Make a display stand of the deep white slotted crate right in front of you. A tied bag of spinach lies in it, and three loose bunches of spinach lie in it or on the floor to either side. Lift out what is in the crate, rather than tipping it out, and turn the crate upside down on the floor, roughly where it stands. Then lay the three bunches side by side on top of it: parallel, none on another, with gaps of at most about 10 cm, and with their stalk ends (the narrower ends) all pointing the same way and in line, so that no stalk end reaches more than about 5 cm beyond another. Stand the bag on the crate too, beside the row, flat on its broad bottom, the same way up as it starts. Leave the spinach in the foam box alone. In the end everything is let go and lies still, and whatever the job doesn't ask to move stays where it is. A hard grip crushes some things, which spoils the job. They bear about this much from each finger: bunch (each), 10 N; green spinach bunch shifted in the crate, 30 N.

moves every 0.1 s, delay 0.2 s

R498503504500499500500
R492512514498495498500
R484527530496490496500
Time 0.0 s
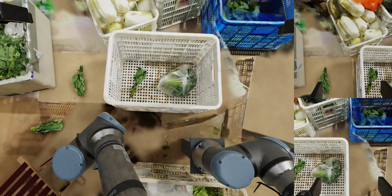C581 R593585304503589546600499496088 L425580312500586551600502498088

R473547548494484493500
R462569564491477491500
R452592575489470489500
R461578560491475491500
R456596561490471490500
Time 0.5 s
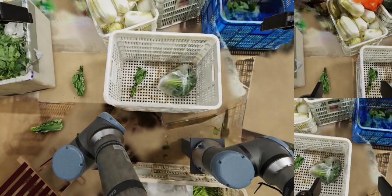C581 R587597317502591541599493511088 L425580312500586551600502498088

R451616558489467490500
R461596545491473492500
R456618542489468491500
R454636535488464490500
R463612525490470492500
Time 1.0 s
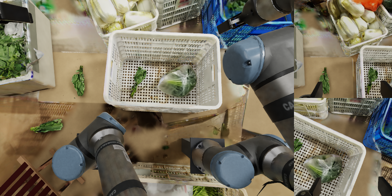C581 R574627335500595531590487542088 L425580312500586551600502498088

R462631517488466492500
R473597509491475495500
R472616501490471494500
R473630491489467494500
R479606489491473495500
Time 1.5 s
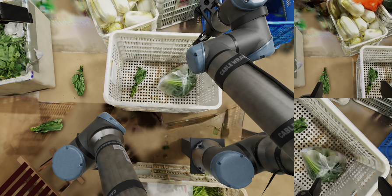C581 R563662342499598520571487570088 L425580312500586551600502498088

R481616480490470495500
R484616471489469496500
R487618464489468497500
R490610460489469497500
R494593462491474498500
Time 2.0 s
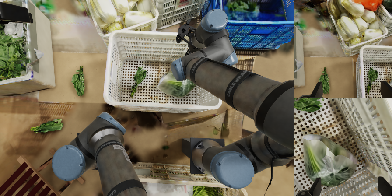C581 R557698338499600508544493589088 L425580312500586551600502498088

R497569469493480498500
R499544479496487499500
R500526487497493500500
R500513493499496500500
R500507496
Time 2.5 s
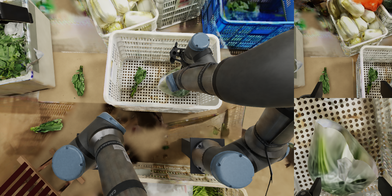C581 R555720328500600501523499597088 L425580312500586551600502498088

R500503498
R500502499
hold
hold
hold
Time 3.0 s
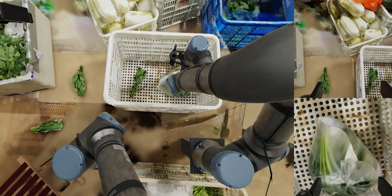C581 R555722328500600500522500598088 L425580312500586551600502498088

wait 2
R499510501
R499535501
R500559499
R501565498
R501552498
R501535498
R501519499
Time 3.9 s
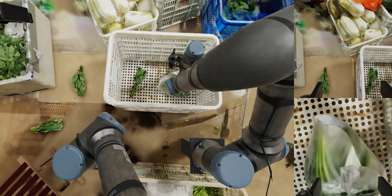C581 R555733327500600500522500598088 L425580312500586551600502498088

R500509500
R500504500
hold
hold
hold
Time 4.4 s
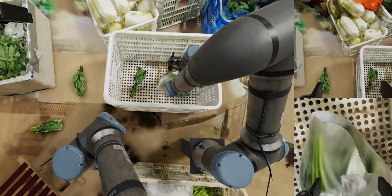C581 R555740327500600500522500598088 L425580312500586551600502498088

R500499501500500500460
R500499501500500500460
R500499500500500500460
hold
R500499500500500500460
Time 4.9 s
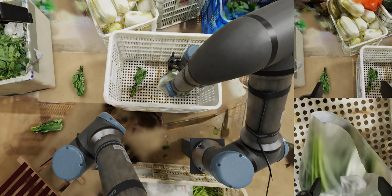C581 R555740327500600500522500598081 L425580312500586551600502498088

R500499500500500500460
R500499500500500500460
R500499500500500500460
R500500500500500500462
R500500500500500500463
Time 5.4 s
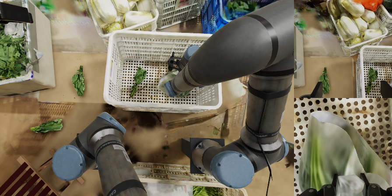C581 R555740327500600500522500598038 L425580312500586551600502498088

R500500500500500500463
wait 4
R498494500
R497489500
R495483499
R496485499
R493485498
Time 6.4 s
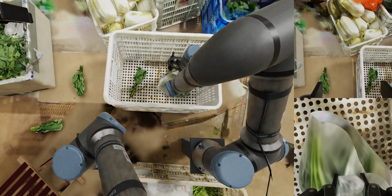C581 R555739327500600500522500598038 L425580312500586551600502498088

R490485498
R487485497
R488488497
R491492498
R495495499
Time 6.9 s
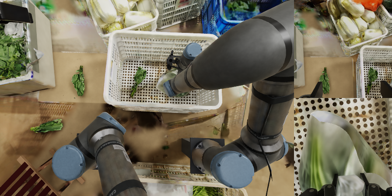C581 R552733326500600500522500598038 L425580312500586551600502498088

R497498499
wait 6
R500496502
R498486505
R495470509
R491450514
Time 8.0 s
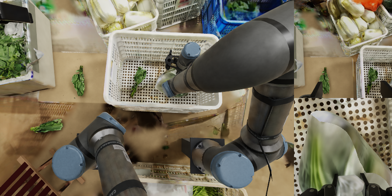C581 R551732326500600500522500598038 L425580312500586551600502498088

R489430517
R488410517
R489393514
R492379508
R497369499
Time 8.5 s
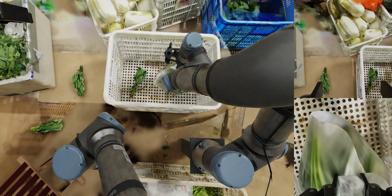C581 R548713330500600500522500598038 L425580312500586551600502498088

R499397496
R504395488
R508395480500500501490
R512391473
R515392467
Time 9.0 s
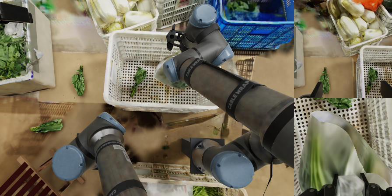C581 R547682330500600500522500598038 L425580312500586551600502498088

R517402465
R517418466
R514440473
R510461482
R505477490
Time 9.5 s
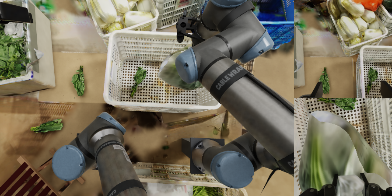C581 R552650320499600500522500598038 L425580312500586551600502498088

R502488495
R501494498
R500497499
hold
hold
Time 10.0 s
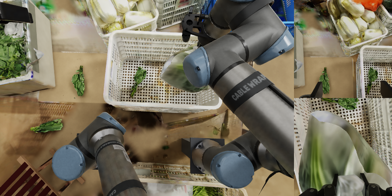C581 R553645317499600500522500598038 L425580312500586551600502498088

hold
R506500502501501500490
R522500505501506500490
R547500508501512500490
R577501509501521500490
R606501506500528500490
R630502499500535499490
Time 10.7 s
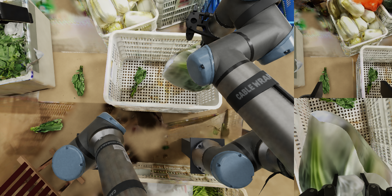C581 R558644318499600501526500597038 L425580312500586551600502498088

R606502496500529499490
R616502486500532499490
R622502475500534499490
R598501477500527499490
R605501467500530499490
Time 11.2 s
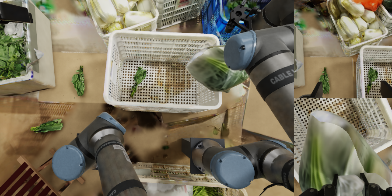C581 R594644317500600501557499582038 L425580312500586551600502498088

R604501459500530499490
R603502452500531499490
R593502451500528499490
R572502459500522500490
R548502471500515500490
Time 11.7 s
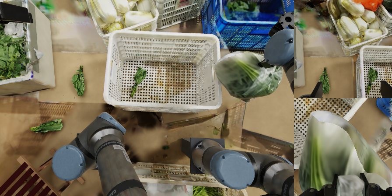C581 R625644305501600501580498560038 L425580312500586551600502498088

R528501482499509500490
R514501490499505500490
R507501495
R503501498
R502502499
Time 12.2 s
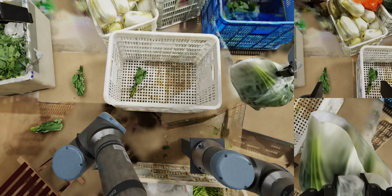C581 R636644298501600501587498550038 L425580312500586551600502498088

R501502499
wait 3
R501503501
R503512503
R506525506
R511541508500502500490
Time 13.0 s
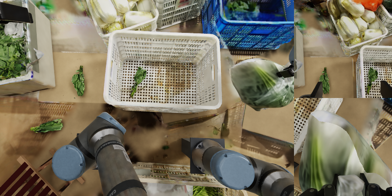C581 R637645298501600500587499549037 L425580312500586551600502498088

R515558509
R518575507500504500490
R520589503500504500490
R521601496500505500490
R521610488500506501490
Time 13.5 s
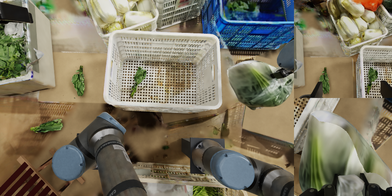C581 R641661300501600500588499547037 L425580312500586551600502498088

R519615478500506501490
R515617467500506501490
R511615456500506501490
R506610447500507500490
R501602439500507500490
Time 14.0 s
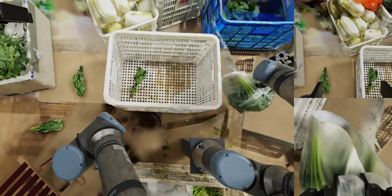C581 R647694295501600500591499542037 L425580312500586551600502498088

R496592434500507500490
R492580431500506501490
R489568431500506501490
R487556434500505501490
R486545440500505501490
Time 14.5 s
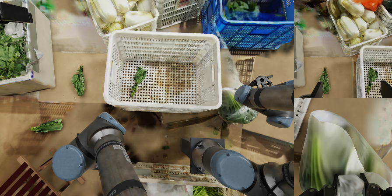C581 R646724276501600500594500535037 L425580312500586551600502498088

R486535448500504500490
R488525458500503500490
R491517469
R494510480
R496505488
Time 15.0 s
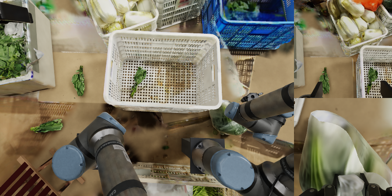C581 R642735261500600500595500531037 L425580312500586551600502498088

R498503494
R499501497
hold
hold
hold
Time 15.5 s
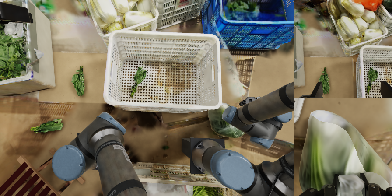C581 R641737257500600500595500530037 L425580312500586551600502498088

R500506500
R500512500
R500514500
R500514501
R500512501
R500509501501500500540
R500506501501500500540
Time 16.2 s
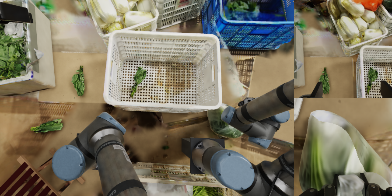C581 R641740257500600499595500530037 L425580312500586551600502498088

R500503501501500500540
R500502502500500500540
R500501501500500500540
R500500501500500500528
R500500501500500500513
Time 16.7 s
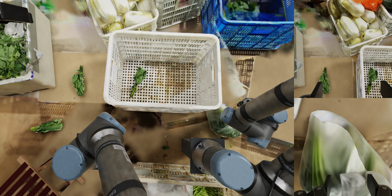C581 R641741257500600500595500530076 L425580312500586551600502498088

R500500500500500500511
R500500500500500500506
hold
hold
hold
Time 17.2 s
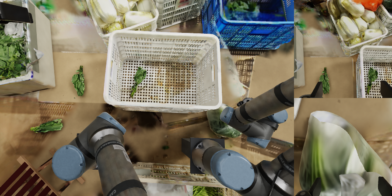C581 R641742257500600500595500530088 L425580312500586551600502498088

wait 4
R500494500
R500488500
R500485500
R500481501
R500478501
R500477501
R500475501
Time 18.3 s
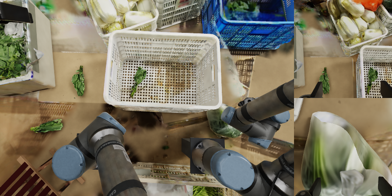C581 R641738257500600500595500530088 L425580312500586551600502498088

R500480500
R500479500
R500479500
R501480500
R501485501
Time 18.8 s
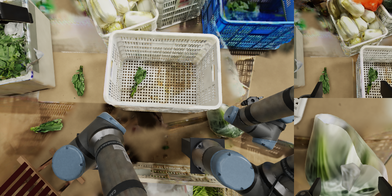C581 R641731257500600500595500530088 L425580312500586551600502498088

R501490501
R500494500
R500497500
hold
hold
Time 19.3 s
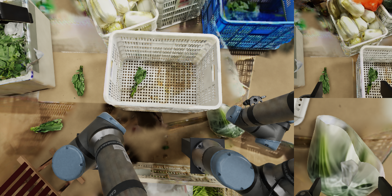C581 R641728257500600500595500530088 L425580312500586551600502498088

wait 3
R499496507501498500500
R494484526503492500500
R484465553505484500500
R469443580509474501500
R450421599511466501500
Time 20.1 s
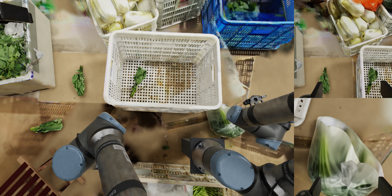C581 R640726261500600501594499534088 L425580312500586551600502498088

R455432581510471501500
R440420582511468501500
R429413575511466502500
R441429557509473502500
R434425550509471502500
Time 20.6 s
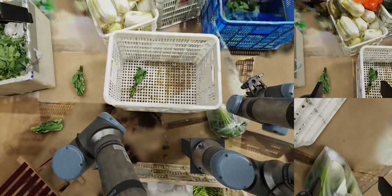C581 R628704287498599512579495561088 L425580312500586551600502498088

R436430539509473502500
R445441529507478502500
R460457519505484501500
R475473511503490501500
R486486506502495500500
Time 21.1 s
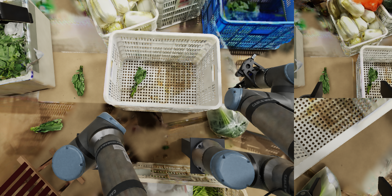C581 R610684300492598519560490580088 L425580312500586551600502498088

R493493503
R496497502
R498499501
hold
hold
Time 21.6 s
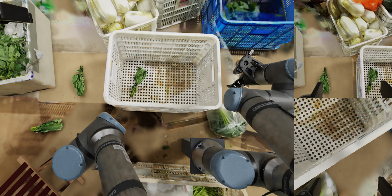C581 R606680302491597520556488582088 L425580312500586551600502498088

hold
R498501503500498500500
R489504513499493500500
R475509529498484500500
R455516547497474499500
R433525562496464499500
R409537573495454499500
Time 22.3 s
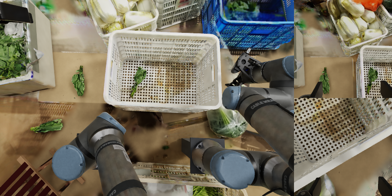C581 R603681306489598519549489586088 L425580312500586551600502498088

R423532559496462499500
R405543561496456499500
R386556558496451499500
R405548545496460500500
R384562542496453500500
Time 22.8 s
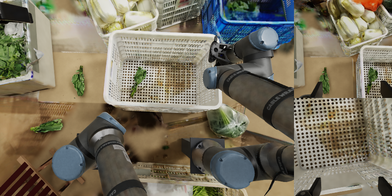C581 R579691326485598509508493599088 L425580312500586551600502498088

R412548528497465500500
R390564523496457500500
R371580514496451501500
R393567508496459501500
R379581497496454501500
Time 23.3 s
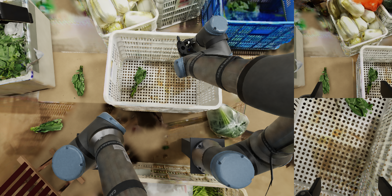C581 R547708338483599498464496593088 L425580312500586551600502498088

R412561494497466501500
R400574484496461501500
R395584473496458501500
R415569475496466501500
R415574467496465501500
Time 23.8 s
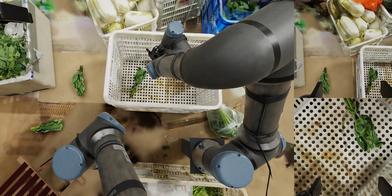C581 R515730338486598487429499570088 L425580312500586551600502498088

R422572462496467501500
R430568462496469501500
R445556467497475501500
R464539476498483501500
R479523485498490500500
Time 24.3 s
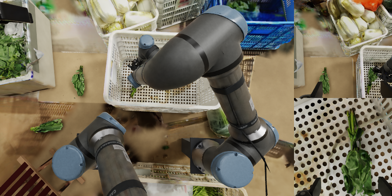C581 R490751329491597479409500541088 L425580312500586551600502498088

R490513492499495500500
R495507496
R498504498
R500502499
hold
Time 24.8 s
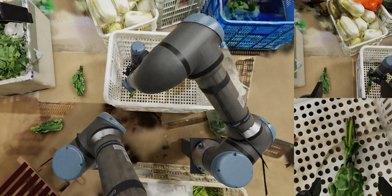C581 R485757325492597477406500533088 L425580312500586551600502498088

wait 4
R499512498
R497534491500499500500
R496545488
R496539489
R497528492
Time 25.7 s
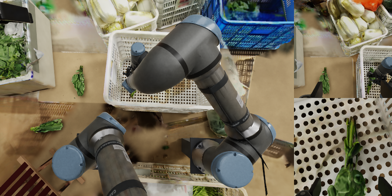C581 R484762324493597477405501532088 L425580312500586551600502498088

R498516495
R498508498
R498504499
hold
hold
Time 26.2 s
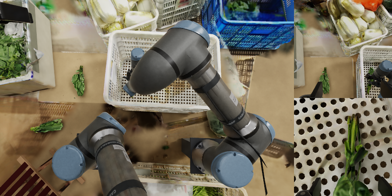C581 R484769322493597477405501532088 L425580312500586551600502498088

hold
hold
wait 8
R501500500500500500479
R501500500500500500479
R501500500500500500479
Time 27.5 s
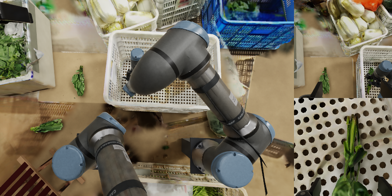C581 R483769322493597477405500532088 L425580312500586551600502498088

hold
R500500500500500500492
hold
hold
hold
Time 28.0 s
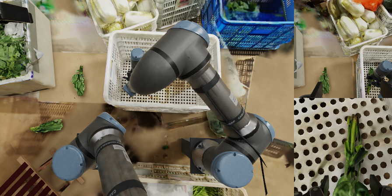C581 R484769322493597477405500532067 L425580312500586551600502498088

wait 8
R501500505
R502501509
R504501512
R505502513
R506505511
R506507510
R505507507
R505508506
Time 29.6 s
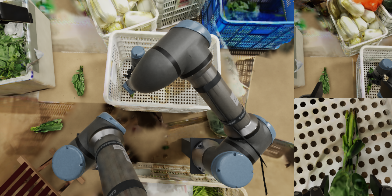C581 R484769326492597477405500532067 L425580312500586551600502498088

R504509505
R504508504
R504508504
R505508504
R505508505
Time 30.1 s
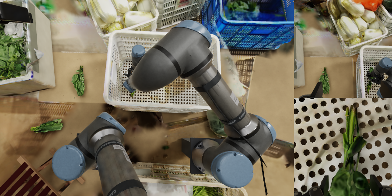C581 R484770328492597477405500532067 L425580312500586551600502498088

R505508504
R504508503
R504507503
R504507502
R504507502
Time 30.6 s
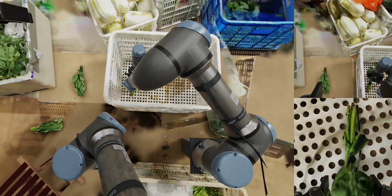C581 R485771329492597477405500532067 L425580312500586551600502498088

R504507502
R504506502
R504506502
R504506502
R504506501
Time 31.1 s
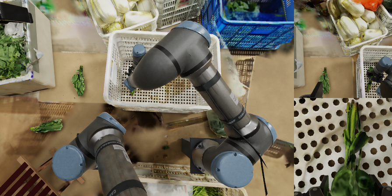C581 R485772330492597477405500532067 L425580312500586551600502498088

R504506501
R504506501
R504506501
R504506502
R505506502
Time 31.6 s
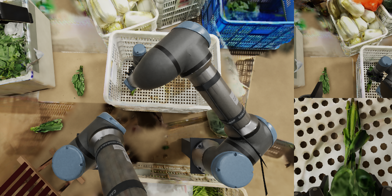C581 R485773331492597477405500532068 L425580312500586551600502498088

R504506501
R504505501
R504505500
R504504499
R504504499
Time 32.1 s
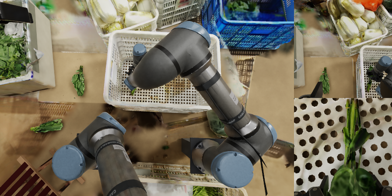C581 R486774332492597477405500532068 L425580312500586551600502498088

R504504499
R504504499
R504504499
R504504499
R504504499
R504503499
R504503499
R504503499
R504503499
R504497499
R504491499
R504488499
R502483499
R501480499
R501481499
R501486499
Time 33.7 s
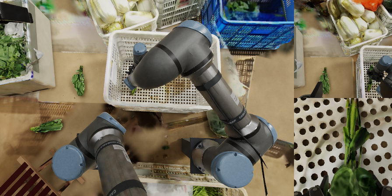C581 R486771332493597477405500532068 L425580312500586551600502498088

R501491499
R502495499
R502498499
hold
hold
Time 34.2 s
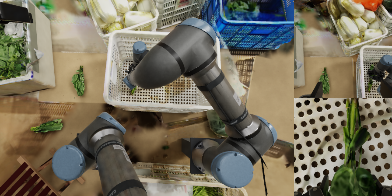C581 R486767332493597477405500532068 L425580312500586551600502498088

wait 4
R500495500
R501480501500504500500
R504458501501509500500
R508431499501515500500
R514406496501521500500
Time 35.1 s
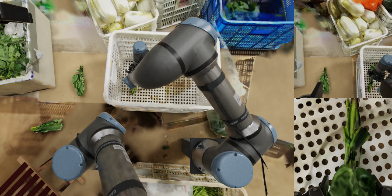C581 R487765332493597477406501533068 L425580312500586551600502498088

R522386490501526500500
R530373482500530500500
R526400484500524500500
R533398476500526500500
R540399469499527500500
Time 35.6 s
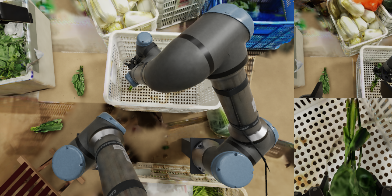C581 R493734329488597480416500555068 L425580312500586551600502498088

R548395461499530500500
R554397454499531501500
R555407451499530501500
R552422451499528501500
R545440456499523501500
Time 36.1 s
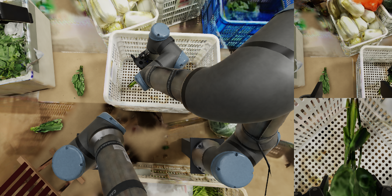C581 R504707320483597484433501575068 L425580312500586551600502498088

R535458466499517501500
R523474477499511501500
R513486486499506500500
R507493493499503500500
R503497496
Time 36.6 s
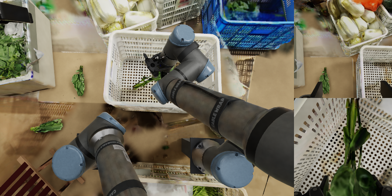C581 R516689308479597488452501588068 L425580312500586551600502498088

R501498498
hold
hold
hold
R504499504500502500500
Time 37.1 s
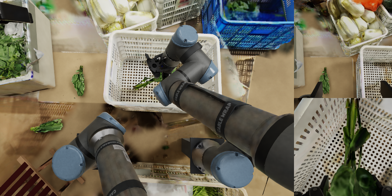C581 R517688307479597487453501588068 L425580312500586551600502498088

R514496516500506500500
R532491533501513500500
R554483552501520500500
R581476568501528500500
R608469579501535500500
R591475563501529500500
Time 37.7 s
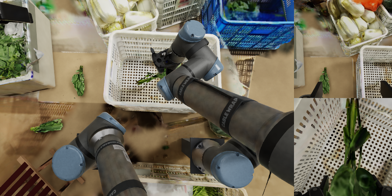C581 R526685315477597490464501593068 L425580312500586551600502498088

R611470563501533500500
R630466558501536500500
R608472544501529500500
R629468540501533500500
R596476526501524500500
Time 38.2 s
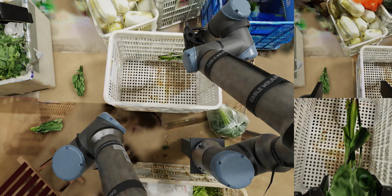C581 R556677332475597498495501600068 L425580312500586551600502498088

R617471521500528500500
R632467514500531499500
R608473509500525499500
R617471501501527499500
R613471494501526499500
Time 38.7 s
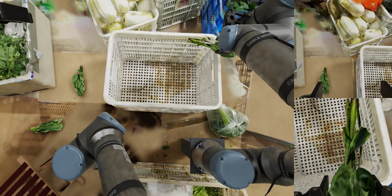C581 R595668340476597506528501596068 L425580312500586551600502498088

R606473489501525500500
R587478489501520500500
R559484491500514500500
R535490494500508500500
R518495497500504500500
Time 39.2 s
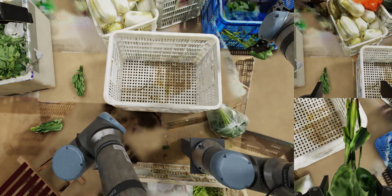C581 R625660337479597513551500586068 L425580312500586551600502498088

R509497499
R505498500
R503499501
R501499501
hold
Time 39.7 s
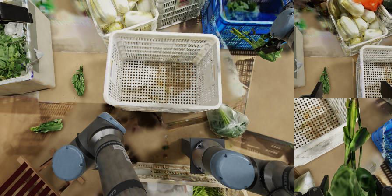C581 R629659336479597513554500584068 L425580312500586551600502498088

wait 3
R502504503
R509515509
R520532517500499500500
R533553526500498499500
R546577532500497499500
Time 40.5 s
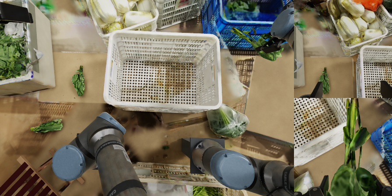C581 R630661337479597513554500584067 L425580312500586551600502498088

R558601535500496499500
R548585527499497499500
R554602524499497500500
R559619517499497500500
R548599511
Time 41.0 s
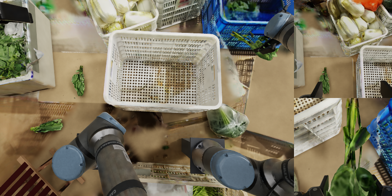C581 R644684346480597513551499586067 L425580312500586551600502498088

R553618505500497500500
R554633496500496500500
R543609494500497500500
R544623485500497500500
R541629476500497500500
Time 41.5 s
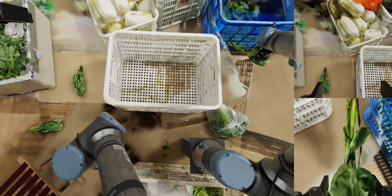C581 R661719349479597512548500588067 L425580312500586551600502498088

R531603478
R529607472500497500500
R525602469
R521595468500497501500
R516577472
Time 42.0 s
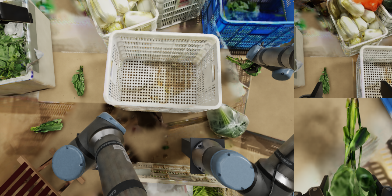C581 R671752342479597511545499589067 L425580312500586551600502498088

R510553479
R505532486
R502517492
R501509495
R500505497
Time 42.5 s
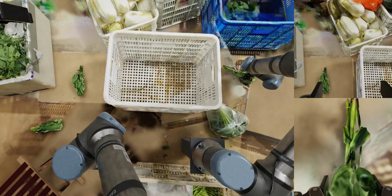C581 R675769336478597511543499590067 L425580312500586551600502498088

R500503498
R500502498
hold
hold
hold
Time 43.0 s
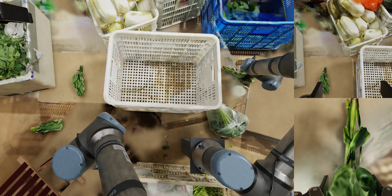C581 R675771335478597511543500590067 L425580312500586551600502498088

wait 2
R499504501
R499509501
R499514501
R500517501
R500514501500500500521
R500510501500500500521
R500506501500500500521
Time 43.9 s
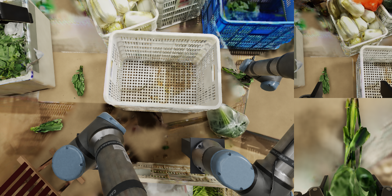C581 R675774335478597511543500590067 L425580312500586551600502498088

R500503501500500500521
R500501501500500500508
hold
hold
hold
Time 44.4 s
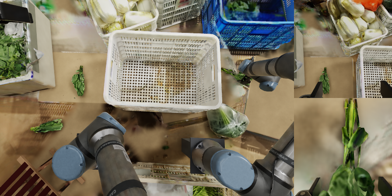C581 R675776335478597511543500590088 L425580312500586551600502498088

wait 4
R501494499
R503488498
R503485498
R505480499
R506478498
R506477498
R507475498
R506480498
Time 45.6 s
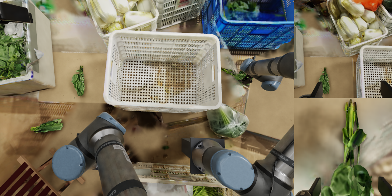C581 R675772335478597511543500590088 L425580312500586551600502498088

R506479498
R506479498
R505480499
R504484499
R503489500
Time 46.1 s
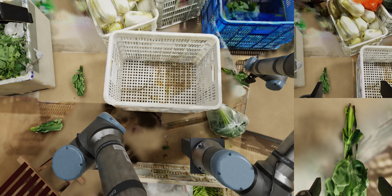C581 R677765334478597511543500590088 L425580312500586551600502498088

R502493500
R502496500
R502497500
R502498500
R501498500
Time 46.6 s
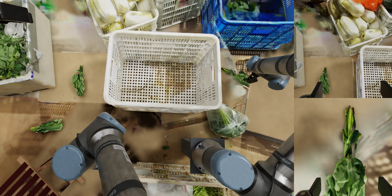C581 R677763334478597511543500590088 L425580312500586551600502498088

hold
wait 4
L499503502499500499500
L495513508497500496500
L490528516494501491500
L485546525489501485500
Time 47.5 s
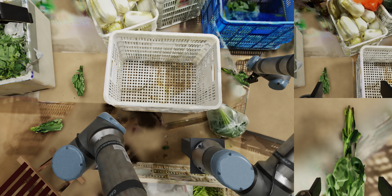C581 R678762334478597511543500590088 L425580312500586551600501498088

L481567533485501478500
L480587539481501473500
L481605541477500468500
L485621540474500464500
L490597530479500471500
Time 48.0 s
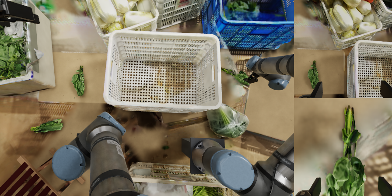C581 R678762334478597511543500590088 L420598322518591538598481498088

L496606525478499469500
L502614520476498467500
L509627516473497463500
L510602511478498470500
L517607505477497469500
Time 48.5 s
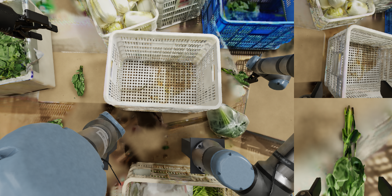C581 R678762334478597511543500590088 L418628330545588517588454506088

L524608499476497468500
L530612493474496467500
L536612488473495467500
L538603484474495469500
L537589482477496472500
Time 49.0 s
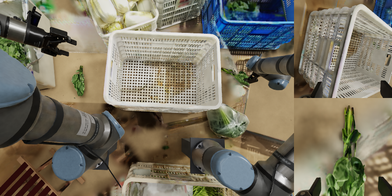C581 R678762334478597511543500590088 L424665331574567496566430527088

L533572482481496477500
L526552485486497483500
L517533490491498489500
L511519494495499494500
L506510496497500497500
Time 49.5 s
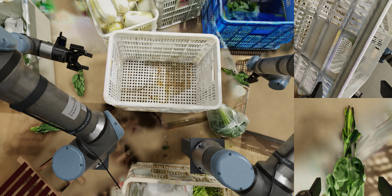C581 R678762334478597511543500590088 L434688326588546487547424545088

L503505498
L502503499
L501501499
hold
hold
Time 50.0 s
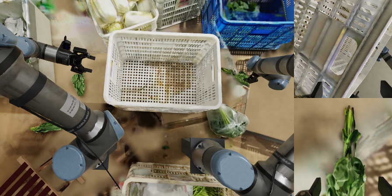C581 R677762334478597511543500590088 L435690325589543486545424547088

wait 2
L500506502499498498500
L501521506498494494500
L503544510495489488500
L506570514491482482500
L511594514488476477500
L517611512486472474500
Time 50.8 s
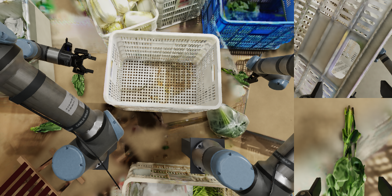C581 R677762334478597511543500590088 L436697327592537490537423552088

L522619507484470473500
L527616501484470474500
L528603496485473477500
L524580494488479482500
L517553495492486488500
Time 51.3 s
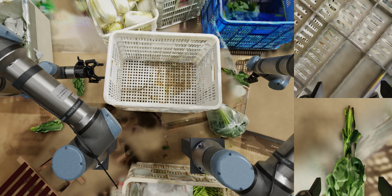C581 R677762334478597511543500590088 L441727329598514511503427568088

L510531496496492493500
L505516498498496497500
L502508499
L501503500
hold
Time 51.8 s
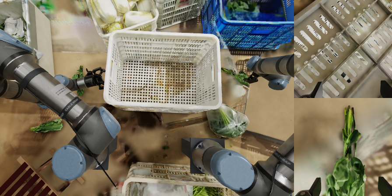C581 R677762334478597511543500590088 L446743328597504524484434573088

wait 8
R497499502499502500500
R487497505497507502500
R474494510493514505500
R461490514490521508500
R453486517488525509500
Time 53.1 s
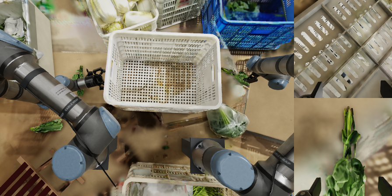C581 R676762334478597510545501589088 L446743328597504525484434573088

R452485517487526509500
R459487514489522507500
R472490510492515505500
R483493506495509503500
R491495503497505502500
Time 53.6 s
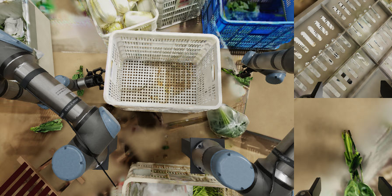C581 R663759339471595505565516574088 L446743328597504525484434573088

R496497502
R498497501
R499498502
R500498501
hold
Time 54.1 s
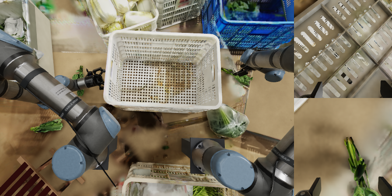C581 R661758340469595504568519571088 L446743328597504525484434573088

hold
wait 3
R498502498500501501500
R490503494497504504500
R478505488494510509500
R462507480489516514500
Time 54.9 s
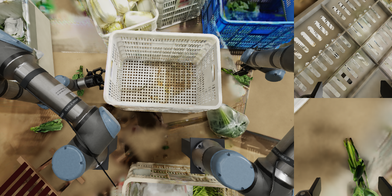C581 R661758340469595504568519571088 L446743328597504525484434573088

R447508472483523520500
R434507465477529525500
R424503461471534529500
R418498459466538532500
R415492458460541533500
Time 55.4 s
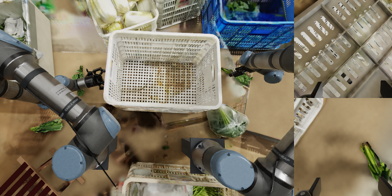C581 R647759334452588500575542551088 L446743328597504525484434573088

R415486460456543534500
R418481463452544533500
R423477468450543532500
R431474474449540531500
R439474479450537529500
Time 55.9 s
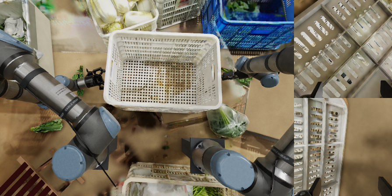C581 R622755323423563496563577493088 L446743328597504525484434573088

R449475485453532526500
R459478489457527523500
R468482493464522518500
R478487495473516514500
R485492496482510509500
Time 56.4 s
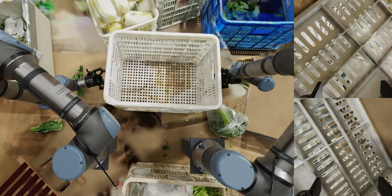C581 R605747319407537502528574439088 L446743328597504525484434573088

R491496497489506505500
R495499498494503503500
R497501498497501501500
R498501498
R498502498
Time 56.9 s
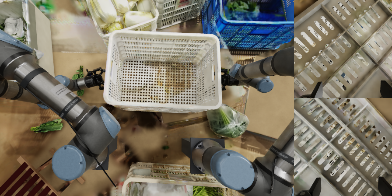C581 R602745318405531506517566427088 L446743328597504525484434573088

R498502498
R499501499
hold
hold
hold
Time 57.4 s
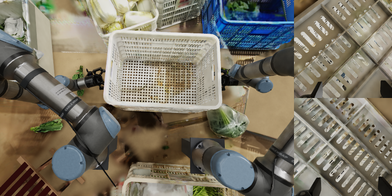C581 R602745318405530505517566427088 L446743328597504525484434573088

hold
R500500500500500500460 L501500500500500500460
R499500500500500500460 L501500500500500500460
R499500500500500500460 L502500500500500500460
R498500500 L502500500
R498500500500500500460 L502500500500500500460
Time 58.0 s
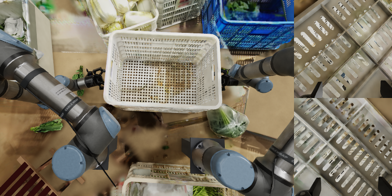C581 R602745318405530505517566427081 L446743328597504525484434573082

R497500500500500500460 L502500500500500500460
R497500500500501500460 L503500499500500500460
R497500500500501500460 L503500499500500500460
R497499500500501500463 L503500499500500500460
R498499501500500500478 L502500500500500500473
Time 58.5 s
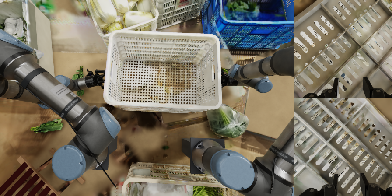C581 R601746318405531505517566427023 L447743328597504525484433573028

R498499501500500500490 L502500500500500500488
R498499501500500500493 L502500500500500500493
R498499501
R498499501 L501500500
L501500500
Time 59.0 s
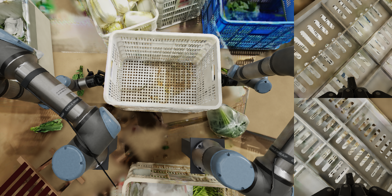C581 R600746318405531505517565426000 L447743328597504525484433573001

R499499501 L501500500
R498499501 L502500500
R498499501
R498499501
R498499500 L502500500
hold
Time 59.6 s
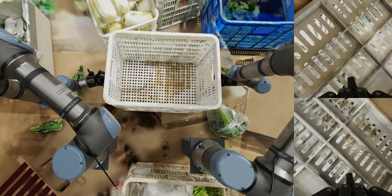C581 R600746318405531506517565426000 L448743328597504525484433573001

hold
R498499500 L502500500
R498499500 L502500500
R498499500 L502500500
R498499500 L502500500
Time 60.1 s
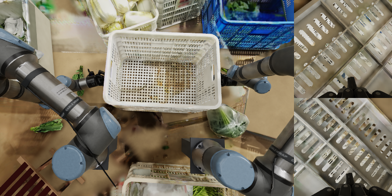C581 R600746318405531506517566426000 L448743328597504525484433573001

R498499500 L502500500
R498499500 L502500500
R498499500 L502500500
R498499500 L502500500
R498499500 L502500500
R498499500 L502500500
R498499500 L502500500
R498499500 L502500500
R498499500 L502500500
R498499500 L502500500
R498499500 L502500500
R498499500 L502500500
R498499500 L503500500
R498499500 L503500500
R498499500 L503500500
R498496500 L503497499
R498492499 L503493498
R498487497 L503488496
R498482496 L503482494498500499500
R498482495499500501500 L503482493
R498480494498500501500 L503480492
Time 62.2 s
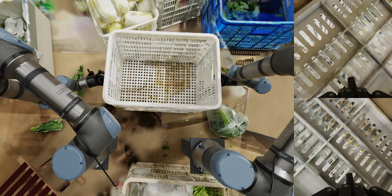C581 R599744318405531506517566427000 L448742328597504526484433572000

R498479494497500501500 L503479492497501499500
R498479494497500501500 L503478492497501499500
R498477493496500500500 L503477491496501499500
R498477493496500500500 L503476491496501500500
R498476492495500500500 L503475491495501500500
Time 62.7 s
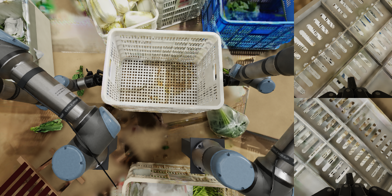C581 R599739316405530505517565426000 L448737326597504526483435574001

R498481494496500501500 L503480492496501500500
R498481494495500501500 L503480492495500499500
R498480494495500501500 L503480492495500499500
R498478493494500501500 L503478492494500499500
R498482494495500500500 L503482493495501499500
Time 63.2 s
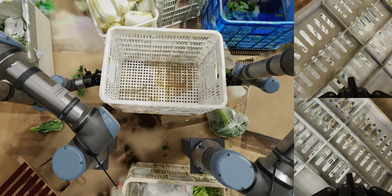C581 R599732314405530504516562423000 L448731325597506526483438576001

R498481494494500500500 L503481492494501500500
R498480494493500500500 L503481492493501500500
R498478493492500500500 L503479491492501500500
R498482495493500501500 L503483493493501500500
R498481494492500501500 L503482492492501499500
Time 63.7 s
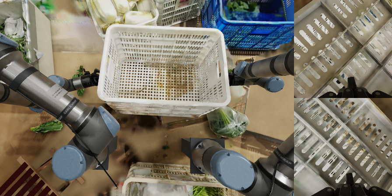C581 R599726313405531502516557419000 L448725323596508525484442580000

R498481494491500501500 L503481492491501499500
R498479493490499501500 L503479492490501499500
R498477492488499501500 L503478491488500499500
R498476492486500501500 L502477491486500500500
R498477493486500500500 L502478491486500500500
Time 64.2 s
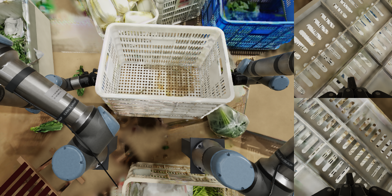C581 R599721311405530500516550415000 L448720321597510524484449584000

R497477493484500500500 L502478491483501500500
R498477493482500500500 L502478491482501500500
R498479493483500501500 L502480492483501500500
R498478493481500501500 L503480492481501500500
R498478493479500501500 L503480491479500500500
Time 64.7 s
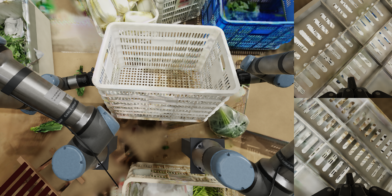C581 R599714308404529495516535408000 L448713319596515522484464592000

R498481494482500501500 L503483493482500500500
R498481494479500501500 L503483492479500500500
R498480494476499501500 L503483492476500500500
R498480494473499501500 L503483491472501500500
R498480494470499501500 L503483491469501500500
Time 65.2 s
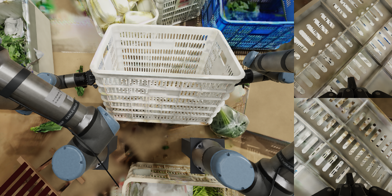C581 R599709306404526490515516402000 L448708318596520519484483597000

R499481494468500501500 L503484491467501500500
R499482494467500500500 L503486491467500500500
R499485495466500501500 L503488492466500500500
R498488495465500501500 L503490493466500500500
R498490496465500501500 L502492494466500500500
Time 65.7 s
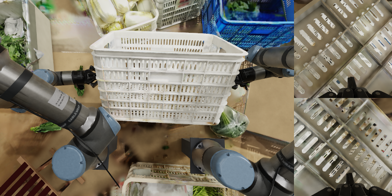C581 R599703305404520482515485402000 L448704315596526512484515598000

R498492497465500501500 L502494495466500500500
R498494498465500501500 L502496495466500500500
R498495498466500501500 L502497495465500500500
R498496499466499501500 L502498496465500500500
R498497499466499501500 L503498496466500500500
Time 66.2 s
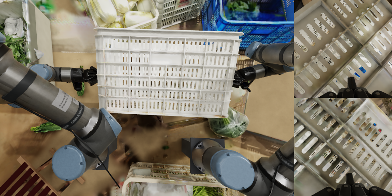C581 R599701304403511477515452414000 L448703314595530502483547587000

R498497499466499501500 L503498496466501500500
R499497499466500501500 L503498496466501500500
R499497500466500501500 L503498496466500499500
R499497500466500501500 L503498496466500499500
R499497500465500501500 L503498496465500500500
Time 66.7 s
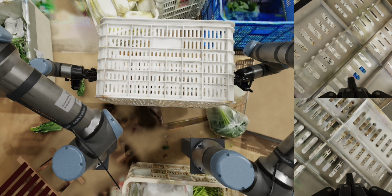C581 R599700304403500474517425436000 L447702313595531491482574565000

R499497500465500501500 L503498496465500500500
R498497501465500501500 L503498496465500500500
R498497501465500501500 L503498496465500500500
R498498502465500501500 L503498496465500500500
R499500503465500501500 L503499497465500500500
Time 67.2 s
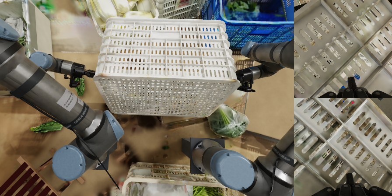C581 R599699303403491476518409462000 L447702313594528482481590538000

R499501504466500501500 L503500498466500499500
R499503504466500501500 L503501499466500499500
R499504505466500501500 L503503500466501499500
R499506506467500501500 L503504501466501500500
R499508507467500501500 L503506501467501500500
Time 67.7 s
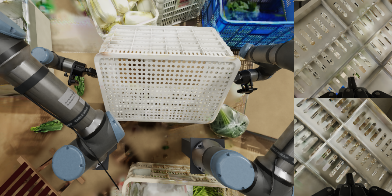C581 R599699304404480482520402500000 L447703312594520473479598501000

R499509507468500501500 L503507502468500500500
R499511508469500501500 L503508503469500500500
R498512508470500501500 L503509504470500500500
R498514509472500501500 L503511505472500500500
R498515509474500500500 L503512506473500500500
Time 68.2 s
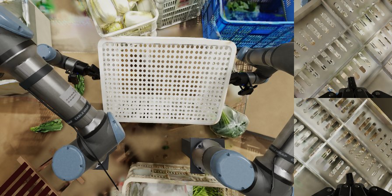C581 R599702306404474489522408531000 L448705313594512468478593469000

R498517510476500500500 L503514506475500500500
R498518510477500500500 L503515507477500499500
R498519510479500501500 L503516508479500499500
R498519510481500501500 L503517509481500499500
R498520510483500501500 L503518509484500499500
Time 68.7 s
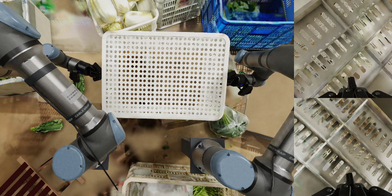C581 R599707309404471496522419554000 L448709315594504466477581447000

R499521510486500501500 L503519509486500500500
R499516508489500500500 L503514507489500500500
R498516508491500500500 L503514507491500500500
R498515507493500500500 L503513506493500500500
R498514507494500500500 L503512506494500499500
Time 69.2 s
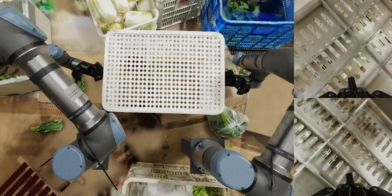C581 R599712312405470501523428565000 L448715318594500465476573436000

R498514507495500501500 L503512506495500499500
R498513507495500501500 L503512506495500499500
R498513506496500501500 L503511505496500499500
R498511505496500500500 L503510505496500499500
R498510505497500500500 L503509504497500499500
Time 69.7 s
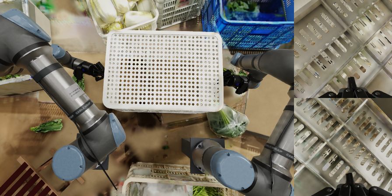C581 R599716314405470503524431568000 L448719320594498465476570432000

R498509504 L503508504497500500500
R498509504 L503507504
R498508504498499500500 L503507503
R498508503 L503506503498500499500
R498507503 L503505502
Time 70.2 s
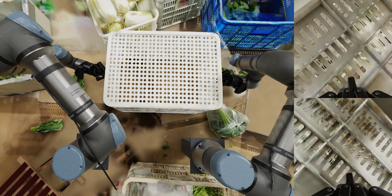C581 R599719316405470504524433570000 L448721321594498466476568430000

R498506503 L503505502
R498505502 L503504502
R498505502 L503504502
R498505502 L503503502
R498505502 L503503502
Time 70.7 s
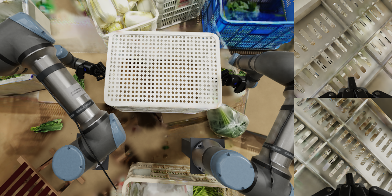C581 R599721317405470504523433571000 L448724322594497466476567430000

R498504502 L503503501
R498504502 L503503501
R498504501 L503503501
R498503501 L503502501
R498504501 L503502501
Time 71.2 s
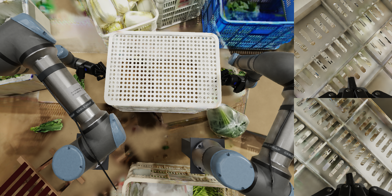C581 R599723317405470504523433571000 L448725322594497466476567430000

R498504501 L503502501
R498504502 L503502501
R498504502 L503502501
R498503501 L503502501
R498502501 L503501501
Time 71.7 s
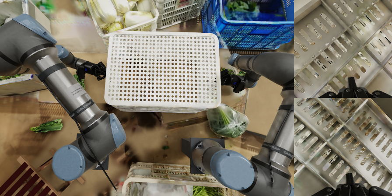C581 R599724318405470504523433571000 L448726323594497466476567430000

R498502500 L503501501
R498501500 L503500500
R498501500 L503499500
R498500500 L503499500
R498500500 L503499500
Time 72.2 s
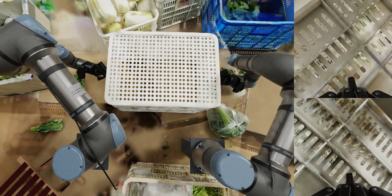C581 R599724318405470504523433571000 L448726323594497466476567430000

R498500500 L503499500
R498500500 L503499499
R498500500 L503499499
R498500500 L503499499
R498500500 L503499499
R498500500 L503499499
R498500500 L503499499
R500500500 L501499499
R502500500 L499499499
R505500500 L496499499
R508500500 L493499500
R510499499499500501540 L490497500499500500540
R511497499499500501540 L488497501500500500540
R511494499499500501540 L488494500500500500540
R510491499499500500540 L489490500500500500540
R509487499500500500540 L490486501500500500540
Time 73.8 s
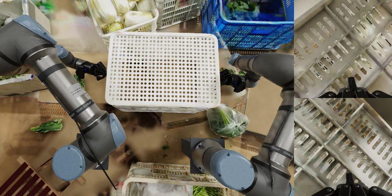C581 R602724318405470503523434571014 L446726323594496466477567429012

R509483500500500500540 L490482501500500501540
R508480500501500500540 L491480501500500501540
R508479500500500500540 L491479501500500500540
R507479500500500500537 L492479501500500500540
R506480500500500500522 L493480501500500500527
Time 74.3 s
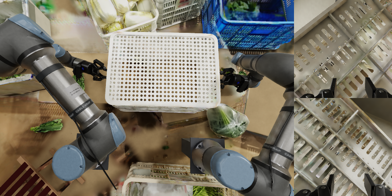C581 R604720317405470504523434572066 L444722323594496466477566429061

R505484500500500500510 L494485501500500500512
R504489500500500500507 L496489501501500500507
R503493500 L497493500
R502496500 L498496500
R501497500 L498497500
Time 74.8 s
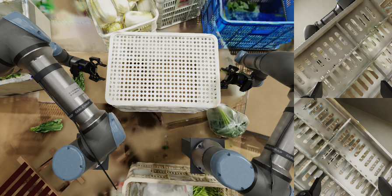C581 R605716317405470504523434572088 L443718323594496466477566429088

R501497500 L498498501
R501498501 L498498501
L498499501
hold
hold
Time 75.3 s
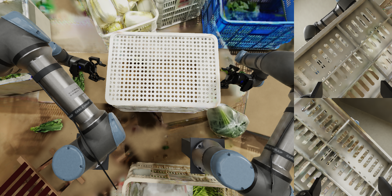C581 R605715317405470504523435572088 L442717323594496465477567429088

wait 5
L499501498500501501500
L494504495503501504500
L487509490508502507500
L477514485513504512500
L466520481518505517500
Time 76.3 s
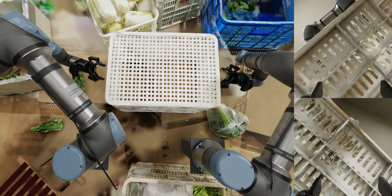C581 R606715318405470504523434572088 L441717323594498465476567430088

L455525478521506522500
L445529476523507527500
L436531476524507531500
L428530477524507534500
L423527479523507536500
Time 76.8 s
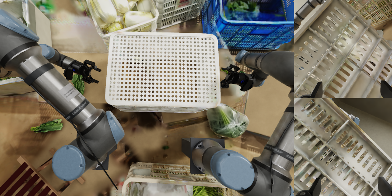C581 R606715318405470504523434572088 L431724318590521462460573445088

L421522481521506536500
L422517483518505535500
L428511485515503532500
L439506488512502527500
L454503491508501520500
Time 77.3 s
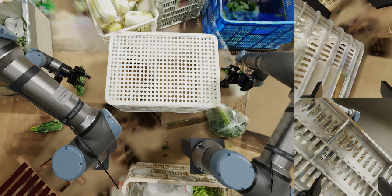C581 R606715318405470504523434572088 L406732312571562467429563468088

L470501494505501513500
L483500496503500507500
L491500498501500504500
L496500499
L498500499
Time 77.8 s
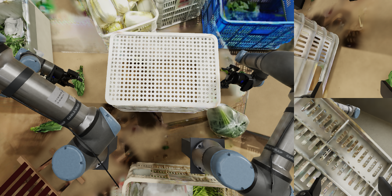C581 R606715318405470504523434572088 L395733310559575471419553473088

hold
hold
L499502500
L497507500502500502500
L494516500504500505500
L490526500506500509500
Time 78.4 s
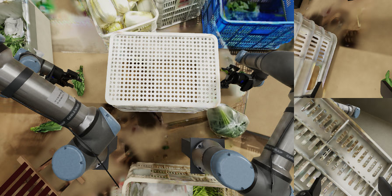C581 R606715318405470504523434572088 L394733310558576472419552473088

L486535499508500512500
L482542499510500515500
L478545499511499518500
L476545499512499520500
L475543498513499521500
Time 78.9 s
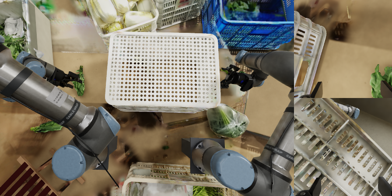C581 R606715318405470504523434572088 L389742310549585479413544477088

L475538497513499522500
L475532497513499522500
L477525496512499521500
L479519496511499520500
L482513496509499518500
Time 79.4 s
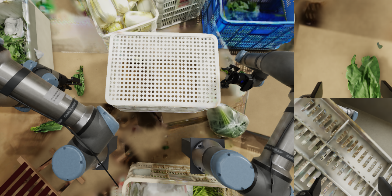C581 R606715318405470504523434572088 L381753310528596492405526481088

L486509496507499515500
L490506497505499511500
L495504498503499506500
L498503498502499503500
L500502499
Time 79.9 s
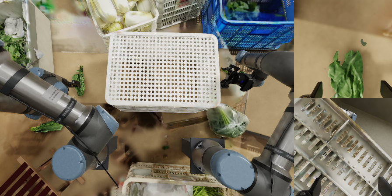C581 R606715318405470504523434572088 L376756310512599501403512481088

L501502499
L502502499
L502502499
L502502499
hold
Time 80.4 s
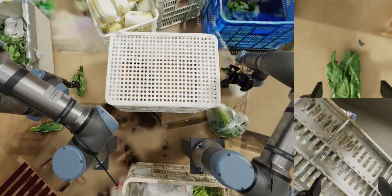C581 R606715318405470504523434572088 L376756310511599502403511481088

hold
hold
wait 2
L500516502
L504548505
L507565506
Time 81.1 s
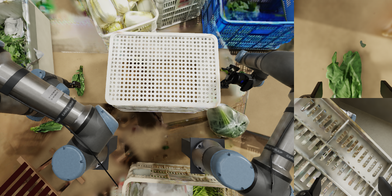C581 R606715318405470504523434572088 L376757309512599502403512481088

L507557505
L506541503
L504524502
L502512501
L501506501
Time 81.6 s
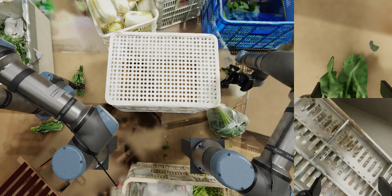C581 R606715318405470504523434572088 L378772310512599502403512481088

L500502501
hold
L499498500
L499498500
L499498500
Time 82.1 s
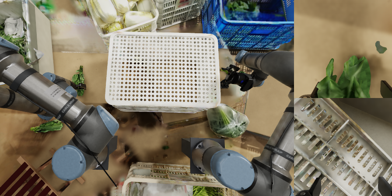C581 R606715318405470504523434572088 L378774310512599502403512481088

L499498500
L499498500
L499498500
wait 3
L500500500500500500490
L500500500500500500490
L501501500500500500490
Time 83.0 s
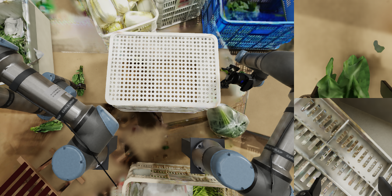C581 R606715318405470504523434572088 L378773310511599502403512481088

hold
hold
L500500500
hold
hold
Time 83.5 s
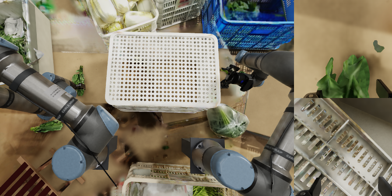C581 R606715318405470504523434572088 L378773310512599502403512481078

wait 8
L499500505
L498500509
L496500512
L495500515
L494500515
L495499512
L495499512
L495499511
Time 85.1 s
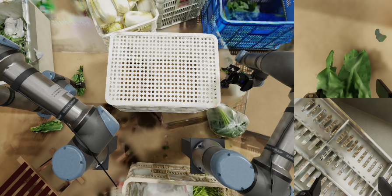C581 R606715318405470504523434572088 L378774314512599502403512481078

L495500511
L495500511
L496500510
L496500509
L497501508
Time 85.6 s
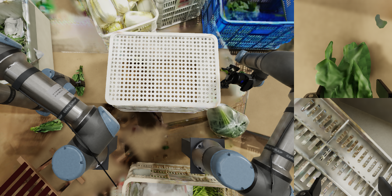C581 R606715318405470504523434572088 L377774316512599502403512481078

L497501507
L498502506
L498502506
L499503505
L499503505
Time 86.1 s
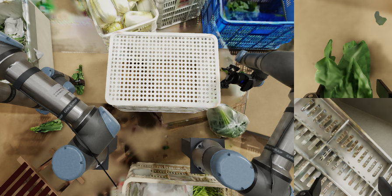C581 R606715318405470504523434572088 L376774318512599502403512481078

L499503504
L499503504
L499502504
L499502504
L499502504
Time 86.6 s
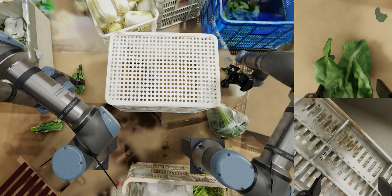C581 R606715318405470504523434572088 L376775319512599502403512481078

L499502504
L499502504
L498502505
L498502505
L499502504
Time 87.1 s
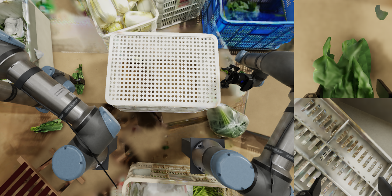C581 R606715318405470504523434572088 L376775320512599502403512481078

L499502503
L499501502
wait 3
L500495501
L500489501
L500486501
L500480501
L499477501
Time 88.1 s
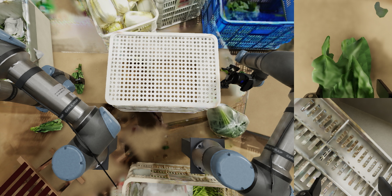C581 R606715318405470504523434572088 L376775321512599502403512481078

L499479500
L499483500
L499489500
L499493500
L499495500
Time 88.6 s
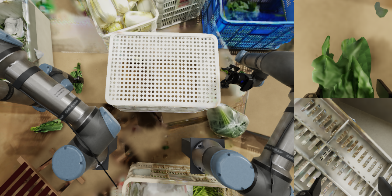C581 R606715318405470504523434572088 L376769321512599502403512481078

L499497500
L499497500
L499498500
hold
hold
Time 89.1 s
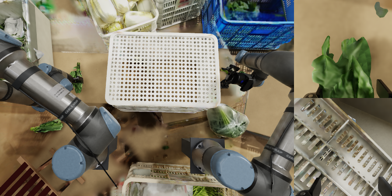C581 R606715318405470504523434572088 L375768321512599502403512481078

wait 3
L501496503
L504484510500502500500
L509464520500505500500
L517441531500508500500
L527417540500511500500
L539395546500513500500
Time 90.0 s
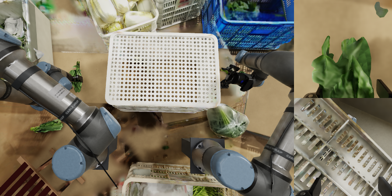C581 R606715318405470504523434572088 L376763324511599502402512483078

L534413537500511500500
L546400535500512500500
L559389531500514500500
L550410523500511500500
L563397518500513500500
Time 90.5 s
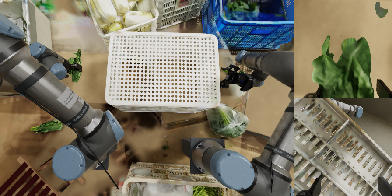C581 R606715318405470504523434572088 L387735336512599500401512495078

L574390510500514500500
L561412505500511500500
L570405498500512500500
L575405489500513500500
L580404481500513500500
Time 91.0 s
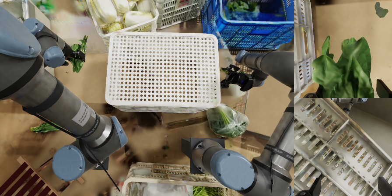C581 R606715318405470504523434572088 L406704340511599499401511509078

L578410476500513500500
L569424474500511500500
L552444477500508500500
L534464483500505500500
L520479490500503500500
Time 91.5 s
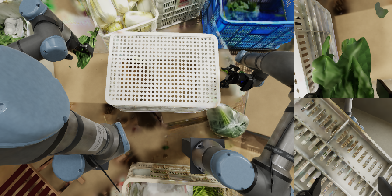C581 R606715318405470504523434572088 L428678334511599498403511521078

L511490494
L506495497
L503498499
L502499499
hold
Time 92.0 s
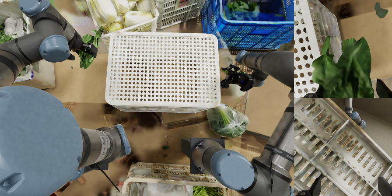C581 R606715318405470504523434572088 L433673331511599497404511524078

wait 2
L507502500
L526505499500498500500
L553510495500496500500
L583514488500493500500
L608518478500491501500
L624520466500489500500
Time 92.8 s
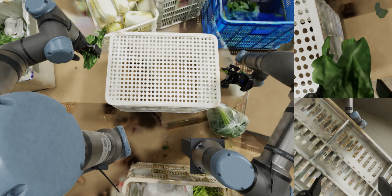C581 R606715318405470504523434572088 L441674330511599497403511522078

L599516470500492500500
L599516462500491500500
L593515456500492500500
L586514454500492500500
L570511460500493499500
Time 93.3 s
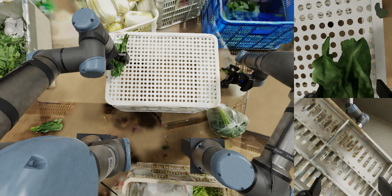C581 R606715318405470504523434572088 L473679320511599498401511512078

L547508471500495499500
L528505482
L514502491
L506501496
L503500499
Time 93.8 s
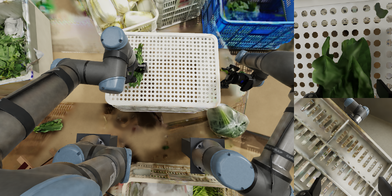C581 R606715318405470504523434572088 L489682309512599499401512507078

hold
hold
hold
hold
hold
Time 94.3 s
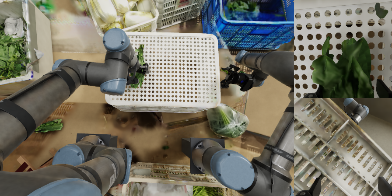C581 R606715318405470504523434572088 L490682309512599499401512506078

L499505500
L499510500
L499514500
L499518499
L499515499500500500510
L499511499500500500510
L499507499500500500510
L500504499500500500510
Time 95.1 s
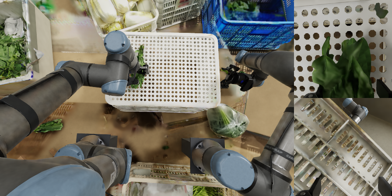C581 R606715318405470504523434572088 L490685309512599499401512506078

L500503499
hold
hold
hold
hold
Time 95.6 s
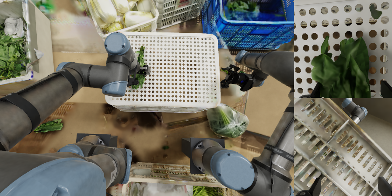C581 R606715318405470504523434572088 L490687309512599499401512506088

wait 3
L499493500
L498487500
L498484501
L498480502
L498478502
L497476502
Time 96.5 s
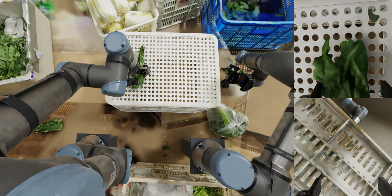C581 R606715318405470504523434572088 L490684309512599499401512506088

L497475502
L497479502
L497479502
L498478502
L498480501
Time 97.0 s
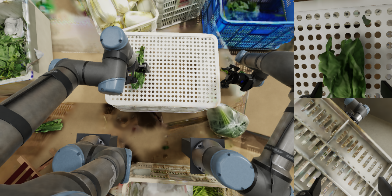C581 R606715318405470504523434572088 L489679309512599499401512506088

L498484501
L499489501
L499493501
L500496502
L500497502
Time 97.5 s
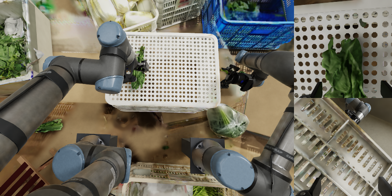C581 R606715318405470504523434572088 L489674309512599499401512506088

L500498502
L500499501
L500499501
hold
hold
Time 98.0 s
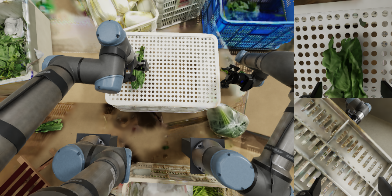C581 R606715318405470504523434572088 L488673309512599499401512506088

L496499502
L484495507502495500500
L466488513504489499500
L444481519507482498500
L422475522510475498500
L403470522513468498500
L387466518516463499500
L376464510517460500500
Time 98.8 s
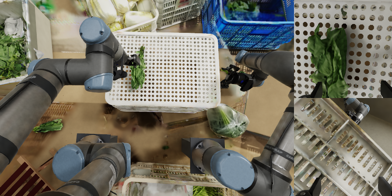C581 R606715318405470504523434572088 L474668315513599508401514491088

L402472504514469501500
L400472496514468502500
L400473489514467503500
L396472482514465504500
L397473476514465505500
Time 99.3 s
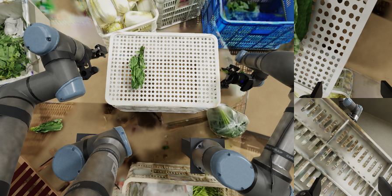C581 R606715318405470504523434572088 L441658319506596528410518459088

L406476472513468505500
L422481472511473505500
L443487477508480504500
L464492484505487502500
L480497490503492501500
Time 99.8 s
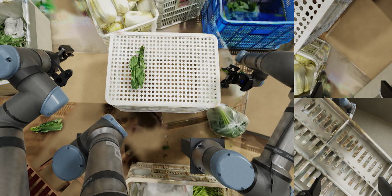C581 R606715318405470504523434572088 L413650313490591541427522435088

L491499494501496500500
L496501497
L499501498
L500502499
L501502499
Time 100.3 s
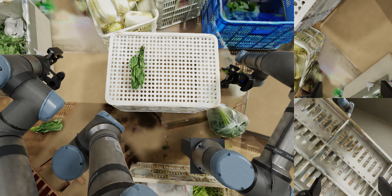C581 R606715318405470504523434572088 L408649311487590542431522431088

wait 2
L498501500
L490503502500498500500
L478507504500496500500
L462512506500494500500
L446517506500491500500
L429524505500488500500
L414532502500485500500
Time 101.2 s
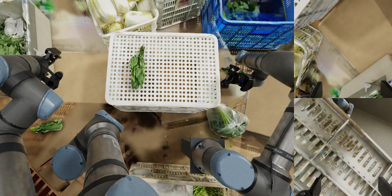C581 R606715318405470504523434572088 L402651312486590541435523428088

L401541496499483500500
L391550488499481500500
L384560478499479500500
L409549480499483500500
L407557471500482500500
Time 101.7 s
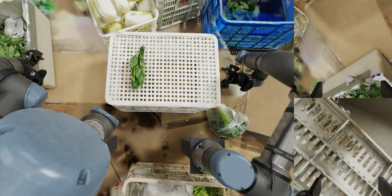C581 R606715318405470504523434572088 L378661312480590538446522419088

L406566461500481500500
L400580447499478500500
L421565455499483500500
L423574444499481500500
L428582434499480500500
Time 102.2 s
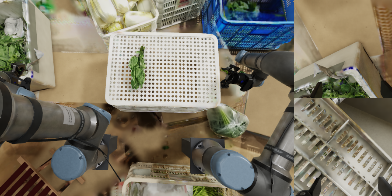C581 R606715318405470504523434572088 L345683302473591532466522409088

L445566445500484500500
L447577435500482499500
L453584426500481499500
L458594416500479499500
L470576432500484500500
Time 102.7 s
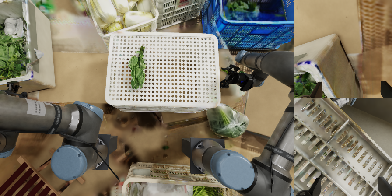C581 R606715318405470504523434572088 L326705285468591526483521404088

L478579429500483500500
L488579428499483500500
L495583425499482499500
L503583425499482499500
L510578430500482499500
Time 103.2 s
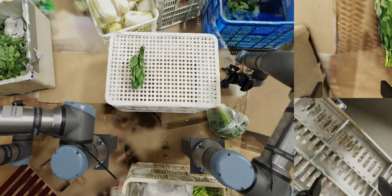C581 R606715318405470504523434572088 L318730263465592519502521402088

L515570439500484499500
L517559449500486500500
L516547461500489500500
L513533472500492500500
L508521482500495500500
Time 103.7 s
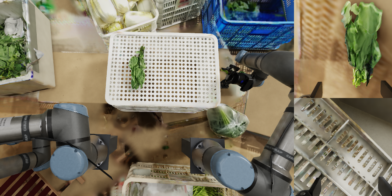C581 R606715318405470504523434572088 L321751244463592513519521404088

L505512490
L502506495
L500503497
L499502499
hold
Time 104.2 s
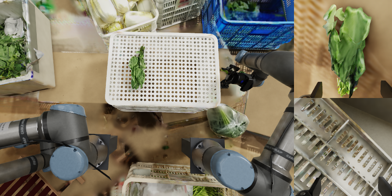C581 R606715318405470504523434572088 L323756239463592511523521405088

hold
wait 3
L494514503
L483542508500501500500
L478556511
L481550510
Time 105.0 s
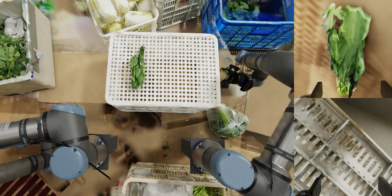C581 R606715318405470504523434572088 L321758239462592511523521405088

L487536508
L493520505
L497510503
L499505501
L500502501
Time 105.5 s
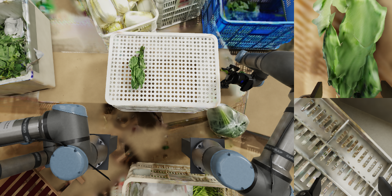C581 R606715318405470504523434572088 L317770242462592511522521405088

hold
hold
hold
L500499500500501500470
L500499499500501500470
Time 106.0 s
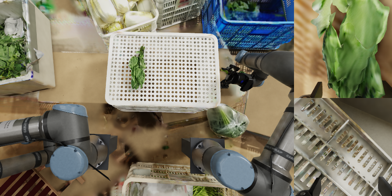C581 R606715318405470504523434572088 L317771242462592512522521405088

L500499499500501500470
hold
L500499499500500500481
hold
hold
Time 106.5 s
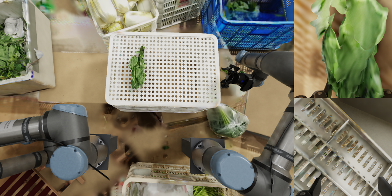C581 R606715318405470504523434572088 L317771242463592512522521405060

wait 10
L505500501
L510500502
L515500503
L519501503
L517502503
L516503503
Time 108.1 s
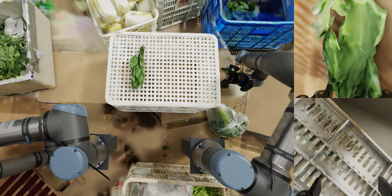C581 R606715318405470504523434572088 L318770242462592512522521405058

L515504503
L513504502
L513505502
L513505502
L511505502
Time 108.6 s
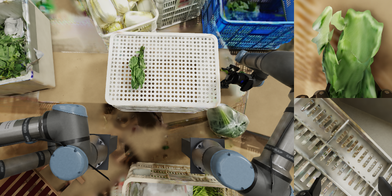C581 R606715318405470504523434572088 L322771243462592512522521405058

L510506502
L510506502
L510506502
L511506503
L511506503
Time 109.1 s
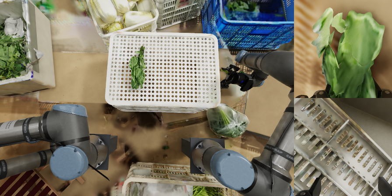C581 R606715318405470504523434572088 L324771243461592512521521405059

L511506503
L511506502
L511506502
L511506502
L511507502
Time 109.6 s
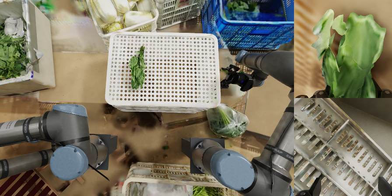C581 R606715318405470504523434572088 L325772244461591512521521405059

L511507502
L511507502
L510506502
L510506502
L511506502
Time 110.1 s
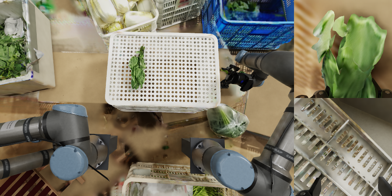C581 R606715318405470504523434572088 L326773244461591512521521405059

L511506502
L511507502
L511507503
L511507503
L511506502
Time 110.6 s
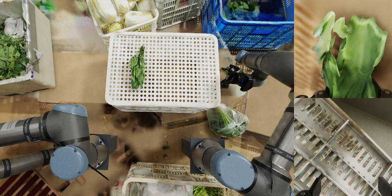C581 R606715318405470504523434572088 L327773244461591512521521405059

L510506502
L510506502
L510506502
L509506502
L509506502
L509506502
L509505502
L509505502
L509505501
L509505501
L509505501
L508505501
L508505501
L508505501
L508505501
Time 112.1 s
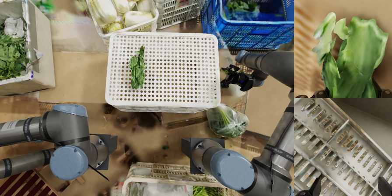C581 R606715318405470504523434572088 L328773244461591512521521405059

L508499501
L508493501
L508490501
L506485501
L501480500
L501481500
L501485500
L501490500
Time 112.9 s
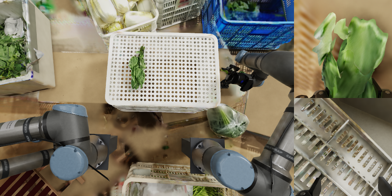C581 R606715318405470504523434572088 L330770244463592512522521405059

L500494500
L500497500
hold
hold
hold
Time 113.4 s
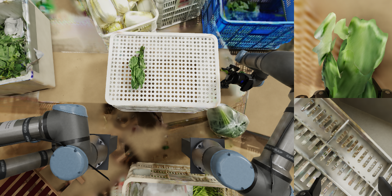C581 R606715318405470504523434572088 L330767244463592512522521405059

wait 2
L499499502
L496492506500501500500
L491483512500503500500
L486470521500505500500
L482456531500507501500
L481443542500509501500
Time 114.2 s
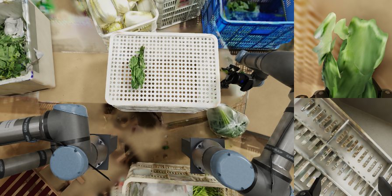C581 R606715318405470504523434572088 L329765246463592512520521404059

L482430553500511501500
L487418563500512501500
L495408572500514500500
L507399579500515500500
L509421563500512500500
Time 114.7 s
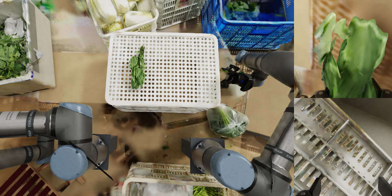C581 R606715318405470504523434572088 L324745261464592516510521403059

L520417565500512501500
L532414568500513501500
L547405573500514501500
L541424558500512500500
L553422557501512500500
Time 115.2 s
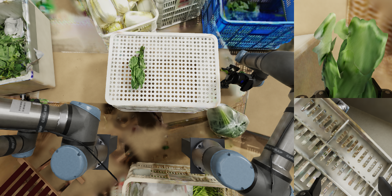C581 R606715318405470504523434572088 L328721280466592521498521402059

L563422554501513500500
L576419553501514501500
L587419550501515501500
L593424543501515501500
L594432534501514501500
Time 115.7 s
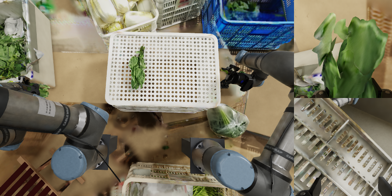C581 R606715318405470504523434572088 L348693299469591526482522404059

L591441525501513500500
L583451517500512500500
L573461511500510500500
L559471506500508500500
L543480503500506500500
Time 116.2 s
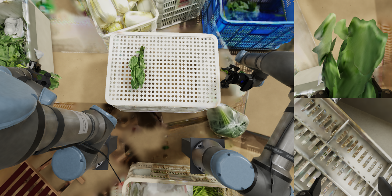C581 R606715318405470504523434572088 L375675307472591531469522408059

L527488501500503500500
L515494500
L508497500
L504499500
hold
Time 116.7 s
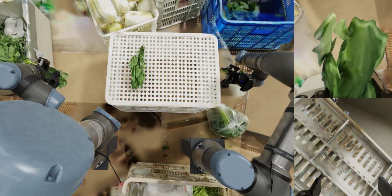C581 R606715318405470504523434572088 L386670308474591532465522409059

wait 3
L506501505500504500500
L526504519500513500500
L557509536499527500500
L593514551499542500500
L627518558499555500500
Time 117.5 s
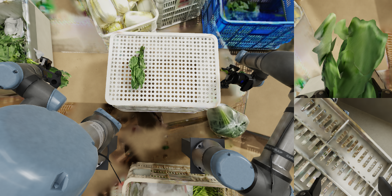C581 R606715318405470504523434572088 L390670310476591534459522411059

L608515547499546500500
L627517541500552500500
L638518530500555500500
L612514521500544500500
L618515512500545500500
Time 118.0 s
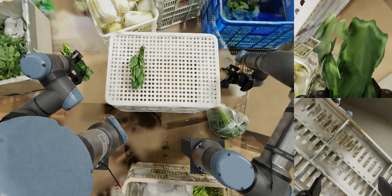C581 R606715318405470504523434572088 L425675324495591540421521442059

L609514504501541500500
L592512499501535500500
L566508498501525500500
L540505498501515500500
L521502499500508500500
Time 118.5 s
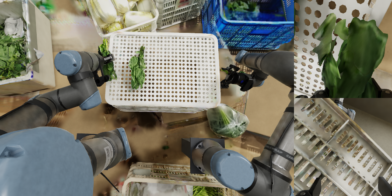C581 R606715318405470504523434572088 L457679325513591539404521481059

L510501500500504500500
L504500501
L502500501
hold
hold
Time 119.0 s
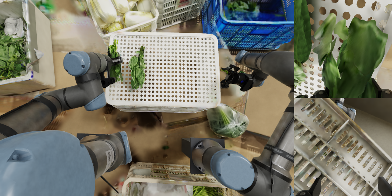C581 R606715318405470504523434572088 L463680324515591538403521488059

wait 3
L499505500
L499510500
L499514500
L500518499
L500514499500500500529
L500510499500500500529
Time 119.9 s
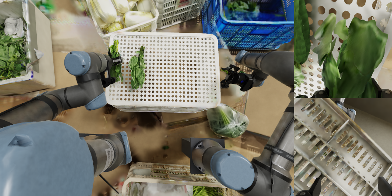C581 R606715318405470504523434572088 L462682325515591538403521488059

L500506499500500500529
L500503499500500500529
L500502499500500500519
hold
hold
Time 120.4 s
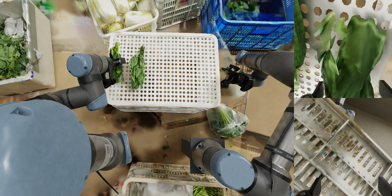C581 R606715318405470504523434572088 L463685325515591538403521488088

hold
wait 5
L499494498
L498488496
L498486495
L498483493
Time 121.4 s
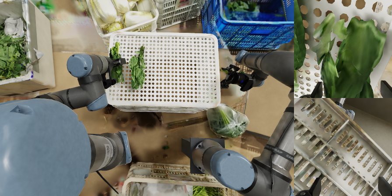C581 R606715318405470504523434572088 L462684324515591538403521488088

L497481492
L497480491
L497479490
L497483492
L497482492
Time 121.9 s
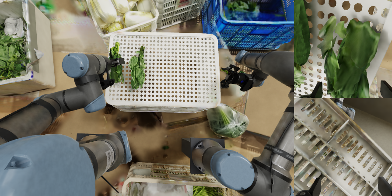C581 R606715318405470504523434572088 L461679322515591538403521488088

L497482492
L498483492
L498487494
L499491496
L499495498
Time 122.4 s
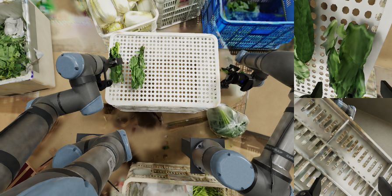C581 R606715318405470504523434572088 L461674320515591538403521488088

L500497500
L500499500
hold
hold
L496495501
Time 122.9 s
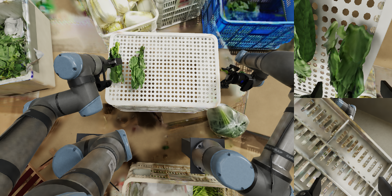C581 R606715318405470504523434572088 L460672319515591538403521488088

L488487501501499500500
L485483501
L486485500
L490489500
L494494500
L497497500
hold
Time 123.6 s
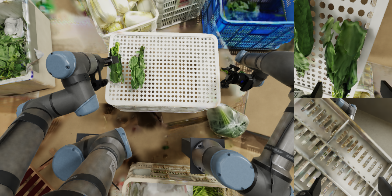C581 R606715318405470504523434572088 L457668320515591539403522487088

hold
hold
L492495500501497500500
L470484499501491500500
L442468495500483500500
L417452486499476500500
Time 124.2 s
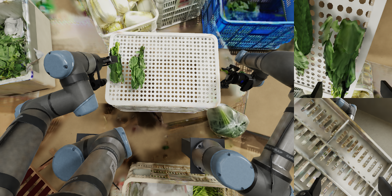C581 R606715318405470504523434572088 L456667320515591539403522487088

L404442476499471500500
L407441467499470500500
L425451467499475500500
L450466474499482500500
L471480483500489500500
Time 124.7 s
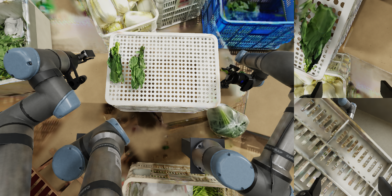C581 R606715318405470504523434572088 L430652315504591541410521461088

L485490491500495500500
L493496496
L497498498
hold
hold
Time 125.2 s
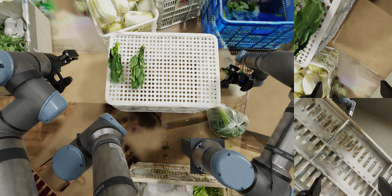C581 R606715318405470504523434572088 L423647311500591541414521453088

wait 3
R500500499501500500500
R501501496505498499500
R502502493510496498500
R504504488516492496500
R506506485522489494500
R510511482528485491500
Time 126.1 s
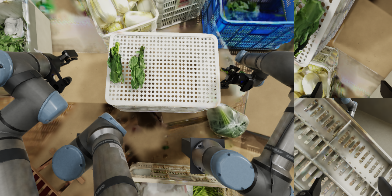C581 R606715317404470501522432570088 L423647311500591541414521453088

R514517481533482488500
R520525482537479485500
R526532486540477483500
R534539492542475480500
R542545500543474477500
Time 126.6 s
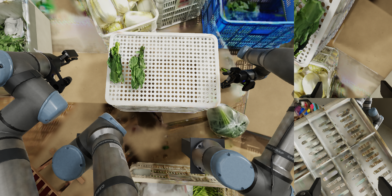C581 R609720310404486476502411545088 L423647311500591541414521454088

R550548510543473474500
R557549520542473471500
R563546531541475469500
R568541541539477468500
R570534548536479469500
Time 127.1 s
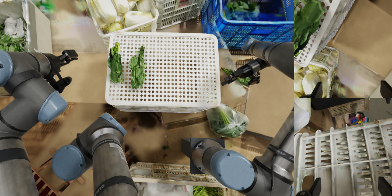C581 R623734311416527453470405499088 L423647311500591541414521453088

R569526552533482470500
R564518553529485472500
R557511550524488475500
R548506543519491479500
R535502533514493485500
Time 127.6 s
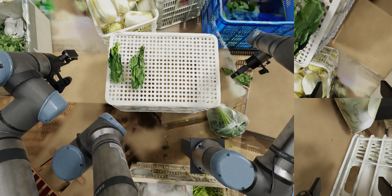C581 R643744325441567455446426461088 L423647311500591541414521453088

R523500522509496490500
R513499513505497494500
R507499507503499497500
R503499504
R501499502
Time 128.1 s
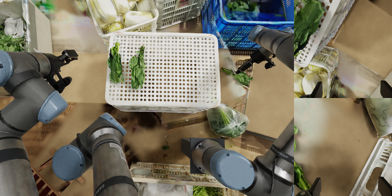C581 R652745332453578460440438450088 L423647311500591541414521453088

hold
hold
hold
hold
R501501500501499499500
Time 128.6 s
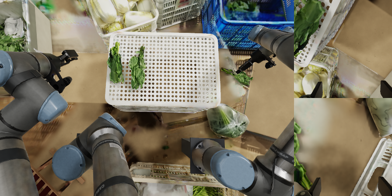C581 R652744333453579461439439449088 L423647311500591541414521453088

R505507501504496498500
R510515503508493496500
R515523505513488493500
R521530507518485491500
R526533509521481488500
R529533510524479485500
R532530511524477484500
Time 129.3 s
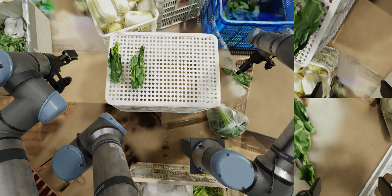C581 R657750334462586466441450436088 L423647311500591541414521453088

R532525511524477482500
R531519511522478482500
R528513509520481483500
R523507508516484486500
R517504505512488489500
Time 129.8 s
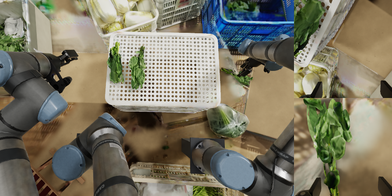C581 R665758336483597481451475417088 L423647311500591541414521453088

R511501503508492493500
R506501502504495496500
R503500501502497498500
hold
hold
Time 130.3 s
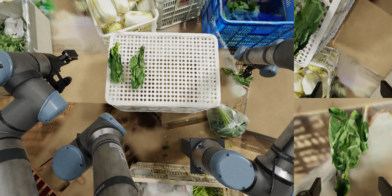C581 R670759338496600492459491409088 L423647311500591541414521453088

hold
hold
hold
R500513498
R499536495
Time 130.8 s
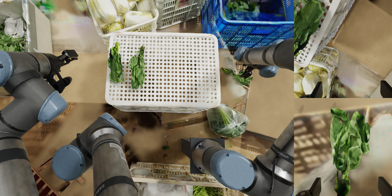C581 R670759338496600492460491409088 L423647311500591541414521453088

R499549493
R499545493
R499533494
R499520496
R499511497
R500506498
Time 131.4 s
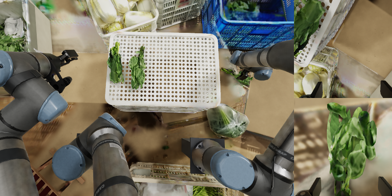C581 R670769337496600492460491409088 L423647311500591541414521453088

R500504498
R500502499
hold
hold
hold
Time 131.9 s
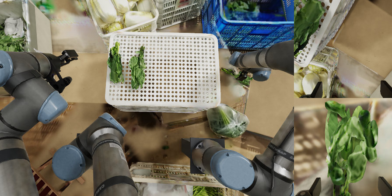C581 R670771336496600492460491409088 L423647311500591541414521453088

R500500500500500500481
R500500500500500500481
R500500500500500500481
hold
R500500500500500500493
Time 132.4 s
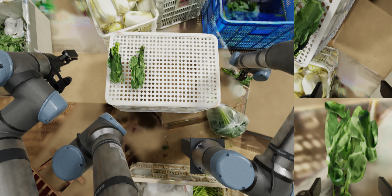C581 R670771336496600492460491409075 L423647311500591541414521453088

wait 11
R504500498
R507500497
R510500496
R512500495
R510500496
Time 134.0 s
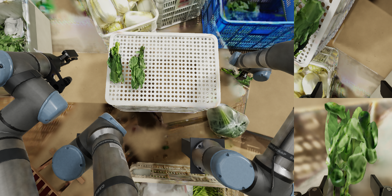C581 R671771336496600492460491409068 L423647311500591541414521453088

R509502496
R508504496
R506505496
R506506497
R505506497
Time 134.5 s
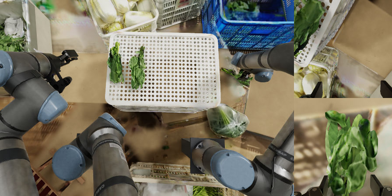C581 R674772335496600492460491409068 L423647311500591541414521453088

R505505497
R505505497
R505505497
R504505497
R504505497
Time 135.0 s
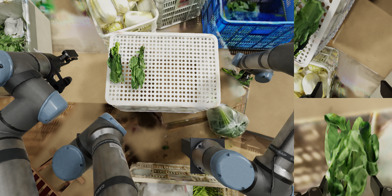C581 R675773334496600492460491409069 L423647311500591541414521453088

R504504497
R504504497
R504504497
R503504497
R503504497
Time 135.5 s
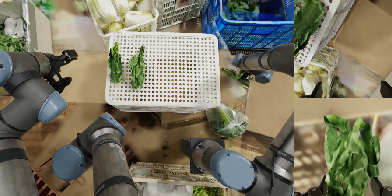C581 R676774334496600492460491409069 L423647311500591541414521453088

R503504497
R503504497
R503504497
R503504497
R503504497
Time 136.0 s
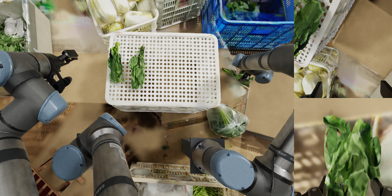C581 R677775334496600492460491409069 L423647311500591541414521453088

R503505496
R503504497
R502503497
R502503497
R501502497
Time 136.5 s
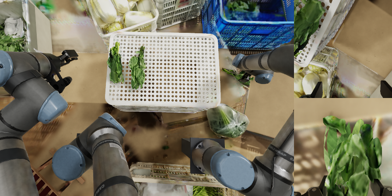C581 R677776333496600492460491409069 L423647311500591541414521453088

R501502497
R501502497
R501502497
R501502497
R501502497
R501502497
R501502497
R501502497
R501502498
R500502498
R500495498
R500489497
R500486497
R500481498
R501477501
R501479501
R501483501
R501488501
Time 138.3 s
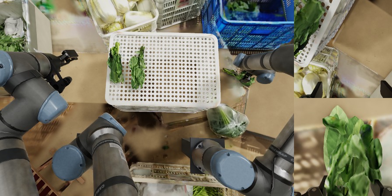C581 R677772332496600492460491409069 L423647311500591541414521453088

R501492501
R501495501
R501497501
R501498500
R501498500
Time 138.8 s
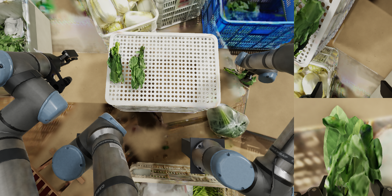C581 R677769332496600492460491409069 L423647311500591541414521453088

hold
hold
hold
hold
hold
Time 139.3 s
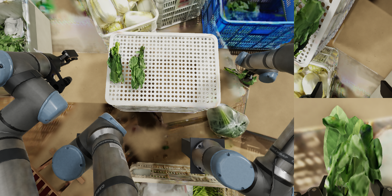C581 R678768333496600492460491409069 L423647311500591541414521453088

R498498502
R495490506500503500500
R489477512500506500500
R481460519501510499500
R472443525501514499500
R463427529501519499500
R454413531501522499500
R446401531501526500500
R438392528501528500500
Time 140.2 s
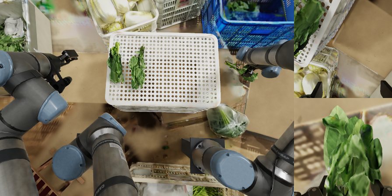C581 R671753339496600493448492415069 L423647311500591541414521453088

R450415520501522500500
R445412515501523500500
R440408509501525500500
R431399504501528501500
R424393498500531501500
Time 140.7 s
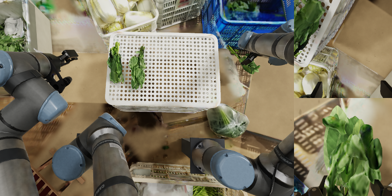C581 R656727347495600495430493429069 L423647311500591541414521453088

R440417496500524501500
R439419490500525501500
R439422484500525501500
R437421478500526502500
R436422473499527502500
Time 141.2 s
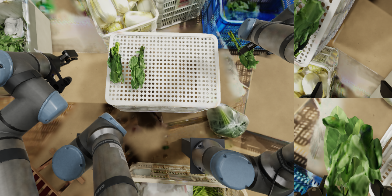C581 R635697347493600497412493454069 L423647311500591541414521453088

R439428470499526502500
R445437469499524502500
R453447470499520502500
R463459474499516501500
R473471480499512501500
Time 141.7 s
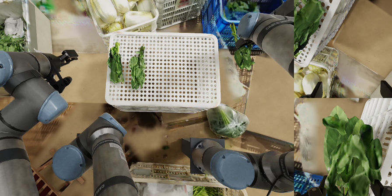C581 R617674339491600499403491479069 L423647311500591541414521453088

R483482487500508501500
R490490493500504500500
R494495496
R497498498
R498499499
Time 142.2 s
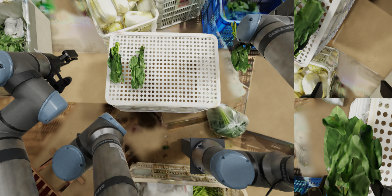C581 R611667335490600499401490489069 L423647311500591541414521453088

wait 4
R495501501
R481504503500501500500
R459507506500502500500
R432511508500503499500
R406515507500504499500
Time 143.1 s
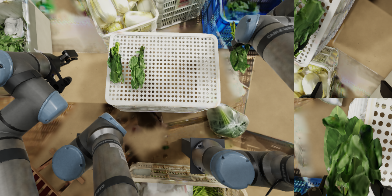C581 R608668335491600499401491489069 L423647311500591541414521453088

R383519502500505499500
R366522493500506499500
R393517492500505499500
R386518483500505499500
R382518473500505499500
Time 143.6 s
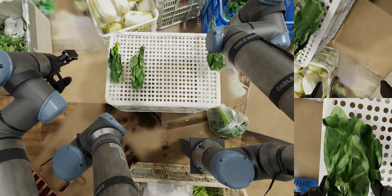C581 R576673337492600499401492494069 L423647311500591541414521453088

R374520462501506500500
R400516467501505500500
R403516460501505500500
R409515457500504501500
R414514454500504501500
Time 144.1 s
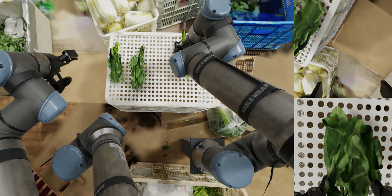C581 R543678329492600500400492499069 L423647311500591541414521453088

R424512455500504501500
R442510463500503501500
R463506475
R478503485
R489502493
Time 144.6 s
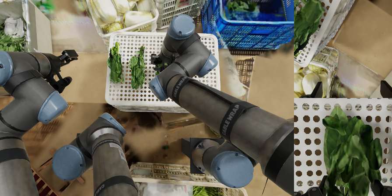C581 R520682318492600500400492503069 L423647311500591541414521453088

R495501497
R498500499
hold
hold
hold
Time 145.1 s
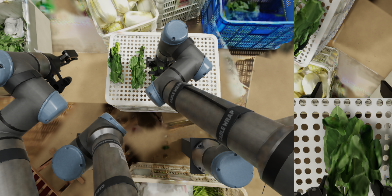C581 R517682316491600500400491504069 L423647311500591541414521453088

R500505501
R500509500
R500514500
R500518500
R500515500500500499519
R501511500500500499519
R501507500500500499519
R501504500500500499519
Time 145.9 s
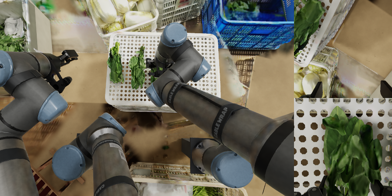C581 R517686316491600501400491503069 L423647311500591541414521453088

R501503499500500500507
R501502499
R500502499
hold
hold
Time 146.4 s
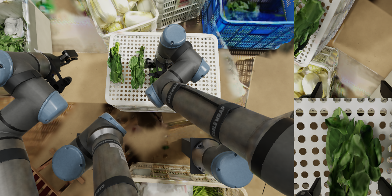C581 R517687316492600501400492503088 L423647311500591541414521453088

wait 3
R501494500
R501488501
R502485501
R501480501
R502477501
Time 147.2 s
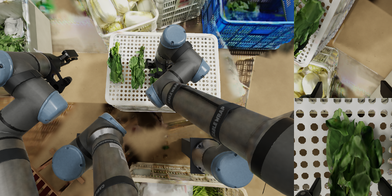C581 R517686316492600500400492504088 L423647311500591541414521453088

R502475501
R502474501
R501478501
R501478501
R501478501
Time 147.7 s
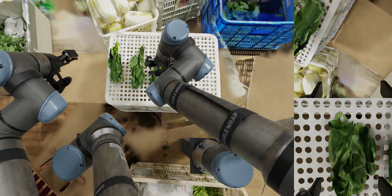C581 R518680316492600500400492504088 L423647311500591541414521453088

R501479501
R501484501
R501489501
R501493501
R500495501
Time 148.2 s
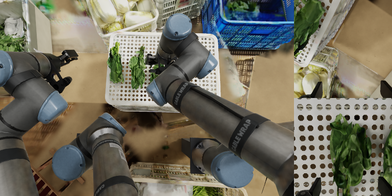C581 R518674316492600500400492504088 L423647311500591541414521453088

R500497501
R500498501
hold
hold
hold
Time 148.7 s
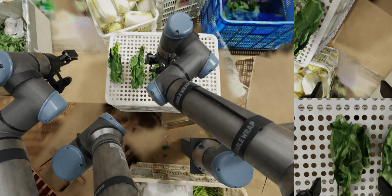C581 R518673316491600501400491503088 L423647311500591541414521453088

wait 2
R507497502
R528487506502499501500
R558473510504498502500
R591460509508497503500
R620450504511496503500
R601459501509497503500
R612458492511496502500
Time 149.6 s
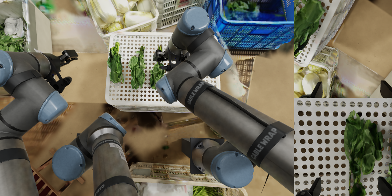C581 R533666318489599505401489501088 L423647311500591541414521453088

R616460481511496501500
R618461472512496499500
R609465467512496498500
R586474469510497498500
R557484477507498498500
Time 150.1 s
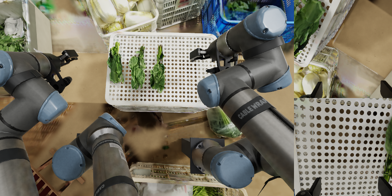C581 R565654315488598516401488496088 L423647311500591541414521453088

R534492485504499499500
R517497491
R508499495
R504500497
R501501498
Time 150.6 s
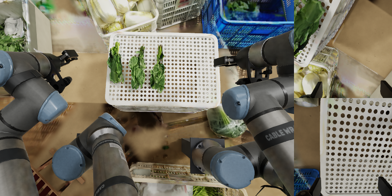C581 R582649308489597523401490494088 L423647311500591541414521453088

hold
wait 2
R503504501
R512514504499499498500
R527531507498497496500
R545551508497496494500
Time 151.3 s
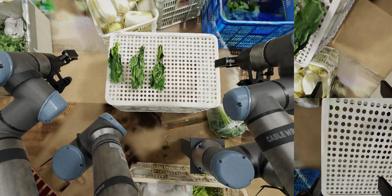C581 R583649307489597522401490493088 L423647311500591541414521453088

R565571505496494492500
R582590496495493491500
R568574493496494493500
R578584480495493493500
R584592464494492494500
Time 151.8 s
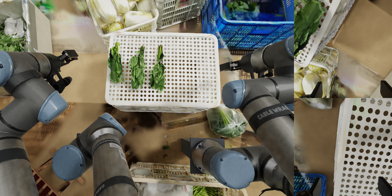C581 R599668308495598518401497488088 L423647311500591541414521453088

R568574467495493495500
R574583451494492495500
R574587434492492495500
R558570444494493497500
R557573429493493497500
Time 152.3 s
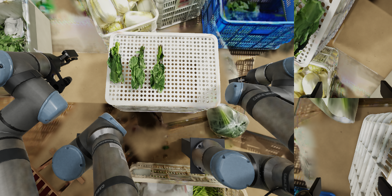C581 R621692297499599512402501481088 L423647311500591541414521453088

R552572419493492498500
R547571410492492499500
R539566409492492499500
R528555418493493500500
R518540436495495500500
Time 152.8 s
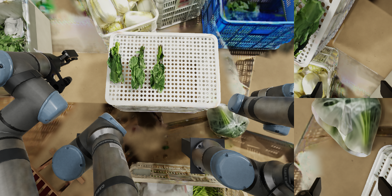C581 R637715273500600504404502473088 L423647311500591541414521453088

R510525457497496500500
R506514475
R503507487
R502504494
R501502498
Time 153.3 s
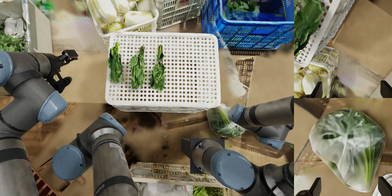C581 R641724258500600500405500468088 L423647311500591541414521453088

hold
hold
hold
hold
hold
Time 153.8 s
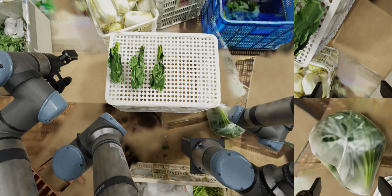C581 R641725257500600500405500468088 L423647311500591541414521453088

R501505501
R501517503
R502534503500501500500
R501549503
R500556501500502500500
R499550499
R498536498
R498522498
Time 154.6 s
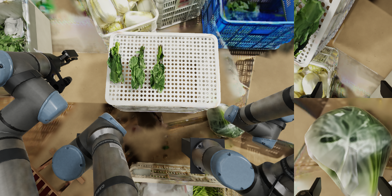C581 R642737258500600500405500469088 L423647311500591541414521453088

R499512499
R499506500
R500503500
hold
hold
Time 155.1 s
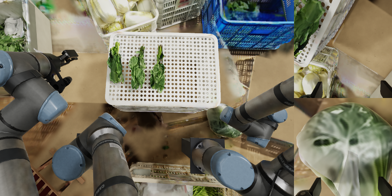C581 R641742257500600500405500470088 L423647311500591541414521453088

hold
hold
R500499500500500501460
R500499500500500501460
R500499500500500500460
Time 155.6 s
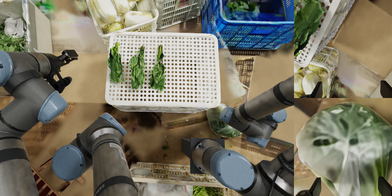C581 R641743257500600500405500470088 L423647311500591541414521453088

hold
R500499501500500500460
R500499500500500500460
R500499500500500500460
R500500500500500500460
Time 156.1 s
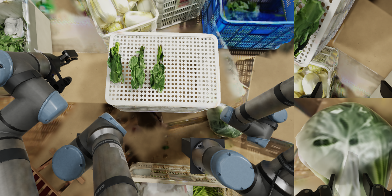C581 R641742257500600500405500470048 L423647311500591541414521453088

R500500499500500500462
R500500500500500500463
R500500500500500500463
R500501500
hold
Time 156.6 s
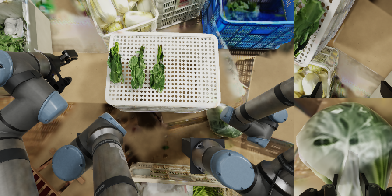C581 R641742257500600500405500470038 L423647311500591541414521453088

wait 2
R500494500
R500488500
R500485500
R500481500
R500479500
R500480500
R500485499
R499490499
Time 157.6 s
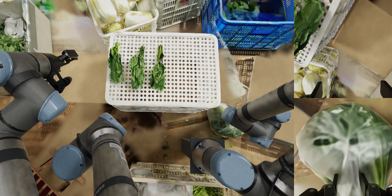C581 R641737258500600500405500470038 L423647311500591541414521453088

R499494499
R500496500
R500498500
hold
hold
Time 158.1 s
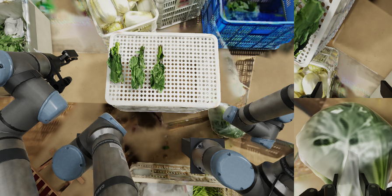C581 R641735257500600500405500470038 L423647311500591541414521453088

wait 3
R500499502
R502498507
R504494515500498500490
R507490526500497500490
R510484536500495500490
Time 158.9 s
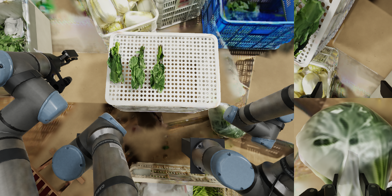C581 R641734258500600500405500469038 L423647311500591541414521453088

R512477547500494500490
R514469556501493499490
R514459564501492499490
R513449569501491499490
R511437573500491499490
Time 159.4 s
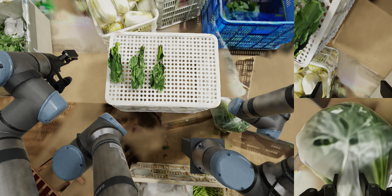C581 R645728271500600500407500464038 L423647311500591541414521453088

R507426574500490500490
R503414573500490500490
R499404569500489500490
R494394563501489500490
R489388555501489500490
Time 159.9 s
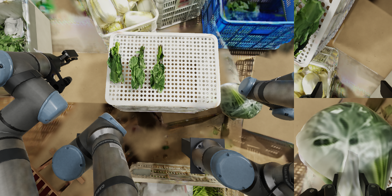C581 R649708292500600500411500455037 L423647311500591541414521453088

R485383546501489499490
R481382536501490499490
R478383525500490499490
R477388515500491499490
R477396507500492500490
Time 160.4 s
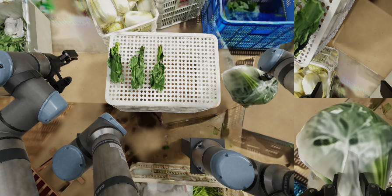C581 R645674307501600500416501445037 L423647311500591541414521453088

R478406501500493500490
R480419497501494500490
R483435495501495500490
R488453495501496500490
R492470497
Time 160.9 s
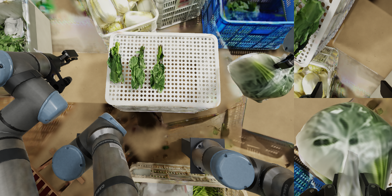C581 R639646308501600500421501439037 L423647311500591541414521453088

R495482499
R498490500
R499495501
R499497501
R499498501
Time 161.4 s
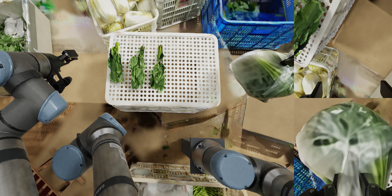C581 R637638307501600501422501437037 L423647311500591541414521453088

hold
hold
R492501505500497500490
R470505515500487500490
R438510527499474500490
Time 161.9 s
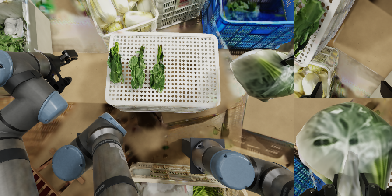C581 R637638308501600501422502437037 L423647311500591541414521453088

R401516536499458500490
R367522538499445500490
R388519529499454500490
R372520521499448500490
R365521510499445500490
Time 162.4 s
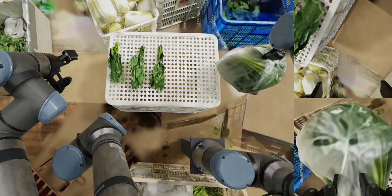C581 R612641318501600501450501413037 L423647311500591541414521453088

R392517505499456500490
R388518497499455500490
R399516490499459500490
R415514488499465500490
R440510490499475500490
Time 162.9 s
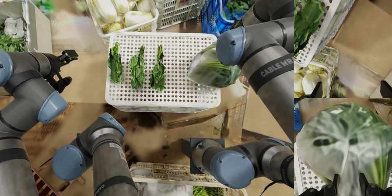C581 R577646322500600500497500400037 L423647311500591541414521453088

R464507492500485500490
R481504495500492500490
R492503497500496500490
R497502498
R499502499
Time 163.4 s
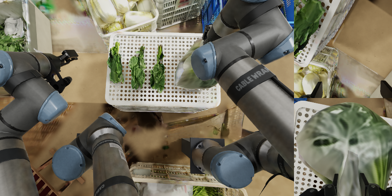C581 R562648320500600500518500402037 L423647311500591541414521453088

hold
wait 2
R501507500
R501512500
R501514500
R501514500
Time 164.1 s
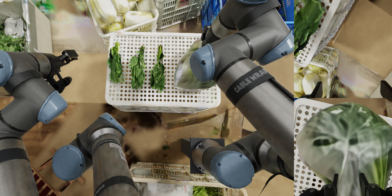C581 R562650320500600500519500402037 L423647311500591541414521453088

R501513500
R500509501500501500540
R500506501500500500540
R500504501500500500540
R500502500500500500540
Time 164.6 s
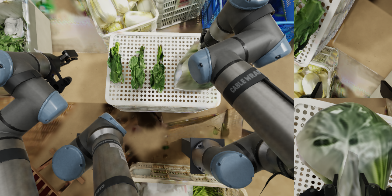C581 R562653320500600500519500402037 L423647311500591541414521453088

R501502500500500500540
R501501500499500500529
R501501500499500500513
R501501500499501500512
R500500500500501500506
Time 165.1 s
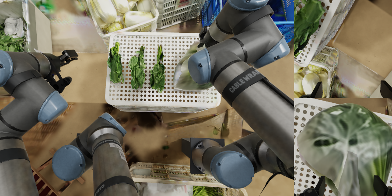C581 R562654320500600500519500402082 L423647311500591541414521453088

hold
hold
hold
hold
hold
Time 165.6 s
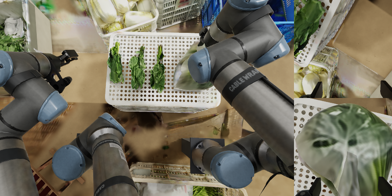C581 R562654320500600500518500402088 L423647311500591541414521453088

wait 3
R500494500
R500488500
R500485500
R500481500
R500479500
R500477500
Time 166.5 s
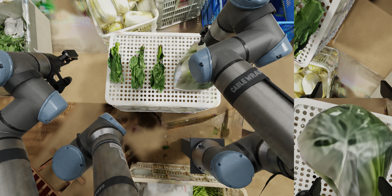C581 R562651320500600500518500402088 L423647311500591541414521453088

R500476501
R500480501
R500479501
R500479501
R500480500
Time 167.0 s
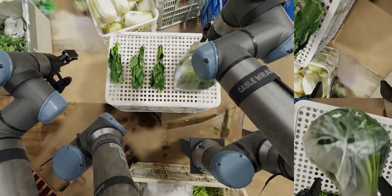C581 R562645320500600500518500402088 L423647311500591541414521453088

R500485500
R500490500
R500494501
R500497501
R500498501
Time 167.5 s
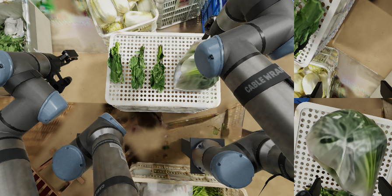C581 R562640320500600500518500402088 L423647311500591541414521453088

hold
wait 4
R509499500500502500500
R533494500500508500500
R568486498500517500500
R605476490500527500500
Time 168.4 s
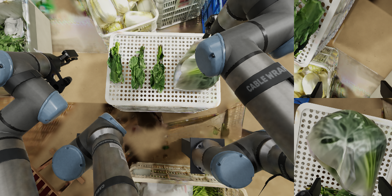C581 R563640320500600500517500401088 L423647311500591541414521453088

R634468479500536500500
R611473479500530500500
R618471467500533500500
R614471457500533500500
R609471451500533500500
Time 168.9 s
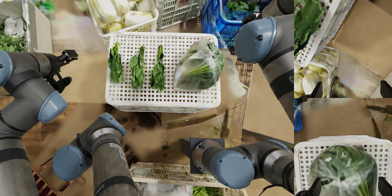C581 R595633315500600500488500401088 L423647311500591541414521453088

R589476454500527500500
R561483466500519500500
R536489478500511500500
R518494488500506500500
R509496494500503500500
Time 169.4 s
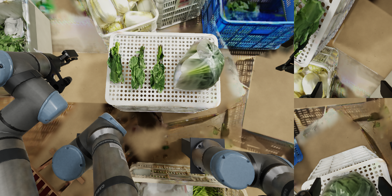C581 R621626303500600500462500408088 L423647311500591541414521453088

R504498497
R502499499
R500499499
hold
hold
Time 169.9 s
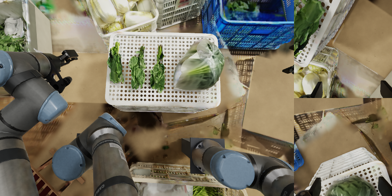C581 R623625301500600500459500409088 L423647311500591541414521453088

hold
hold
hold
hold
hold
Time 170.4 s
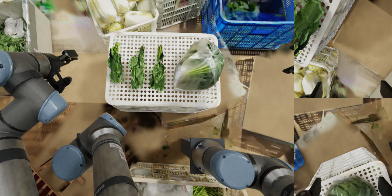C581 R623625301500600500459500409088 L423647311500591541414521453088

hold
hold
hold
hold
hold
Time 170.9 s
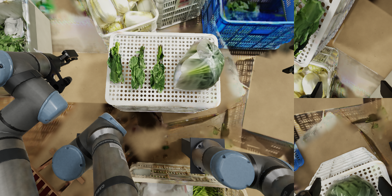C581 R623625301500600500459500409088 L423647311500591541414521453088

hold
hold
hold
hold
hold
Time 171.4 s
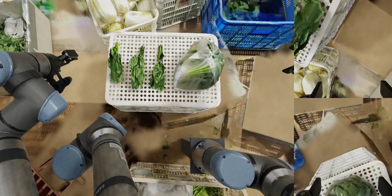C581 R623625301500600500459500409088 L423647311500591541414521453088

done
